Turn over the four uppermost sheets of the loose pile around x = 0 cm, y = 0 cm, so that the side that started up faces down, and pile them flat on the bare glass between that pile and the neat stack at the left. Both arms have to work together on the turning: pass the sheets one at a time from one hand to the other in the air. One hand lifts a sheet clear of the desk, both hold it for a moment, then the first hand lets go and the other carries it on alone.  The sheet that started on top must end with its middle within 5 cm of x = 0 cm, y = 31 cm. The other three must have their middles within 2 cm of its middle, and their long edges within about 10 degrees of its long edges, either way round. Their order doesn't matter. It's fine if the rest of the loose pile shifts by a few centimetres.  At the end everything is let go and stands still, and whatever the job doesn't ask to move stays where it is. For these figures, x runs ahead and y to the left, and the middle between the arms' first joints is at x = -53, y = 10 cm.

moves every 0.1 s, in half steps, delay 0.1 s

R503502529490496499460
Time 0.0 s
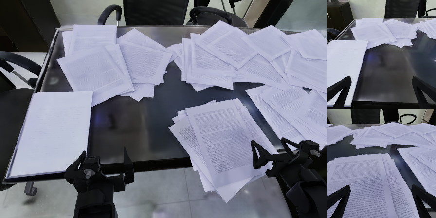C560 R590619298489536593599499512099e614618181 L470617285487533593599501514099e476618164

R507502559480492498460
R514488568486494496467
R519490565485494494460
R512512554472492495471
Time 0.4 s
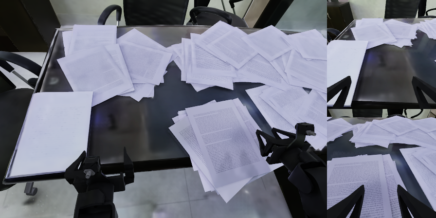C560 R590619307484548586598499518038e617616194 L470617285487533593599501514099e476618164

R516520550469492492486
R509512547473490493500
R505532529474490495500
R504544517476492495500
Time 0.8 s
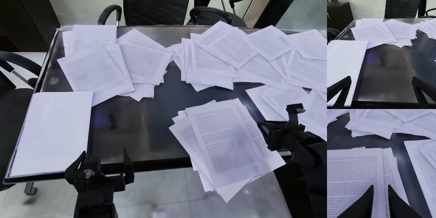C560 R591622314482563575597499524023e620614205 L470617285487533593599501514099e476618164

R507536509482494496500
R505526509492498497500
R505520509
R502522504
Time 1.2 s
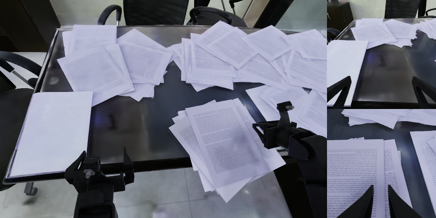C560 R592629316481570569596500527023e621612209 L470617285487533593599501514099e476618164

R504520502
R502520500
R502522500
R502524498
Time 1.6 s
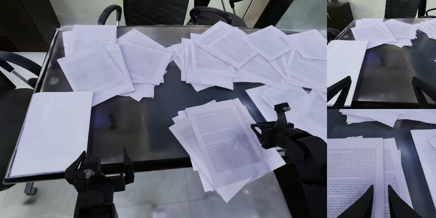C560 R592631317481570569596500527023e621612209 L470617285487533593599501514099e476618164

R502522498
R500514498
R500508498
R500506498
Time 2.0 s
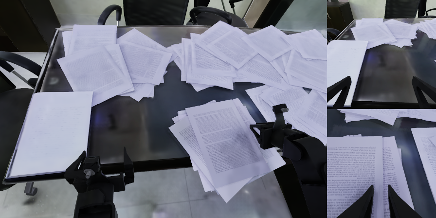C560 R592633317481570569596500527023e621612209 L470617285487533593599501514099e476618164

R500506498
R500506498
R502506500
R502504500
R504502500
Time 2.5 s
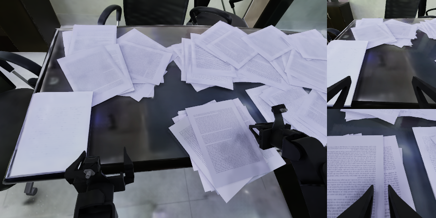C560 R592634317481570569596500527023e621612209 L470617285487533593599501514099e476618164

R502500500
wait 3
R502514500
R504524500500498500500
R504530498
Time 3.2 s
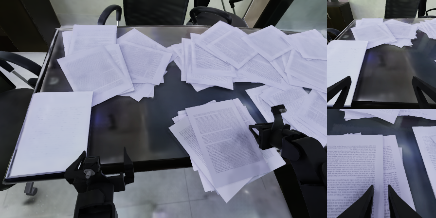C560 R592635317481570569596500527023e621612209 L470617285487533593599501514099e476618164

R504518498
R498514498
R498514500
R498520498
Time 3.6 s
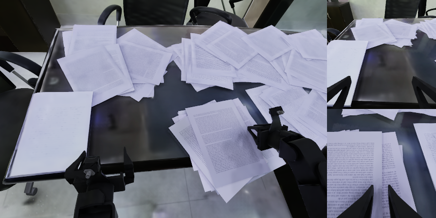C560 R592638317481570569596500528023e622612209 L470617285487533593599501514099e476618164

R498520498
R498518496
R496518496
R496512496
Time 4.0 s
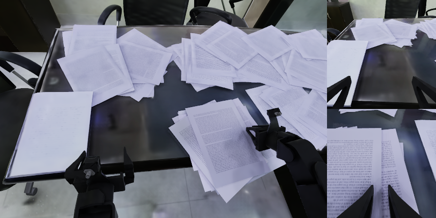C560 R593640318481570569596499527023e622612209 L470617285487533593599501514099e476618164

R496510496
R496506496500498502477
R496506496500498502477
R498506496500500500490
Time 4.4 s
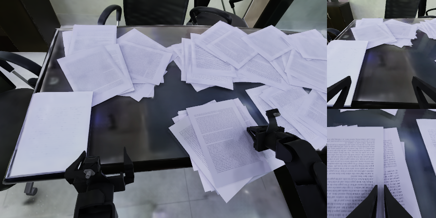C560 R592641318480570569596499528009e622612209 L470617285487533593599501514099e476618164

R500504496498500500492
R498506496498500502492
R498504496500500500492
R498504496
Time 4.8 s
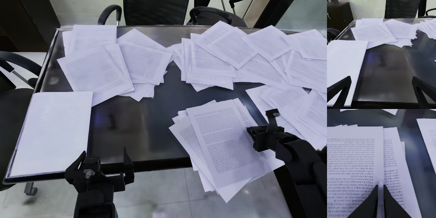C560 R592641317480570569596499528008e622612209 L470617285487533593599501514099e476618164

hold
hold
hold
hold
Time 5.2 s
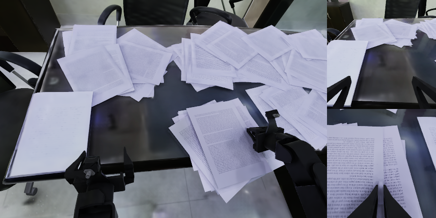C560 R592642317480570568596499528008e622612208 L470617285487533593599501514099e475617164

hold
R496482500 L509484509502512498500
R496464500 L518468518504524496500
R490436503 L511452525508526499500
R485416504 L511448527508526499500
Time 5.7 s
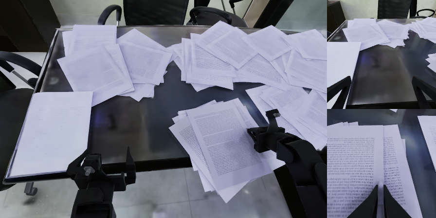C560 R592640316481572566596499528008e622612208 L473615287498532595600497503099e472617165

R489430509508500503492 L506468515504516500500
R485428510510500503492 L505476513504512500500
R477424503 L517478514504518498500
R467408504508500503492 L512472517506520501500
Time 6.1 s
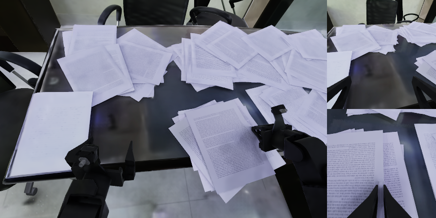C560 R591630313482574565596498528008e621612209 L477608290513528595599495487099e465615170

R457402507509500505492 L510476519504518500500
R451400508509500505492 L512484516502518498500
R447402506510498503492 L516482518502520498500
R459426509512498503492 L507490513500510500500
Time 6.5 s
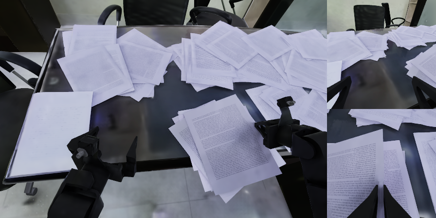C560 R585619312482574565596500527008e618612211 L480603293525525593597495475099e460613173

R459430505510498503492 L507490513502510500500
R452430496 L517488512502518498500
R437412501510498503492 L514484518502520498500
R434414500511486505492 L514478522504522498500
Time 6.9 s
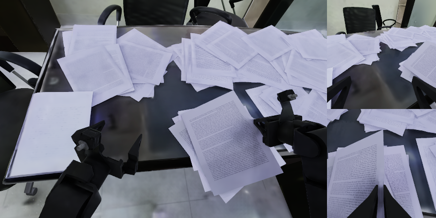C560 R577608310482574565596499527008e613612215 L483599295537522590593494463099e455610178

R436428497509474505492 L522480523504526498500
R450440500508466503492e527474543 L521480525504526498500
R457444503508462501492e545466549 L519480524502526496500
R479446510509464495492 L522486523502526496500
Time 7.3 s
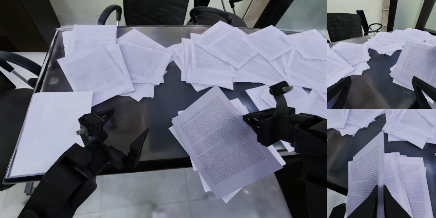C560 R565601308465572561588503547008e612610220 L488594298554518583584493447099e450607186

R479450512506464497492 L522488523502526498500
R474454513504464498492 L522488523502528498500
R482460516502466498492e557440563 L520488522504528498500
R488460521502466496492e567428566 L518490522502526496500
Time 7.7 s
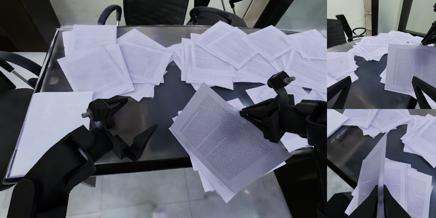C560 R557593306448570550571503570008e619603229 L495590301571513570571494429099e446602196

R497460522505466491492 L518494520500526496500
R489454523502466498492 L520496520502526498494
R488458521502464498492e539422563 L518496522502524498494
R501456526502468496492e549406564 L518496520500524496500
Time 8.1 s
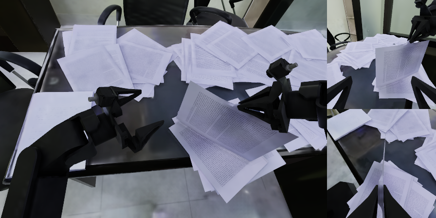C560 R552586307436569533547502588008e628592240 L500587304584509554554496416094e444595207

R515458528503468492492 L522498519501526494500
R503452525502466496492 L524498519501526494500
R501454524500468498492e514408556 L528500519500526496500
R503448525500468498492e516396556 L528502515502526496500
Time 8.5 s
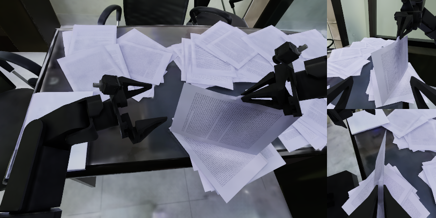C560 R549577307428568511516502599008e633574251 L505584305594504533533498406093e445588220

R521450529503468492492 L526502517500526496500
R519444528502470496492 L526500515499526494500e528456568
R513446524500468498492e491394545 L524498517501526494500e508430569
R505462523502484498492e498412532 L537498514498514496500
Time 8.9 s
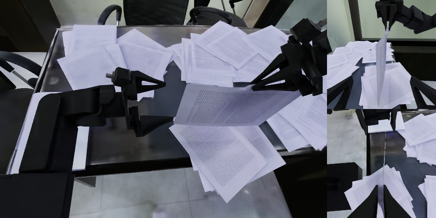C560 R552569308428569493492501600008e634560259 L510585306599501515515501401093e449582231

R511484525503502494492 L549494512
R515492510 L542512499
R509500507e516468500 L543510495e499488508
R506496505e516460502 L536506500e493480509
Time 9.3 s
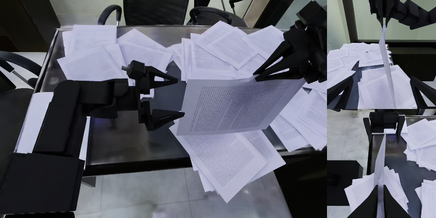C560 R551566310429569490487500599008e633550263 L518583309599498512512499401093e452576237

R517492510505502493492 L531512492501506508500
R505476511 L518492502
R498486504 L520492502
R498494502e510466501 L518494500
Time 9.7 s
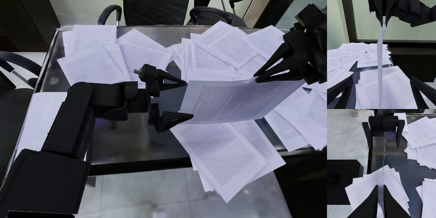C560 R553566311430571491488500599008e635546263 L522585309599500512512499401093e452574238

Re510462501 L522494499502502500477e495482509
R510504501501500494492 L522496499502502500477e493478511
R502508498 L517502494501504506490
R496510496 L508496501
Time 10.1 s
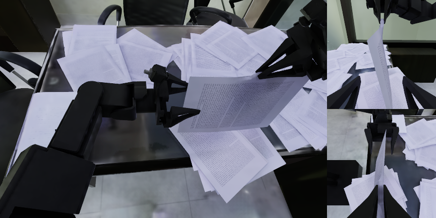C560 R553564311430571492488499599008e636542263 L527585309599500511511499401068e452573239

R496506498 L506498501
L504496498502502500460
Re504488498 L504498498502500500460e496488504
Re504488498 L502498500500500500460e494488503
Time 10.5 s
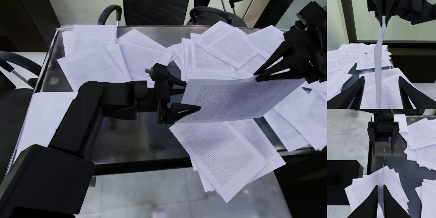C560 R552566311429570490487501599008e636542263 L528585310599499512512499401034e452572240

R504496502 L498498496500502502466
R502492504 L494496501502500502482
R500494502 L496496502
R500494502 L496496504500500500495
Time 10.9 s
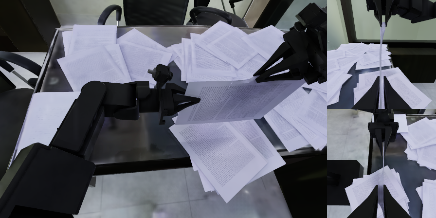C560 R553566311430571491487500599008e636541263 L528585309599500511511499401006e452572240

L496500502500500500495
L498502502500500500495
L498508500
L500506500
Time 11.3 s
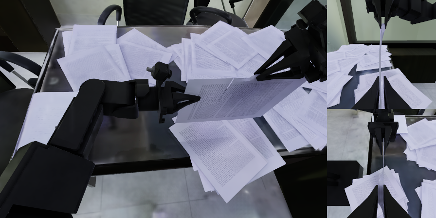C560 R553565311429570491487500599008e636541263 L528584309599499511511500401006e451571240

hold
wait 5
R500500500500500500516
R500500500500500500516
R500502500500500500514
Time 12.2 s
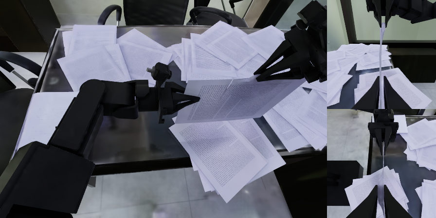C560 R553565311429570491488500599015e636541263 L528584309599500511511500401006e451571240

hold
R496500500
hold
R496500500
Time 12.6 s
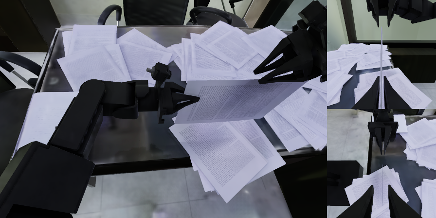C560 R553565311430570491488500599023e637541263 L528584309599500511511500401006e451571240

R512490501
R530478503
R547476507500508500500 L490492503507490513495
R559482513500516500500 L479486508515482524495
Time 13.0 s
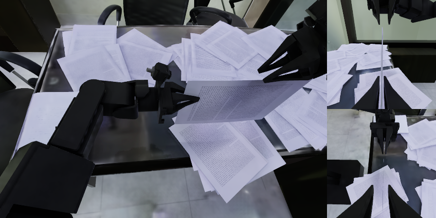C560 R557562312430571492489500599023e639539262 L527585311599506515515501401006e449571239

R560494505500518500500 L470472497521484525495
R549496498502518500500 L474478497519484526495
R545506493502518500500 L478474495519484524495e459490471
R545514493502518502500 L476472497519484524495
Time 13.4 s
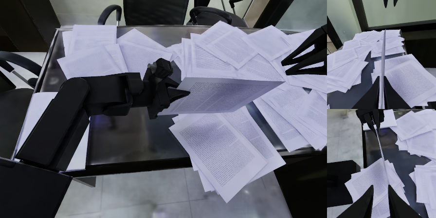C560 R568561315430571503503499600023e647538257 L521583313593521530527517405006e442570234

R543532493500518502500 L475480493517486526495
R537534492498518502500 L478484497519484526495
R531536490500518502500 L476486499519484526495
R527538491500518502500 L472488499517484526495
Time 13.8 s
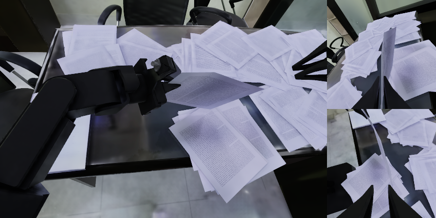C560 R577566317431571514519499598023e654541251 L514580315582535546534535413006e436567230

R523544489500518502500 L470486503517482526495
R517548490500520502500 L470488501519482524495
R510552483498518502500 L472492501519484524495
R506554485500516500500 L472496499515484526495
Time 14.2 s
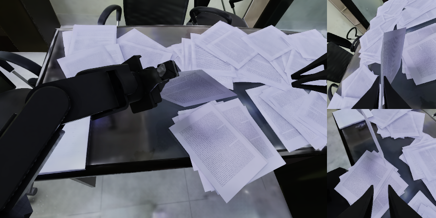C560 R583576318435571527538499593023e660546244 L506579318563544564537555425006e432566226

R500554484500516502500 L473494503517482526495
R498556486500518502500 L478498501517482526495
R494560483500518500500 L480506496515484526495
R488560483498518502500 L482510496515484526495
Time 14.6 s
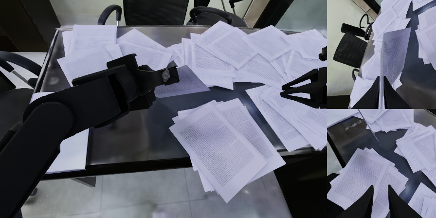C560 R584587319441571538552499585023e661551241 L498578321542546578534572440006e430567224

R484560480498516502500 L482512498515484526495
R482560482500516502500 L484516496513484526495
R476560481500516504500 L486518496513482526495
R470562480498516504500 L490518497515484528495
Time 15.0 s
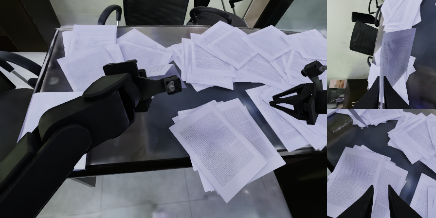C560 R585597319448571547565498576023e661556238 L492579322522543588527584452006e430568223

R462562480498514504500 L499522494513486526495
R458562477497514506500 L503522494513484526495
R464562478498514504500 L513526495513484524495
R468562478498512504500 L519528496513486524495
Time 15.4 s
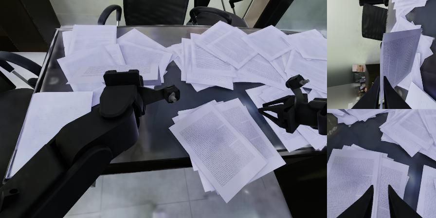C560 R584608319456571555576497565023e659564237 L487582323498533594513594467006e431570223

R466560478498506504500e475552489 L521538478508490517495
R470564478496504504500e475550489 L518546466503494510495
R478558483495502506500 L518552450
R493548495 L521552440e501540460
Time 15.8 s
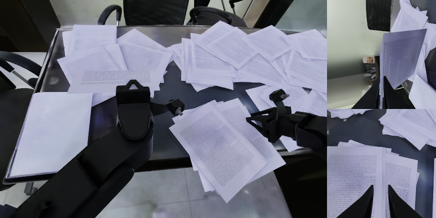C560 R579619317458570557579498561023e655571236 L488588319486526596503597475006e434575222

R498540496 L516542448e500536462
R491544489 L506540444
R487546486 L503530442
R487550486 L508534434
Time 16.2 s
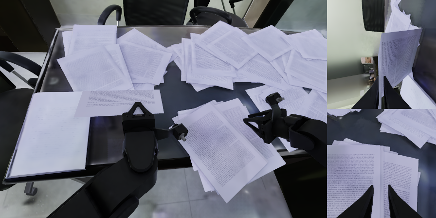C560 R580623318458569559580498560023e654573236 L490596309487526596503597474006e434582215

R490552485 L514548431
R488550484 L514550433
R490548485 L512548435
R490538485 L507534457
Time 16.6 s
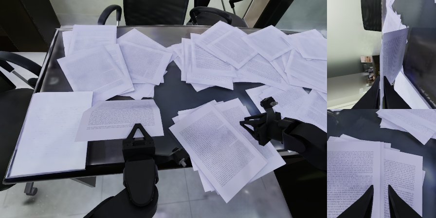C560 R580629319458569559580498560023e652575236 L492604297487525596503597475006e433586207

R490528483 L507540460
R488520484 L507546459
R488518484 L506570446
R488518484 L505556460
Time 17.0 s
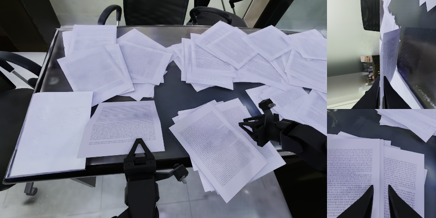C560 R580631318459570559580498559023e651576236 L494613287488524596504597476006e433589201

R488518484 L499556472
R489514487 L499558474
R495508493 L500582464
L504590464494498501495
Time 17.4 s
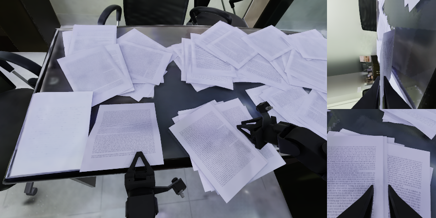C560 R579633317458570557580499560023e651577236 L493623282488524596504597476006e435593196

L506574479e525532475
L508562487
L499546488
L494534495
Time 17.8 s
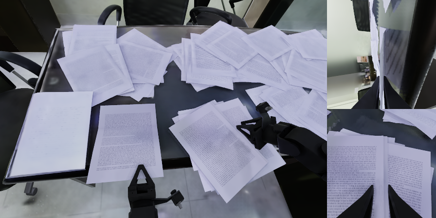C560 R579633317458570557580499560023e651577236 L494634279487525596503597475006e438597192

L500530498
L504530496
L505528494
L502524496
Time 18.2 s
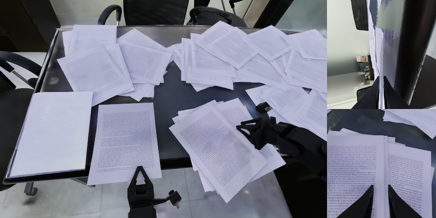C560 R579633316458570557580499560023e651577236 L494638279487525596503597475006e439598192

L502524496
L505522494
L505522494
L505516494
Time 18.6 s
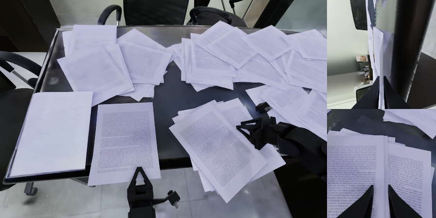C560 R579633316458570557580499560023e651577236 L493641279487525596503597475006e440599191

L505510494
L507508495
L507506495
L507506495
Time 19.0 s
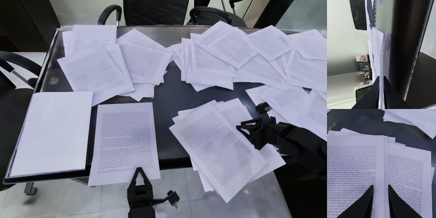C560 R579633316458570557580499560023e651577236 L493641279487525596503597475006e441599191

L507508495
L506506497
hold
hold
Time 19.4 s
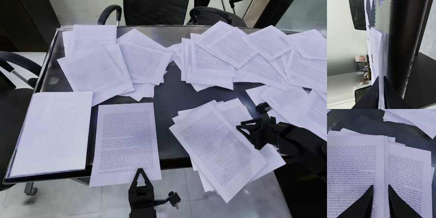C560 R579633316458570557580499560023e651578236 L494642278487526596504597475006e441600191

hold
R498520498 L500500500500500500515
R494540495 L500500500500500500515
R497548494 L501500488500500500512
R500542496 L503500476
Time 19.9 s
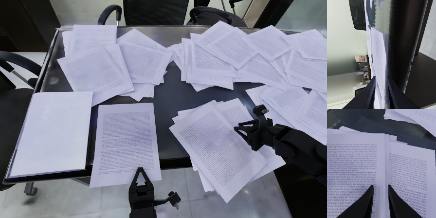C560 R577639316457570557580500561023e649579236 L494642278486525596503597475019e441600190

R506522503 L505500456
R506512503 L510494451
R502508500 L506492452
R500506500 L502492468
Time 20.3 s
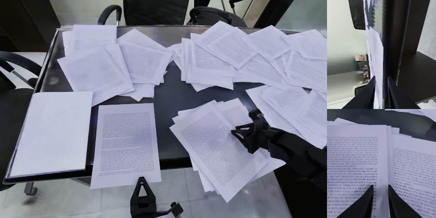C560 R578642316457570557580499560023e648581236 L496643270486526596504597474019e441601187

R502504500 L501488476
L500486480
L500486480
L500488482
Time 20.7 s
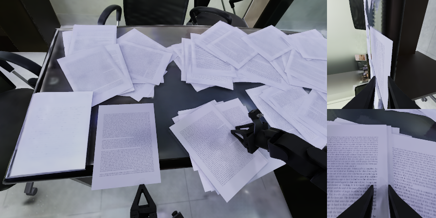C560 R578642316457570557580500560023e648581236 L496642265486526596504597474019e440600184

L499490488
R502502498500502500477 L499488490
R502502500500502500477 L497484492
R498502498498500500489 L497482490
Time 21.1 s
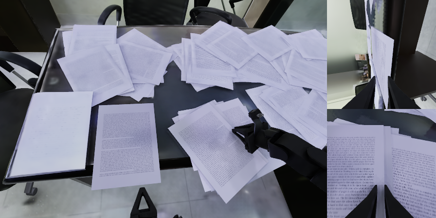C560 R578642316458570558580499560010e648581236 L497640264486526596505597475019e439600183

R498502498498500500492 L499486492
R498500498500500500492 L498492496
R498500498500500500492 L498494498
L496496498
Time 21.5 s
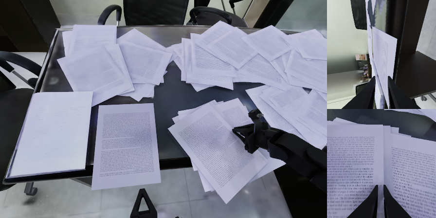C560 R578642316458570558580499560008e648581236 L497639263486526596505597475019e438599182

L496496498
L496496498
L498496498
hold
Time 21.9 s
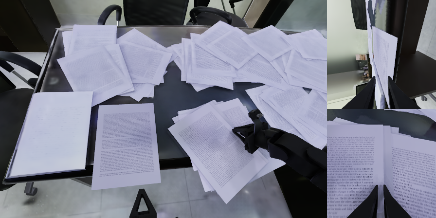C560 R578642316458570558580499560008e648581236 L496638263487526596504597475019e438599182

hold
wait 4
R500484498 L500476500493508489500
R500466498 L500454498485518476500
R498438500 L493426505489520473500
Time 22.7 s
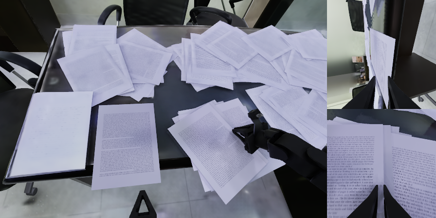C560 R577642315458572556580500560008e648580235 L497637260496535594510593466019e433595182

R497410506 L492414515491518471500
R497380508508500503492 L495412526491518471500
R489356511509502505492 L491412527493518473500
R473342507513500506492 L488414533493518473500
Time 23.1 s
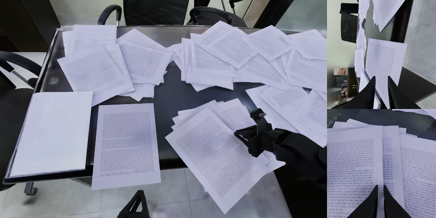C560 R575631309460576552580502560008e651578235 L496625261517545588524585452019e422582183

R461334506515498506492e509478511 L488416535493518473500
R456350495513496506492e500484514 L487418543493516473500
R453364493513496508492 L489422547493516475500
R448386494513478508492 L490426553493516475505
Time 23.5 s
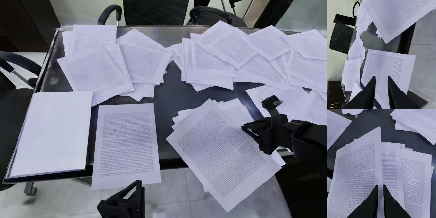C560 R569611304460576552580501560008e652575236 L496612266540549578533572439019e415570186

R447400502515462510492 L487430557493516475505
R470418517511464505492 L484438565493514477513
R481422526510466503492 L480444570491512477511
R491428539508470501492 L484448573489512477516
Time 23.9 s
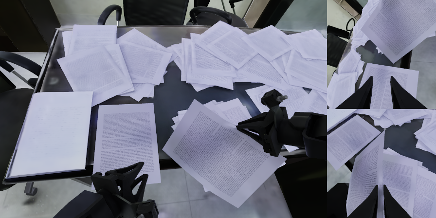C560 R557599300443572540559502580008e651571240 L497602272559546566535559427031e412563191

R497430546506470499492 L487452577489512475511e511500544
R497430546506468501492 L495456582489512473516e520510553
R494428550506470501492 L503458583487510470511
R492426549506470501492 L503462583489510473516
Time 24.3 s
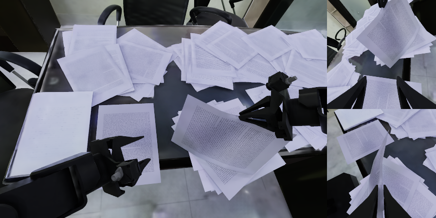C560 R554588302434572521531501595008e649562248 L498593284577539550533541415053e415561201

R490422549506468503492e464452550 L505468581487512472511
R500418550504470502492e462448548 L511478576483514472516
R502414553504470504492 L513482576485512472511
R510406552506470505492 L516484572483512472516
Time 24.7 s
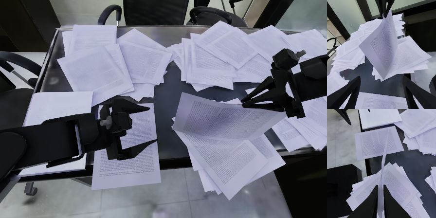C560 R552579305430572502505502600008e643555256 L501588293589529536528528408070e421562213

R513406548504472502492 L520488567481514472511
R512438540504488500492 L523490563483512472512
R506466533 L526494557483512472507
R506480515 L527498543483514474500
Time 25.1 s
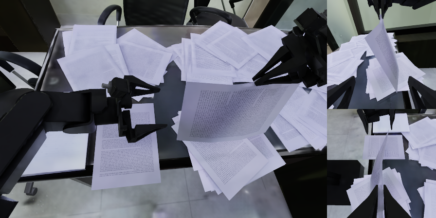C560 R553567310430571491487501599008e636544263 L508585303598510517517509402089e433562229

R505482513e504472502 L530498540481512474500
R505480513e506470503 L541498533490506485500
R513480514 L549500528
R509470513506504503492 L537494512
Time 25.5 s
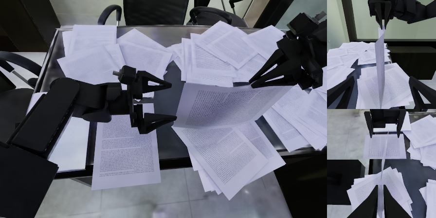C560 R552568310431571490487501599008e636543263 L515586307599501511511500401089e442562239

R507484509 L536490506
R506490505 L540492507
R504492504 L544488503e516492516
R502496502 L540490503e515492514
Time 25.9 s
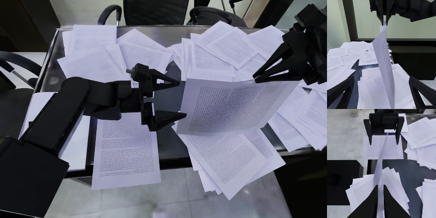C560 R553566311430571492488500599008e637541263 L520585309599500512512499401089e445563240

L530494501
L523484507
L524482505502500496481
L523484507502500498481
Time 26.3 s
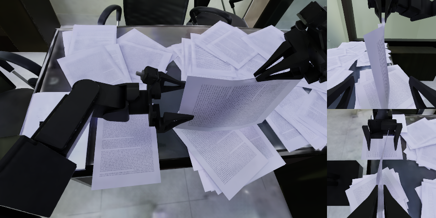C560 R553565311430571492488500599008e637541263 L523586309599501512512499401084e446563241

L526486503502502498491
L528488503
L522486503
L516488502500502496460
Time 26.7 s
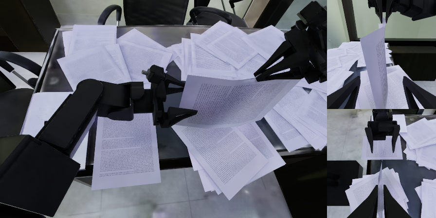C560 R553565311430571492488500599008e637541263 L526586309599502512512500401069e447563242

L512490503500502496460
L512490503500500496460
L509490505500500498466
L508492503500500498483
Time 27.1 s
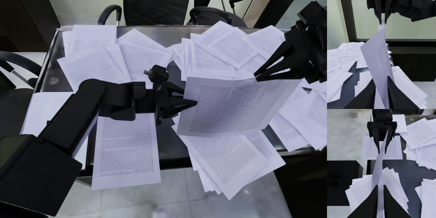C560 R553565311430571492488500599008e637541263 L526585309599501512512500401006e447563242

L507494505500500498494
L508492503500502498494
L506494503502500500494
R496500498 L504496500
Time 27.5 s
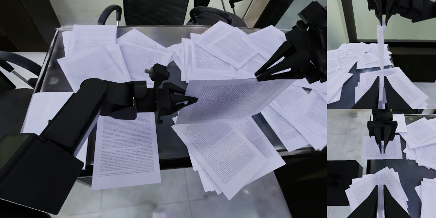C560 R553565311430571492489500599008e637541263 L527585310599500512512500401007e448563242

R496500498 L502500496
R496500498 L502500496
hold
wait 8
R500500500500500500516
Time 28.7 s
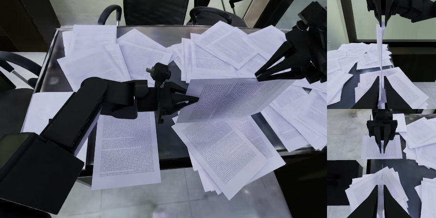C560 R553565311430571492489500599008e637541263 L527584309599501511511500401007e448563242

R500500500500500500516
R500502500500500500514
L496502504
L494502503
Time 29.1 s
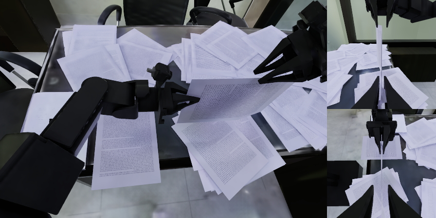C560 R553565311429570492489500599023e637541263 L528584309599500511511501401007e448563242

L496502504
L496502504
R518490502
R534478504 L496502502
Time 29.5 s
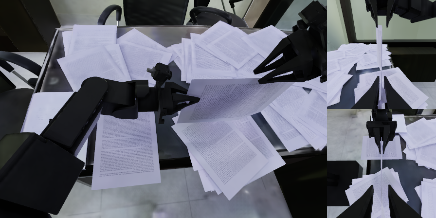C560 R553565311430570491488500599023e638540262 L528584309599500511511501401007e447562242

R549476512500506500500 L487494505507490511494
R564480519500514498500 L477486509513482524494
R568494518500522498500 L468474494519484526494
R563500515500524500500 L470472495519484526494
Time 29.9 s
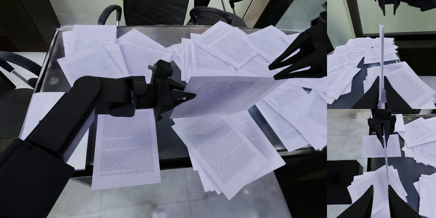C560 R561562313429571495493500600023e642538260 L524584312597512522521508403007e443561240

R558506505502520500500 L477472491519486524494
R552514504500522500500 L479474494519486524494
R550530500498522502500 L472478495519486526494
R548534500500520502500 L470480497519484526494
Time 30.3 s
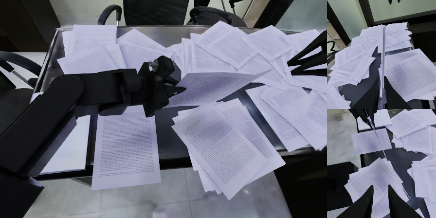C560 R573563316430571509513499599023e651539254 L517581314587530539531527409007e434558233

R542536499500520500500 L468482500519482526494
R538538498500520500500 L470482497519484526494
R531542495500520502500 L472486497519484526494
R529548497498522500500 L472488499519484526494
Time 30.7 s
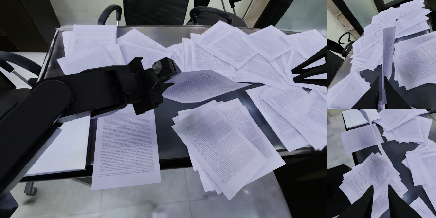C560 R581571318432571521529499596023e657543248 L509579316572541556537546419007e429556228

R521552494498520500500 L472492499517484526494
R517552494500520502500 L470494497517484526494
R513556493500520502500 L470498497517484528494
R511558491500520500500 L474502497517484528494
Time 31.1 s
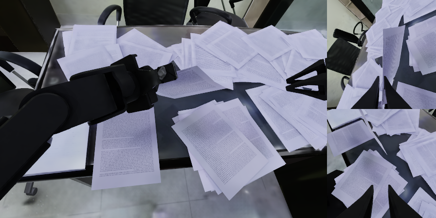C560 R584582320437571532544499590023e660548243 L501578319553546571537563432007e426555226

R503558490500520500500 L478506497517484528494
R499558488500518500500 L481512494515484528494
R497560488498518500500 L481514494515484528494
R495560489498520502500 L483514494515484528494
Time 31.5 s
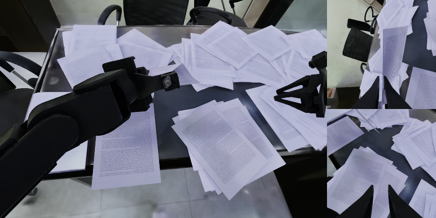C560 R585592320442571541557499582023e661554240 L495578320534545583532577445007e425556224

R489560489500518502500 L487516492513484528494e506522497
R485562488500518502500 L489518495513484528494e510524499
R477562487498518504500 L496518496515484524494
R470562484498516504500 L504514496517486524494
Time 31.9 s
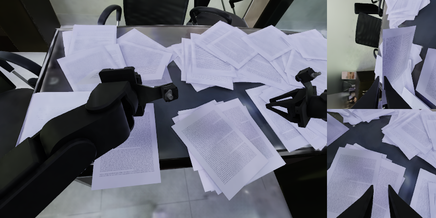C560 R587605321452571552572498569023e660560238 L487580321507538592519590462007e427559224

R471560487498514502500 L511526493513486526494
R476558485498514502500 L511530493513486526494
R479558488498510504500e477550489 L518534480510490519494
R478560483498504504500e479548488 L516544464505494513494
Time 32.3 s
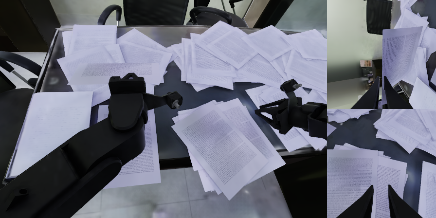C560 R585614321458570557579498561023e657567237 L486583321491527596507596473007e429563226

R485554492498504504500 L520552448
R500548500 L521554438
R506542501 L516542448
R501546494 L506540444
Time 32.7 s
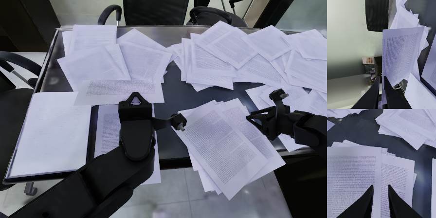C560 R582621320457569558580498560023e654572236 L489592312488526596504597475007e430569223

R497548492 L507534438
R495550489 L512544429
R497552488 L514548429
R497552488 L512548433
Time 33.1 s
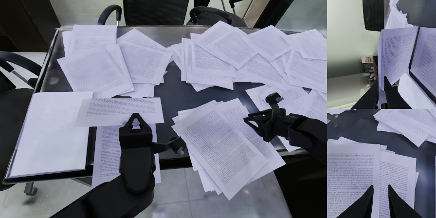C560 R583626320458569559580498560023e653574236 L490599301487525596503597475007e429573217

R497550490 L510550433e497534457
R497540490 L507534455e500526468
R497530490 L505538460
R497520490 L502536464
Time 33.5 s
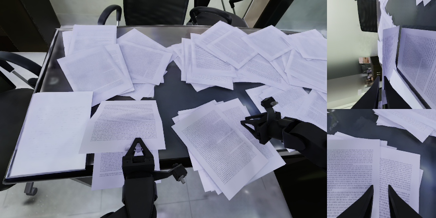C560 R583631320458569558580499560023e652576236 L492609290489526596503596474007e429579210

R497520490 L504558452
R495518489 L503552460494500501494
R497518490 L499554472
R497516492 L501554474
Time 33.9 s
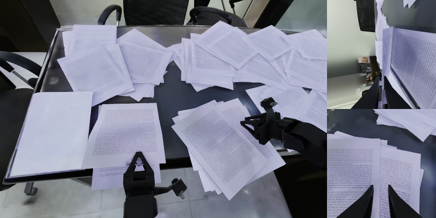C560 R582632320458570558580499560023e652576236 L493616284488524596504597476007e430584204

R498510496 L502580464
R498504498 L508586465
L506570479
L503554488
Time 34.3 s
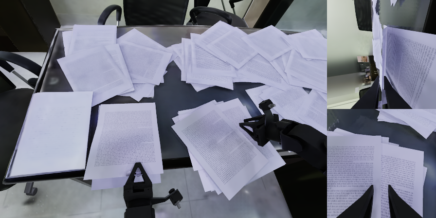C560 R582634319458570557580499560023e651576236 L492629279488525596504597475007e432588201

L503544488
L505536491e516522486
L505532493
L502526496
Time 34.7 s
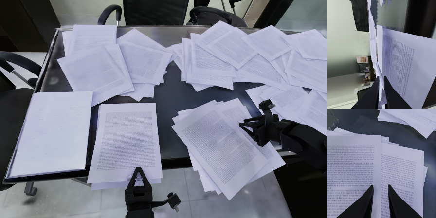C560 R582634319458570557580499560023e651577236 L493636277488527596503596474007e434591200

L500518500
L502516500
L502518498
L504518498
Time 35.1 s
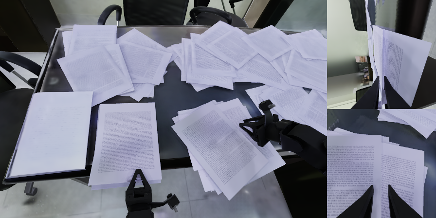C560 R582634319458570557580499560023e651577236 L493639277488526596503597474007e436593199

L502516498
L502510496
L502504496
L504502498
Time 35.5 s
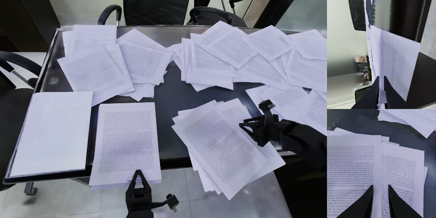C560 R582634319458570557580499560023e651577236 L493641277488526596503596474007e437594198

L504502498
L504502498
hold
hold
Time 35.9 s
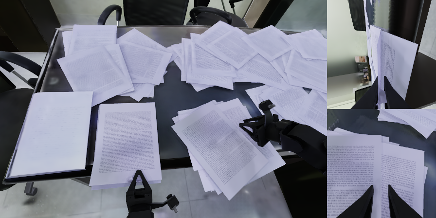C560 R582634319458570557580499560023e651577236 L493641276488526596503596474007e437594198

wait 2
R496520498 L500500500500500500514
R494540495 L500500500500500500514
R497550494 L501500488500500500512
R506546497 L503500476
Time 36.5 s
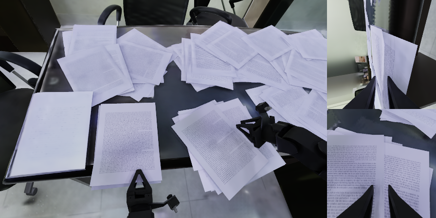C560 R580637319457569558580500561023e650578236 L493641276488526596503597474019e437594198

R513526506 L505500458
R511516505 L509494453
R508512503 L507494455
R506508501 L501498470
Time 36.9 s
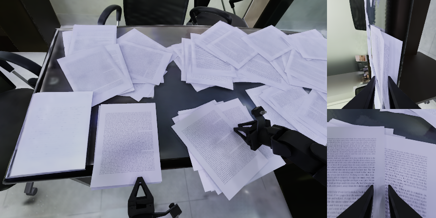C560 R581642319457570557580500560023e648580236 L494641269487526596503597475019e437595195

R506508501 L501494476
R508506501 L501490476
R508504503 L503492474
R506504503 L503494476
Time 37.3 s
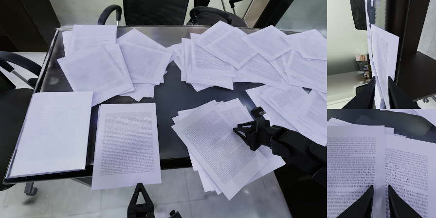C560 R581642318457570557580500560023e648580236 L495640266487525596504597475019e436595193

R506504503 L502496484
R506502503500502500477 L500492486
R506502503500500500477 L500488486
R504502500498500500490 L500486484
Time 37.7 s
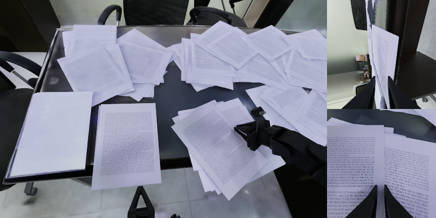C560 R581643319457570557580500560010e648580236 L495639264487525596504597475019e435595192

R504500500498502500492 L502490486
R504500500500502500492 L501496490
R504500500500500500492 L499500492
L499500492
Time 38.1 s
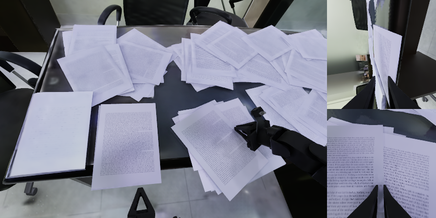C560 R581643319457570557580500560008e648580236 L495637263487525596504597475019e434594191

R504500502 L499500492
R504500502 L499500492
R504500502 L498500496
R504500502
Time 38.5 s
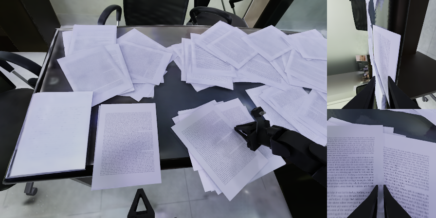C560 R581643319457570557580500560008e648580236 L495637263488526596504597475019e433593191

R504500502
R504500500
R504500502
hold
R502484500 L498476498493508487500
R502468500 L498454498487516476500
R492440497 L494430503487518474500
R490418497 L498420514489520471500
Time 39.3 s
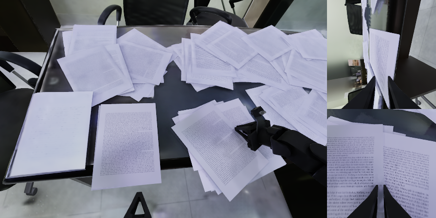C560 R581642318459572556580500559008e649580236 L495635260498536593511593465019e428588190

R475392493508496503492 L500414520492520469500
R461372491509496505492 L491416523491518473500
R443356487511494509492 L490414533493518473500
R442354483511494507492 L492418535491516473500
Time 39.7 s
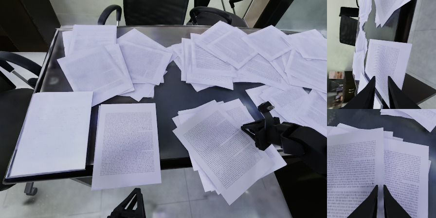C560 R579627314461574554582500558008e652576235 L495621262524546585526582449019e417572191

R436362475511492507492 L491420541493516475500
R433366470511492507492e495498507 L493422545493518473500
R435386468509482507492e493496509 L490426551493516473500
R429404470511472509492 L487430557493514477500
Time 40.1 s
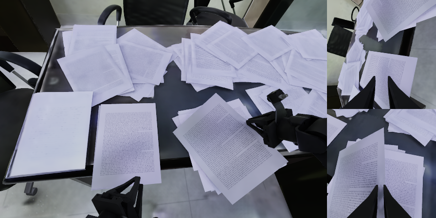C560 R573611309461575554581499559008e653574236 L495610266544548576533570437019e412561192

R432422476509464507492 L489438563491514477514
R438426483507460507492 L486442571491514475514e498480518
R450430494507462505492 L483448575493512477518e505490525
R458438501506462503492 L489452581491510475512
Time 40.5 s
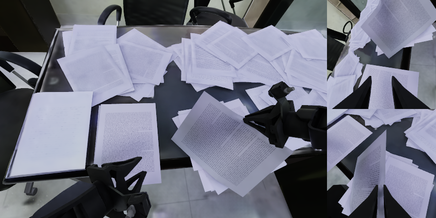C560 R563599305446572544564501577008e653570240 L496599274563546562535555424035e410554196

R467444510504464500492 L503454581489514473516
R466442514504464502492 L503458583489512473511
R468440516504464502492 L503464583489510473516
R471440521504464502492 L506468583489512475511
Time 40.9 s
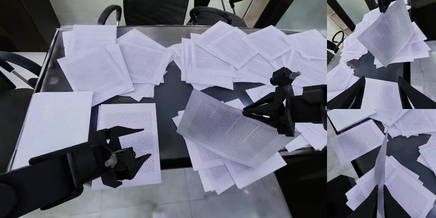C560 R557589305436571528540501592008e651563246 L498592285580538547533539414055e414553205

R475438523504464502492 L513472580485512472516
R479438526504466500492 L513476582485512472511
R483434524504466500492 L516490572485514474516
R485432522502466500492 L520490571483512472511
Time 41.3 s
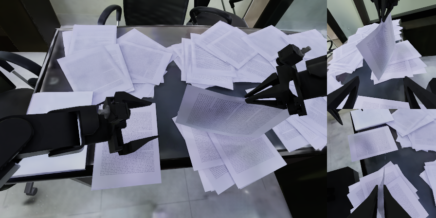C560 R554578308430571507510501599008e644553255 L503586297593523529524522405077e423555221

R491428523502466500492 L523490563483512472512
R495428522504466500492e453434543 L526494557483512474508
R496454518504482500492 L527498547483512476500
R493482511 L528498539483512474500
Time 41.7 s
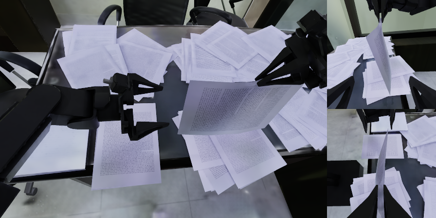C560 R554565312429570493490500599008e638544262 L509584304599506514514505401089e434556234

R491498495 L541500533492504485500
R489496493 L549500530
R489496493e500484504 L537492510
R489496493e500482504 L538490504
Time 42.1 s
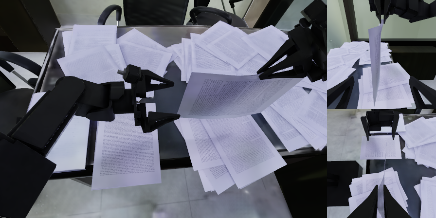C560 R554566312429570492490500599008e637542263 L515585308599501512512500401089e442557240

R496494496 L541490507
R498486498 L546492501
R498490498 L540492501
R496494496 L532494500
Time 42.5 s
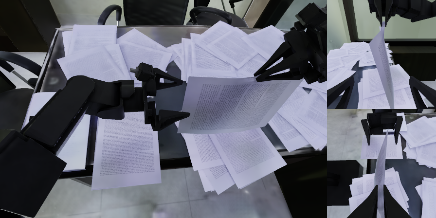C560 R554566312430571492489501599008e637541263 L521585309599501512512501401089e444558242

R496494498 L522498501
L524498501498502498480
L526498501498502498480
L528496503500502498491
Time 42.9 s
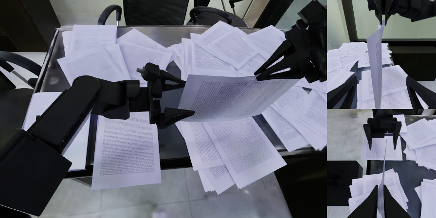C560 R553565311429570492488500599008e637541263 L523585309599501512512500401073e445558243

L526496505
L518496504
L512494503500500496460
L508494503500498496460
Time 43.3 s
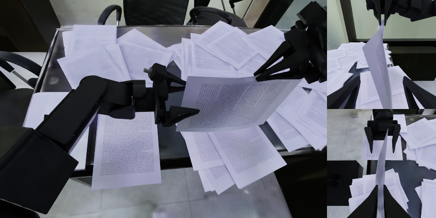C560 R553565311430571492488500599008e637541263 L526585309599501511511501401055e447558243

L508496503498500498460
L508494501498500498466
L508496503500500498482
L506496501500502498494
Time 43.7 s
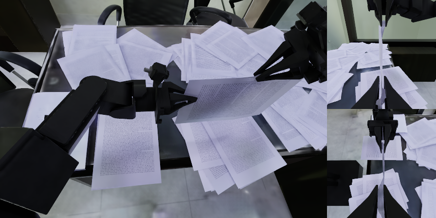C560 R553566311430571492488500599008e637541263 L526584309599501512512500401007e447559243

L506498501500500500494
L506498503500500500494
L502496500
hold
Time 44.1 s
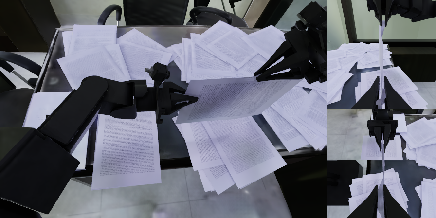C560 R553566311430571492488500599008e637541263 L527584309599501511511500401007e447559244

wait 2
R498498500500500500516
R498498500500500500516
R498500500500498500514
L494500501
L492500501
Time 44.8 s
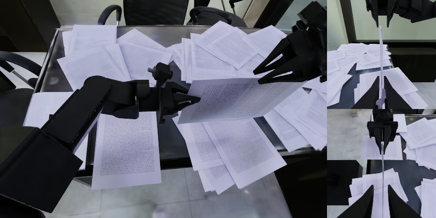C560 R553565311430571492488499599023e637540263 L528584309599500511511500401007e448559244

L494500501
hold
R522490505
R543478507
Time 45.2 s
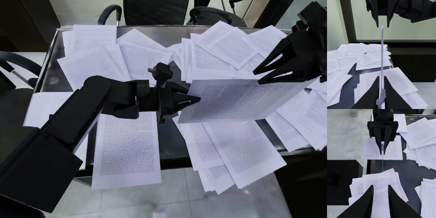C560 R553565310430570490486500599023e638540262 L528584309599500511511500401007e447559243

R563478515500512498500 L485492504507490511494
R576488521500522498500 L475486507515482524494
R577500511500522500500 L466476496519484526494
R566502504500522500500 L476468495519484524494
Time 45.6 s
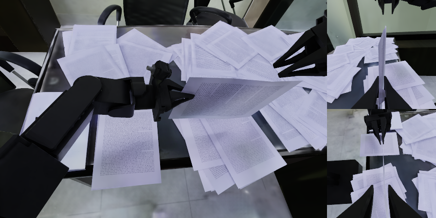C560 R564561314430571497496500600023e644537259 L524585312597512521521507402007e442557241

R566506504502524500500 L482468496519486524494
R568520500500522502500 L481468494519486524494
R569532498498524502500 L474472501521484527494
R568534502500526500500 L472470501523486527494
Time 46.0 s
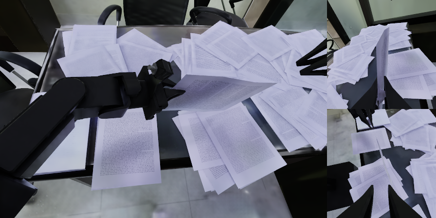C560 R579562317430571512516500599023e654538251 L516582313587530539532526409007e433554234

R564536499500524500500 L471472503521484527494
R562538501500524500500 L471474503521484529494
R557544498498524500500 L471476503521484529494
R553548496498524500500 L471474505521484527494
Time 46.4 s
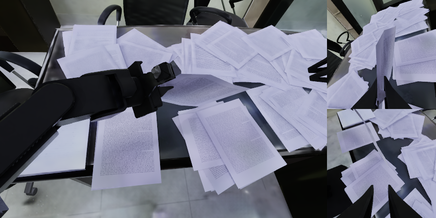C560 R591569319434571525535500594023e662541243 L509581315572542556537545419007e427551229

R547552495500524500500 L473480503521484527494
R543554495500526500500 L471484503521484527494e488502483
R537556492498524500500 L474488501519484526494
R531556492498522500500 L475490503519482526494
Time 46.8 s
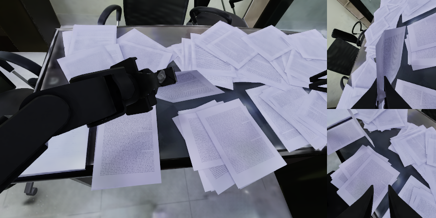C560 R599578320439570536550500586023e666544237 L502579317556546569536561430007e425550226

R525558493500524500500 L476500499517484528494
R523560491500524500500 L480504498515484526494
R517562488498522498500 L480514498515482528494
R513560489498522498500 L484516496515484528494
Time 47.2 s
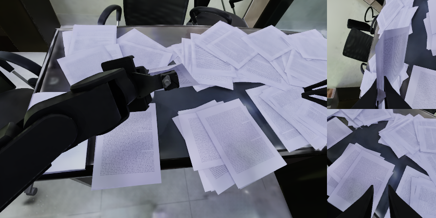C560 R604589322447570547566500575023e668548233 L495577320534545583532577445007e424551225

R507558489500522500500 L489518495515486528494
R504562486498522500500 L490516497515484526494
R500564486498522502500e496546483 L496520496515484526494
R493562489500522502500e489550487 L504522496515486526494
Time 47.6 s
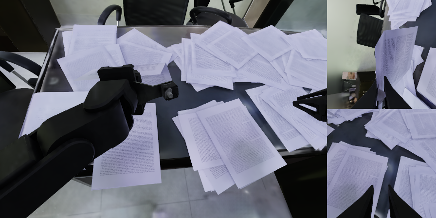C560 R609601322460571558581498559023e668554230 L487579321508538592519590462007e425553226

R481564488498522504500 L513526495513486526494
R473562487498520504500 L513528495513484526494
R477562489500518504500 L518534482510490519494
R479568488500518502500 L520544466505494513494
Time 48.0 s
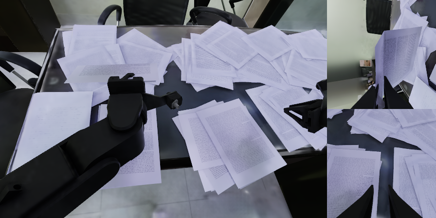C560 R609613322471570565590499543023e666561229 L487583320490527596506596473007e428558227

R481564488498510502500 L516550449501498506494e503544478
R480560486 L523552440e497544470
R497550492 L516540449
R505556491 L510528451
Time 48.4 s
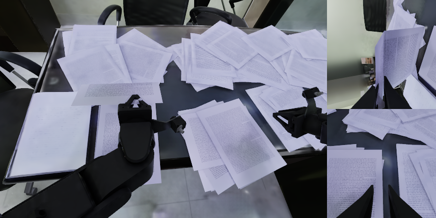C560 R606620323472569567592499539023e663567230 L490594310488527595504596473007e429564224

R501560488 L507532442
R495562487 L512544431
R498562486 L514552429
R500560486e485532492 L512546435
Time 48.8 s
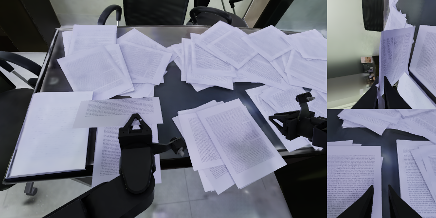C560 R606627323472569567592499539023e661569230 L490600299488526596504597474007e428569219

R500558486e485532492 L511548437
R499544488 L509534457
R504520496 L509538461
R504510496 L507544459
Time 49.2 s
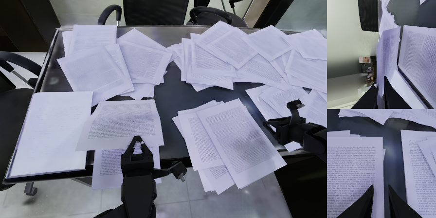C560 R606633321472570566592499539023e660572230 L492606291488525596504597475007e428574213

R502510496 L506566446e506542462
R502508496 L504552462e505532470
R502508496 L499550476
R501510494 L500546484
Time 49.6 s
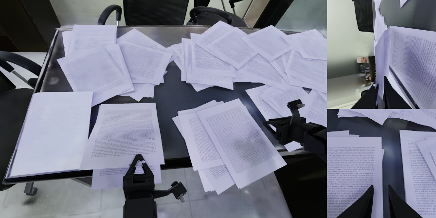C560 R606633321473570566592499539023e659573229 L493616282489526596504597474007e429580208

R498510496 L503570472
R498504498 L509580471
L508568481
L503556488
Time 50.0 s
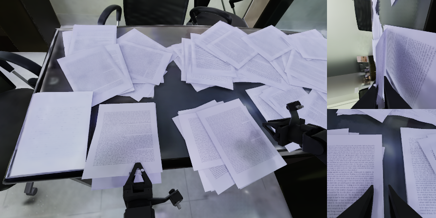C560 R606634321473571565592500539023e659573229 L493627278488526596504597474007e431584206

L505544491
L505536493
L507530495
L507528495
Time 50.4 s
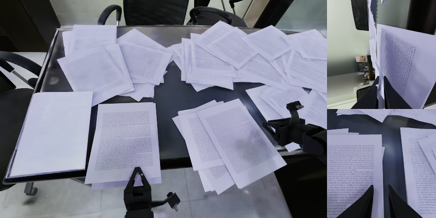C560 R606635321473571565592500539023e659573229 L492634277488526596504597474007e433588204

L509526495
L509522495
L508520497
L509520495
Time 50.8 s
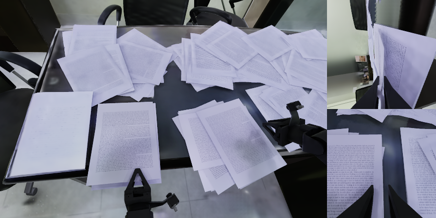C560 R606635321473571565592500539023e659573229 L492638277488526596504597474007e435590204

L509520495e511516489
L509514495e509514489
L504506498
L504498504
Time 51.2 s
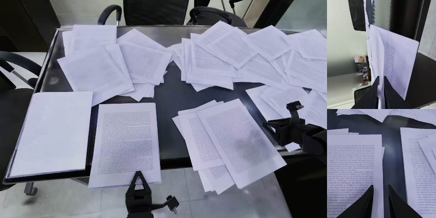C560 R606635321473571565592500539023e659573229 L493641276488527596504596473007e436591203

L504498504
L504498504
L504498502
hold
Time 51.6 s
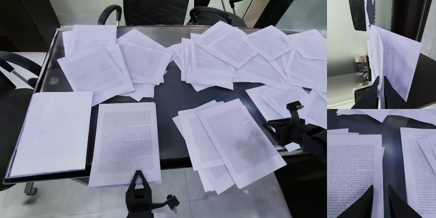C560 R606635321473571565592500539023e659573229 L493640276488526596504597474007e436591203

hold
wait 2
R498520500 L500502498500500500514
R494538501 L500502500500500500514
R494550499 L501500488500500500511
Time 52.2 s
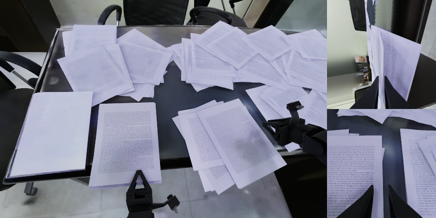C560 R606636322473569567592499539023e659574229 L493641276488526596504597474018e436592202

R493548495 L503500476
R496536496 L505500458
R499528494 L507496453
R495524493 L505496454
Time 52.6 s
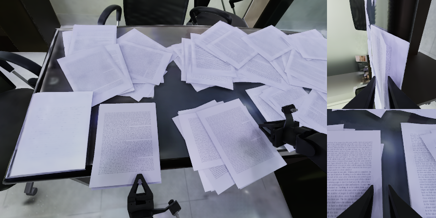C560 R607641322473569567593500538023e657576230 L494641271488526596504597475019e436592200

R491520493 L501498470
R491518493 L503496476
R491514493 L501490478
R491514493 L501494474
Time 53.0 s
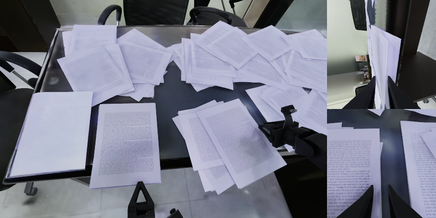C560 R607642322473570567593500538023e656576230 L495640267488526596504597475019e435593198

R493510495 L501494474
R496506498 L500496482
R500502500500500500477 L500494486
R500502500500500500477 L500490486
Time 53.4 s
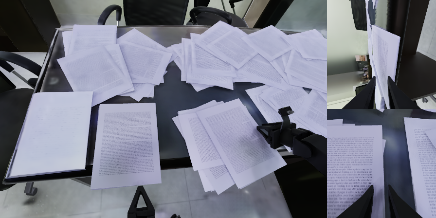C560 R606643321473570566592500538010e656577230 L495638265488526596505597475019e434592197

R498500500500500500490 L500486484
R498500500500500500492 L500490486
R498500500500498500492 L499496488
R498500500500498500492 L499502490
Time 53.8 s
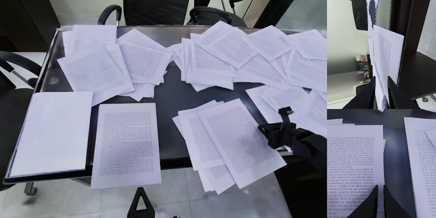C560 R605643321473570566592500539008e656577230 L495637264488525596505597475019e434592196

L499502492
L499502492
L499502492
L496500496
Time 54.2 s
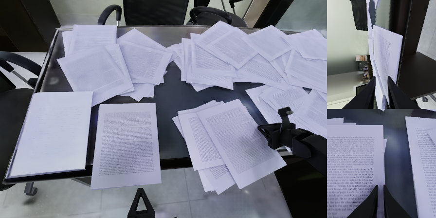C560 R605643321472570565592500539008e656577230 L495637263488526596504597474019e433591196

hold
hold
hold
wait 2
R500480500 L500476498493508489500
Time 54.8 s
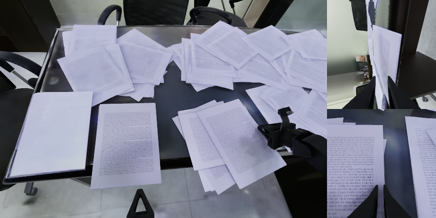C560 R605643321472570565592500539008e656577230 L495637262488526596504597474019e432590196

R500464500 L500454496486516478500
R490434499 L494430501487520472500
R488412497 L496420514489520471500
R478386497506500503492 L498418518491518473500
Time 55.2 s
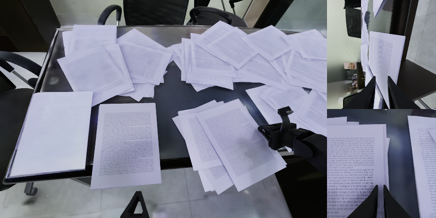C560 R604639318474573563592500539008e657575230 L495629261507539592517590460019e423580195

R464368498508500503492 L495420522489518473500
R442358495509496505492 L492416531491518473500
R435362488509496505492 L490416537493518473500
R430372482509496505492e497496510 L491420541491516473500
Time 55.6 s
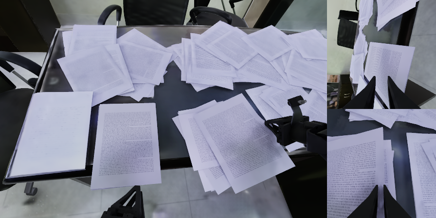C560 R597622316475574563593500537008e660572230 L495618263527546584527581447019e416567195

R426380477509494505492e488502515 L491424543491516475500
R422404479507482507492 L492426551493518475505e480450498
R415422482507466507492 L490430555493516475505e486458500
R437438489506462505492 L486438565493512475513
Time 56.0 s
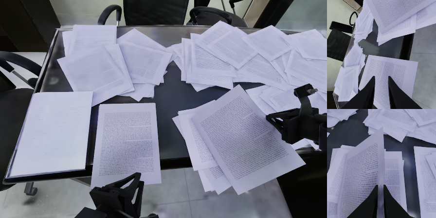C560 R583603311468572561588499547008e659570233 L496605269553547571534564431023e411555195

R445448490504462502492 L482444570491512477511
R452452494504462500492 L485450575491512477516
R454452501502462500492 L489452579491512477511
R461456510500466500492 L499458580489512475516
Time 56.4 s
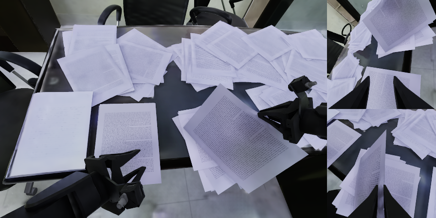C560 R572596308451571551572500570008e658566237 L496597276568544559535551421040e410550199

R454456511502466502492 L505458583491512475511
R452456511502464500492 L506464583489512473516
R456454511500464500492 L506466583487512472512
R461448520502466500492e465478544 L508474584487512474516
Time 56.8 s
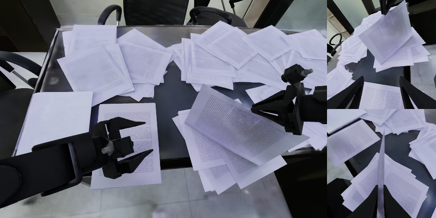C560 R561587307437571532546500589008e653561245 L500590289585533541531532411063e416550211

R467448520502466500492e463476544 L513476582487512474511
R469446521500466504492 L518484575485512472516
R479440526502468502492 L520490569485512474511e560518575
R487442527502468500492 L521494561483512474512
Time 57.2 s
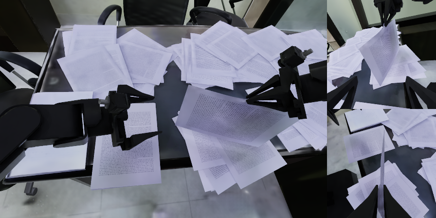C560 R555578308430571513518500598008e646555253 L505587298595520525522516404083e425552225

R488444521500466500492 L523488561485512472507
R495440522500466500492 L524488553487512474500
R501438522500466500492 L527490545485510474500
R505462523500486500492 L541502531489504487500
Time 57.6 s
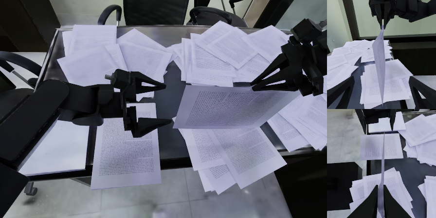C560 R553568308429570494491500600008e639547260 L510584304599503512512504401089e435554236

R504488521 L549502528
R504500504 L537492510
R504500502 L538494504
R504500502e506484501 L540492505
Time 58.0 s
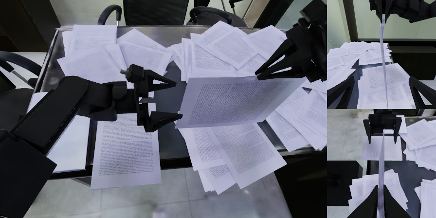C560 R553564311429570492488499599008e636542263 L516585309599501513513500401089e442555242

Re506482501 L544492503
R508502503 L540492501
R507486505 L532494502
R507490505 L522496501
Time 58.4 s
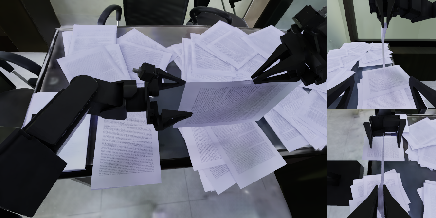C560 R552566310430571490487501599008e636542263 L522585309599501513513500401089e444556243

R506494503 L522496501500502498481
R502496500 L524496501500502498481
L528496501498502498491
L528494501
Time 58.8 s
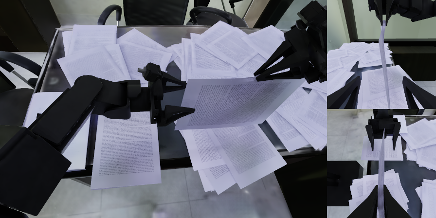C560 R553565311429570491488500599008e637541263 L524585309599501512512500401068e445556244

L522496501
L514494500500502496460
L512496499500502498460
L512496501500500498460
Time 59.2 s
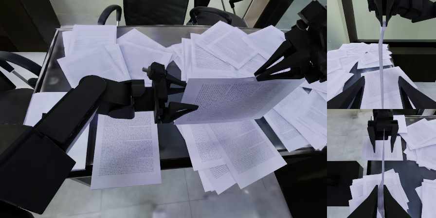C560 R553565311429570491488500599008e637541263 L526584309599501512512500401043e446556244

L510496501500500498467
L510498499500502498483
L508498499500502498494
L506498501500500500494
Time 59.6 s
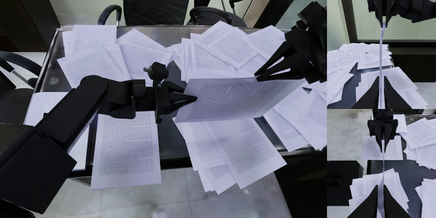C560 R553566311430570492488500599008e637541263 L526584310599500512512500401007e447557244

R494498499 L504498500500500500494
R494498499
R496498500
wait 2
R498500500500500500517
R498500500500500500517
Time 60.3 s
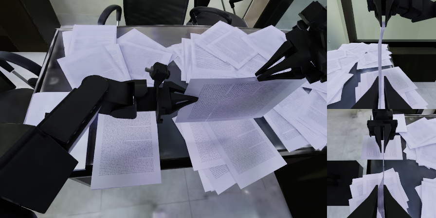C560 R554565311430571492489500599009e637541263 L527584309599501512512500401007e447557244

R498500498500500500514
L496500502
L494500501
L494500501
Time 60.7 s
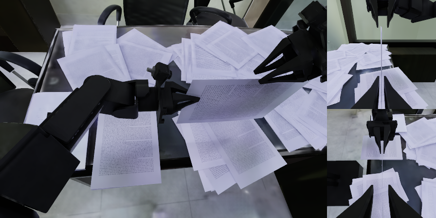C560 R554565311430570492489500599024e637540263 L528584309599500511511500401007e447557245

L494500501
R522482501
R544466501
R568462508 L489494505507492511494
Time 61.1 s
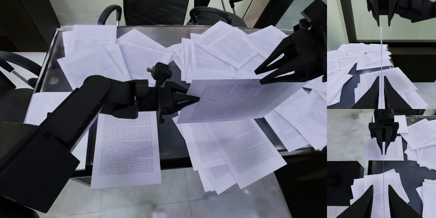C560 R555562310429570490486501599024e639539262 L528584309599500511511500401007e446556244

R583470512 L479488508514484522494
R565488510 L478482495512490516494
R565494510498506496500e530464481 L483476494512492516494
R574494505e535460478 L484476502516488522494
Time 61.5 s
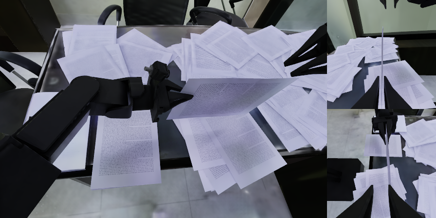C560 R566557310429570489485500599024e645533259 L523585312596514523522509403007e440555240

R573494510500506496500 L489472495513494514494
R571500510500508500500 L478470501516490516494
R568506504 L473472509519482524494
R576506505498506498500 L468470500521484529494
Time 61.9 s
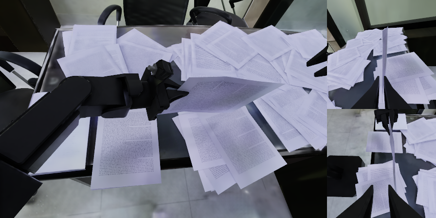C560 R577556309429570490484499599024e649528256 L519583313590526535530521407007e434552236

R578506507498508496500e527474479 L468470500521484529494
R547502507498506498500e516476486 L471472503521484527494
R527502509498506498500 L472474501521486527494
R511504507 L469476505521484529494
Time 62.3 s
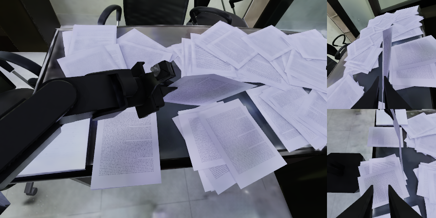C560 R586556309430571490486500599024e652526254 L512581314579537549535537414007e429549231

R509504505 L467476506523482529494
R509504505 L471478503521484527494e482498480
R509504505 L472484501519484526494
R508504503 L473486505519482526494
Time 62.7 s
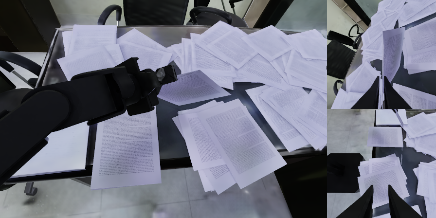C560 R586556310430571491487500599024e652525254 L504578317561545565537557426007e425548228

R506502503 L472500499517484528494
R506502501 L474502499517484528494
R504502500 L474510497517482528494
L480514496515484528494
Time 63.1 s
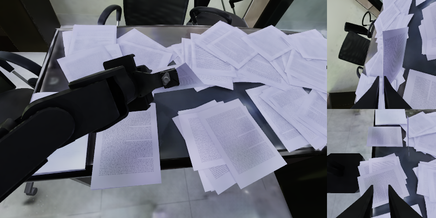C560 R587557310430571491487500599024e652525254 L497577319540545580533574441007e424547226

L480516496515484528494
L482514498515484528494
L486518496515484528494
L494518497515484528494
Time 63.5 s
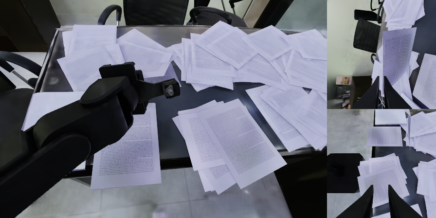C560 R587557310430571491488500599024e652525253 L490578320518541590524587456007e424549226

L502524496513484528494
L511522495515486528494
L511526495515486526494e526534517
L514534480510490519494e520538504
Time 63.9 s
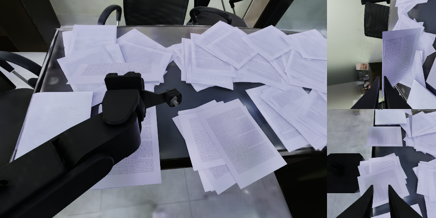C560 R587557310430571491488500599024e652525253 L487581321495530595509595470007e427552228

L516544466505494511494
L516544451503498506494
L517552442
L518542450
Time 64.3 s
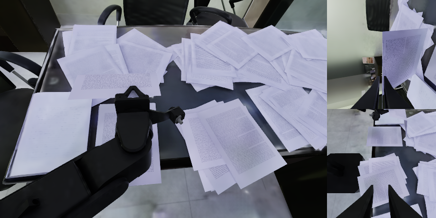C560 R587557310430571491488500599024e652525253 L489590313488526596504597475007e429560227

Re500490498 L508538447
Re502490498 L505534440
R506500501 L510544431
R502492502 L510548431
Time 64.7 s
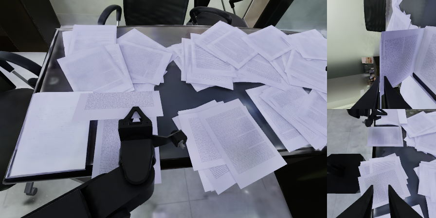C560 R587557310430571491488501599024e652525253 L490597302488526596504597475007e428565222

R500494502 L512546435
L509548437
L507534457e497526473
L504538462e499528472
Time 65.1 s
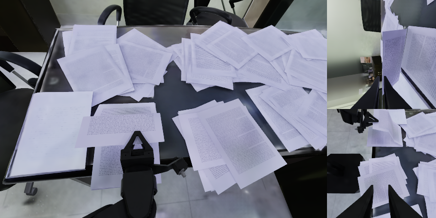C560 R587556310430571491487500599024e653524253 L492605292489526596504596474007e427570217

L502540462
L501558454
L502542468
L499552474
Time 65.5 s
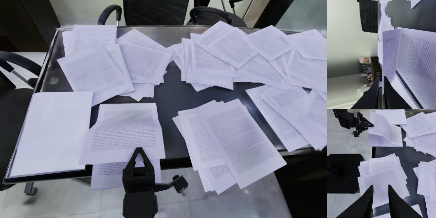C560 R587556310430570491488500599024e652524253 L493613284490526596504597474007e428576212

L501556476
L502580466
L507580471
L506566483
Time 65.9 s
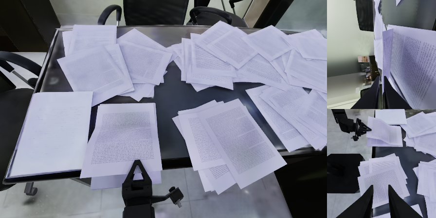C560 R587557310430571491488500599024e652524253 L493624279489526596504597475007e430581209

L501554490
L503542490e514526485
L505536493e514522485
L502528498
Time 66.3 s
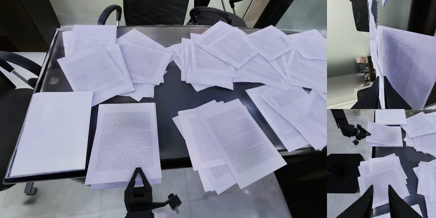C560 R587557310430571491488500599024e652524253 L493634276489527596504596473007e433586206

L499520506
L500516504
L502514502
L504514500
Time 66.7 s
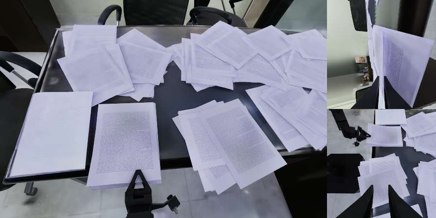C560 R587556310430571491488500599024e652524253 L493637276489527596503596473007e434588205

L504514502
L504514502
L504510500
L502504500
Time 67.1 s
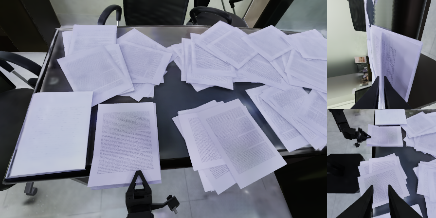C560 R587556310430571491488500599024e652524253 L493640276489527596503596473007e435589205

L504500500
hold
hold
hold
hold
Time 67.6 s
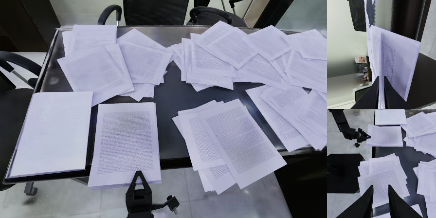C560 R587556310430571491488500599024e652524253 L493640276489527596503596474007e435589205

L502500502502500500514
L500500502500500500514
L498500502500500500511
hold
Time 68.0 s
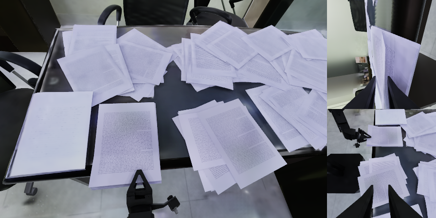C560 R587556310430571491488500599024e652524253 L493640276489526596503597474019e436590205

hold
hold
L499500488
L501500476
L507500455
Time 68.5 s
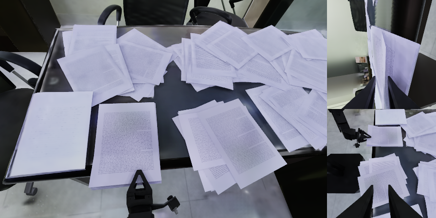C560 R587556310430571491488500599024e652524253 L493640275489526596503597474019e436590205

L509496439
L507492440
L508488449
L508480467
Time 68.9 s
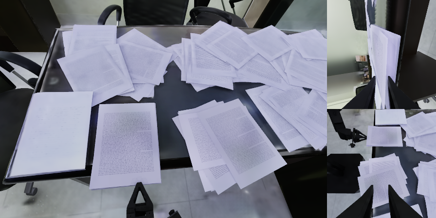C560 R587556310430571491488500599024e652524253 L494639266488525596503597475019e434590200

L507480475
L504462480
L502446480
L506440487
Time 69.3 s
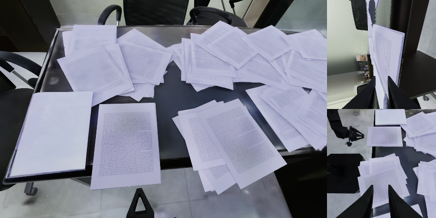C560 R587556310430571491488500599024e652524253 L495634262487526596503596474019e432589199

L507446495e481486488
L504466500e489492489
L496482500
L496498496
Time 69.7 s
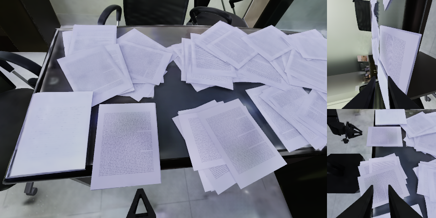C560 R587556310430571491488500599024e652524253 L495626262489526596504597475019e429587198

L499498494
L499498494
L498500496
hold
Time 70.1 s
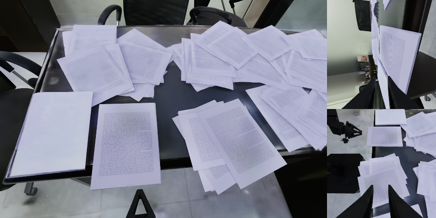C560 R587556310430571491488500599024e652524253 L495626261489526596504597475019e429587197

hold
hold
hold
hold
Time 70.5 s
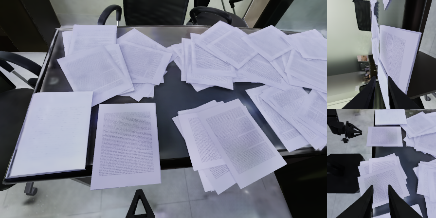C560 R587556310430571491488500599024e652524253 L495626261489526596504597475019e429586197

hold
hold
hold
hold
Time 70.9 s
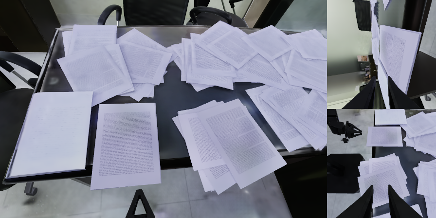C560 R587556310430571491488500599024e652524253 L495626261489526596504597475019e429586197

hold
hold
hold
hold
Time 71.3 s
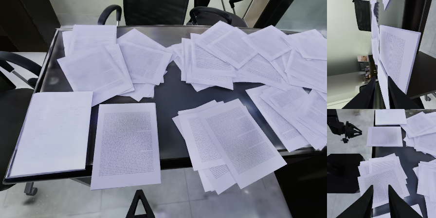C560 R587556310430571491488500599024e652524253 L495626261489526596504597474019e429586197

done
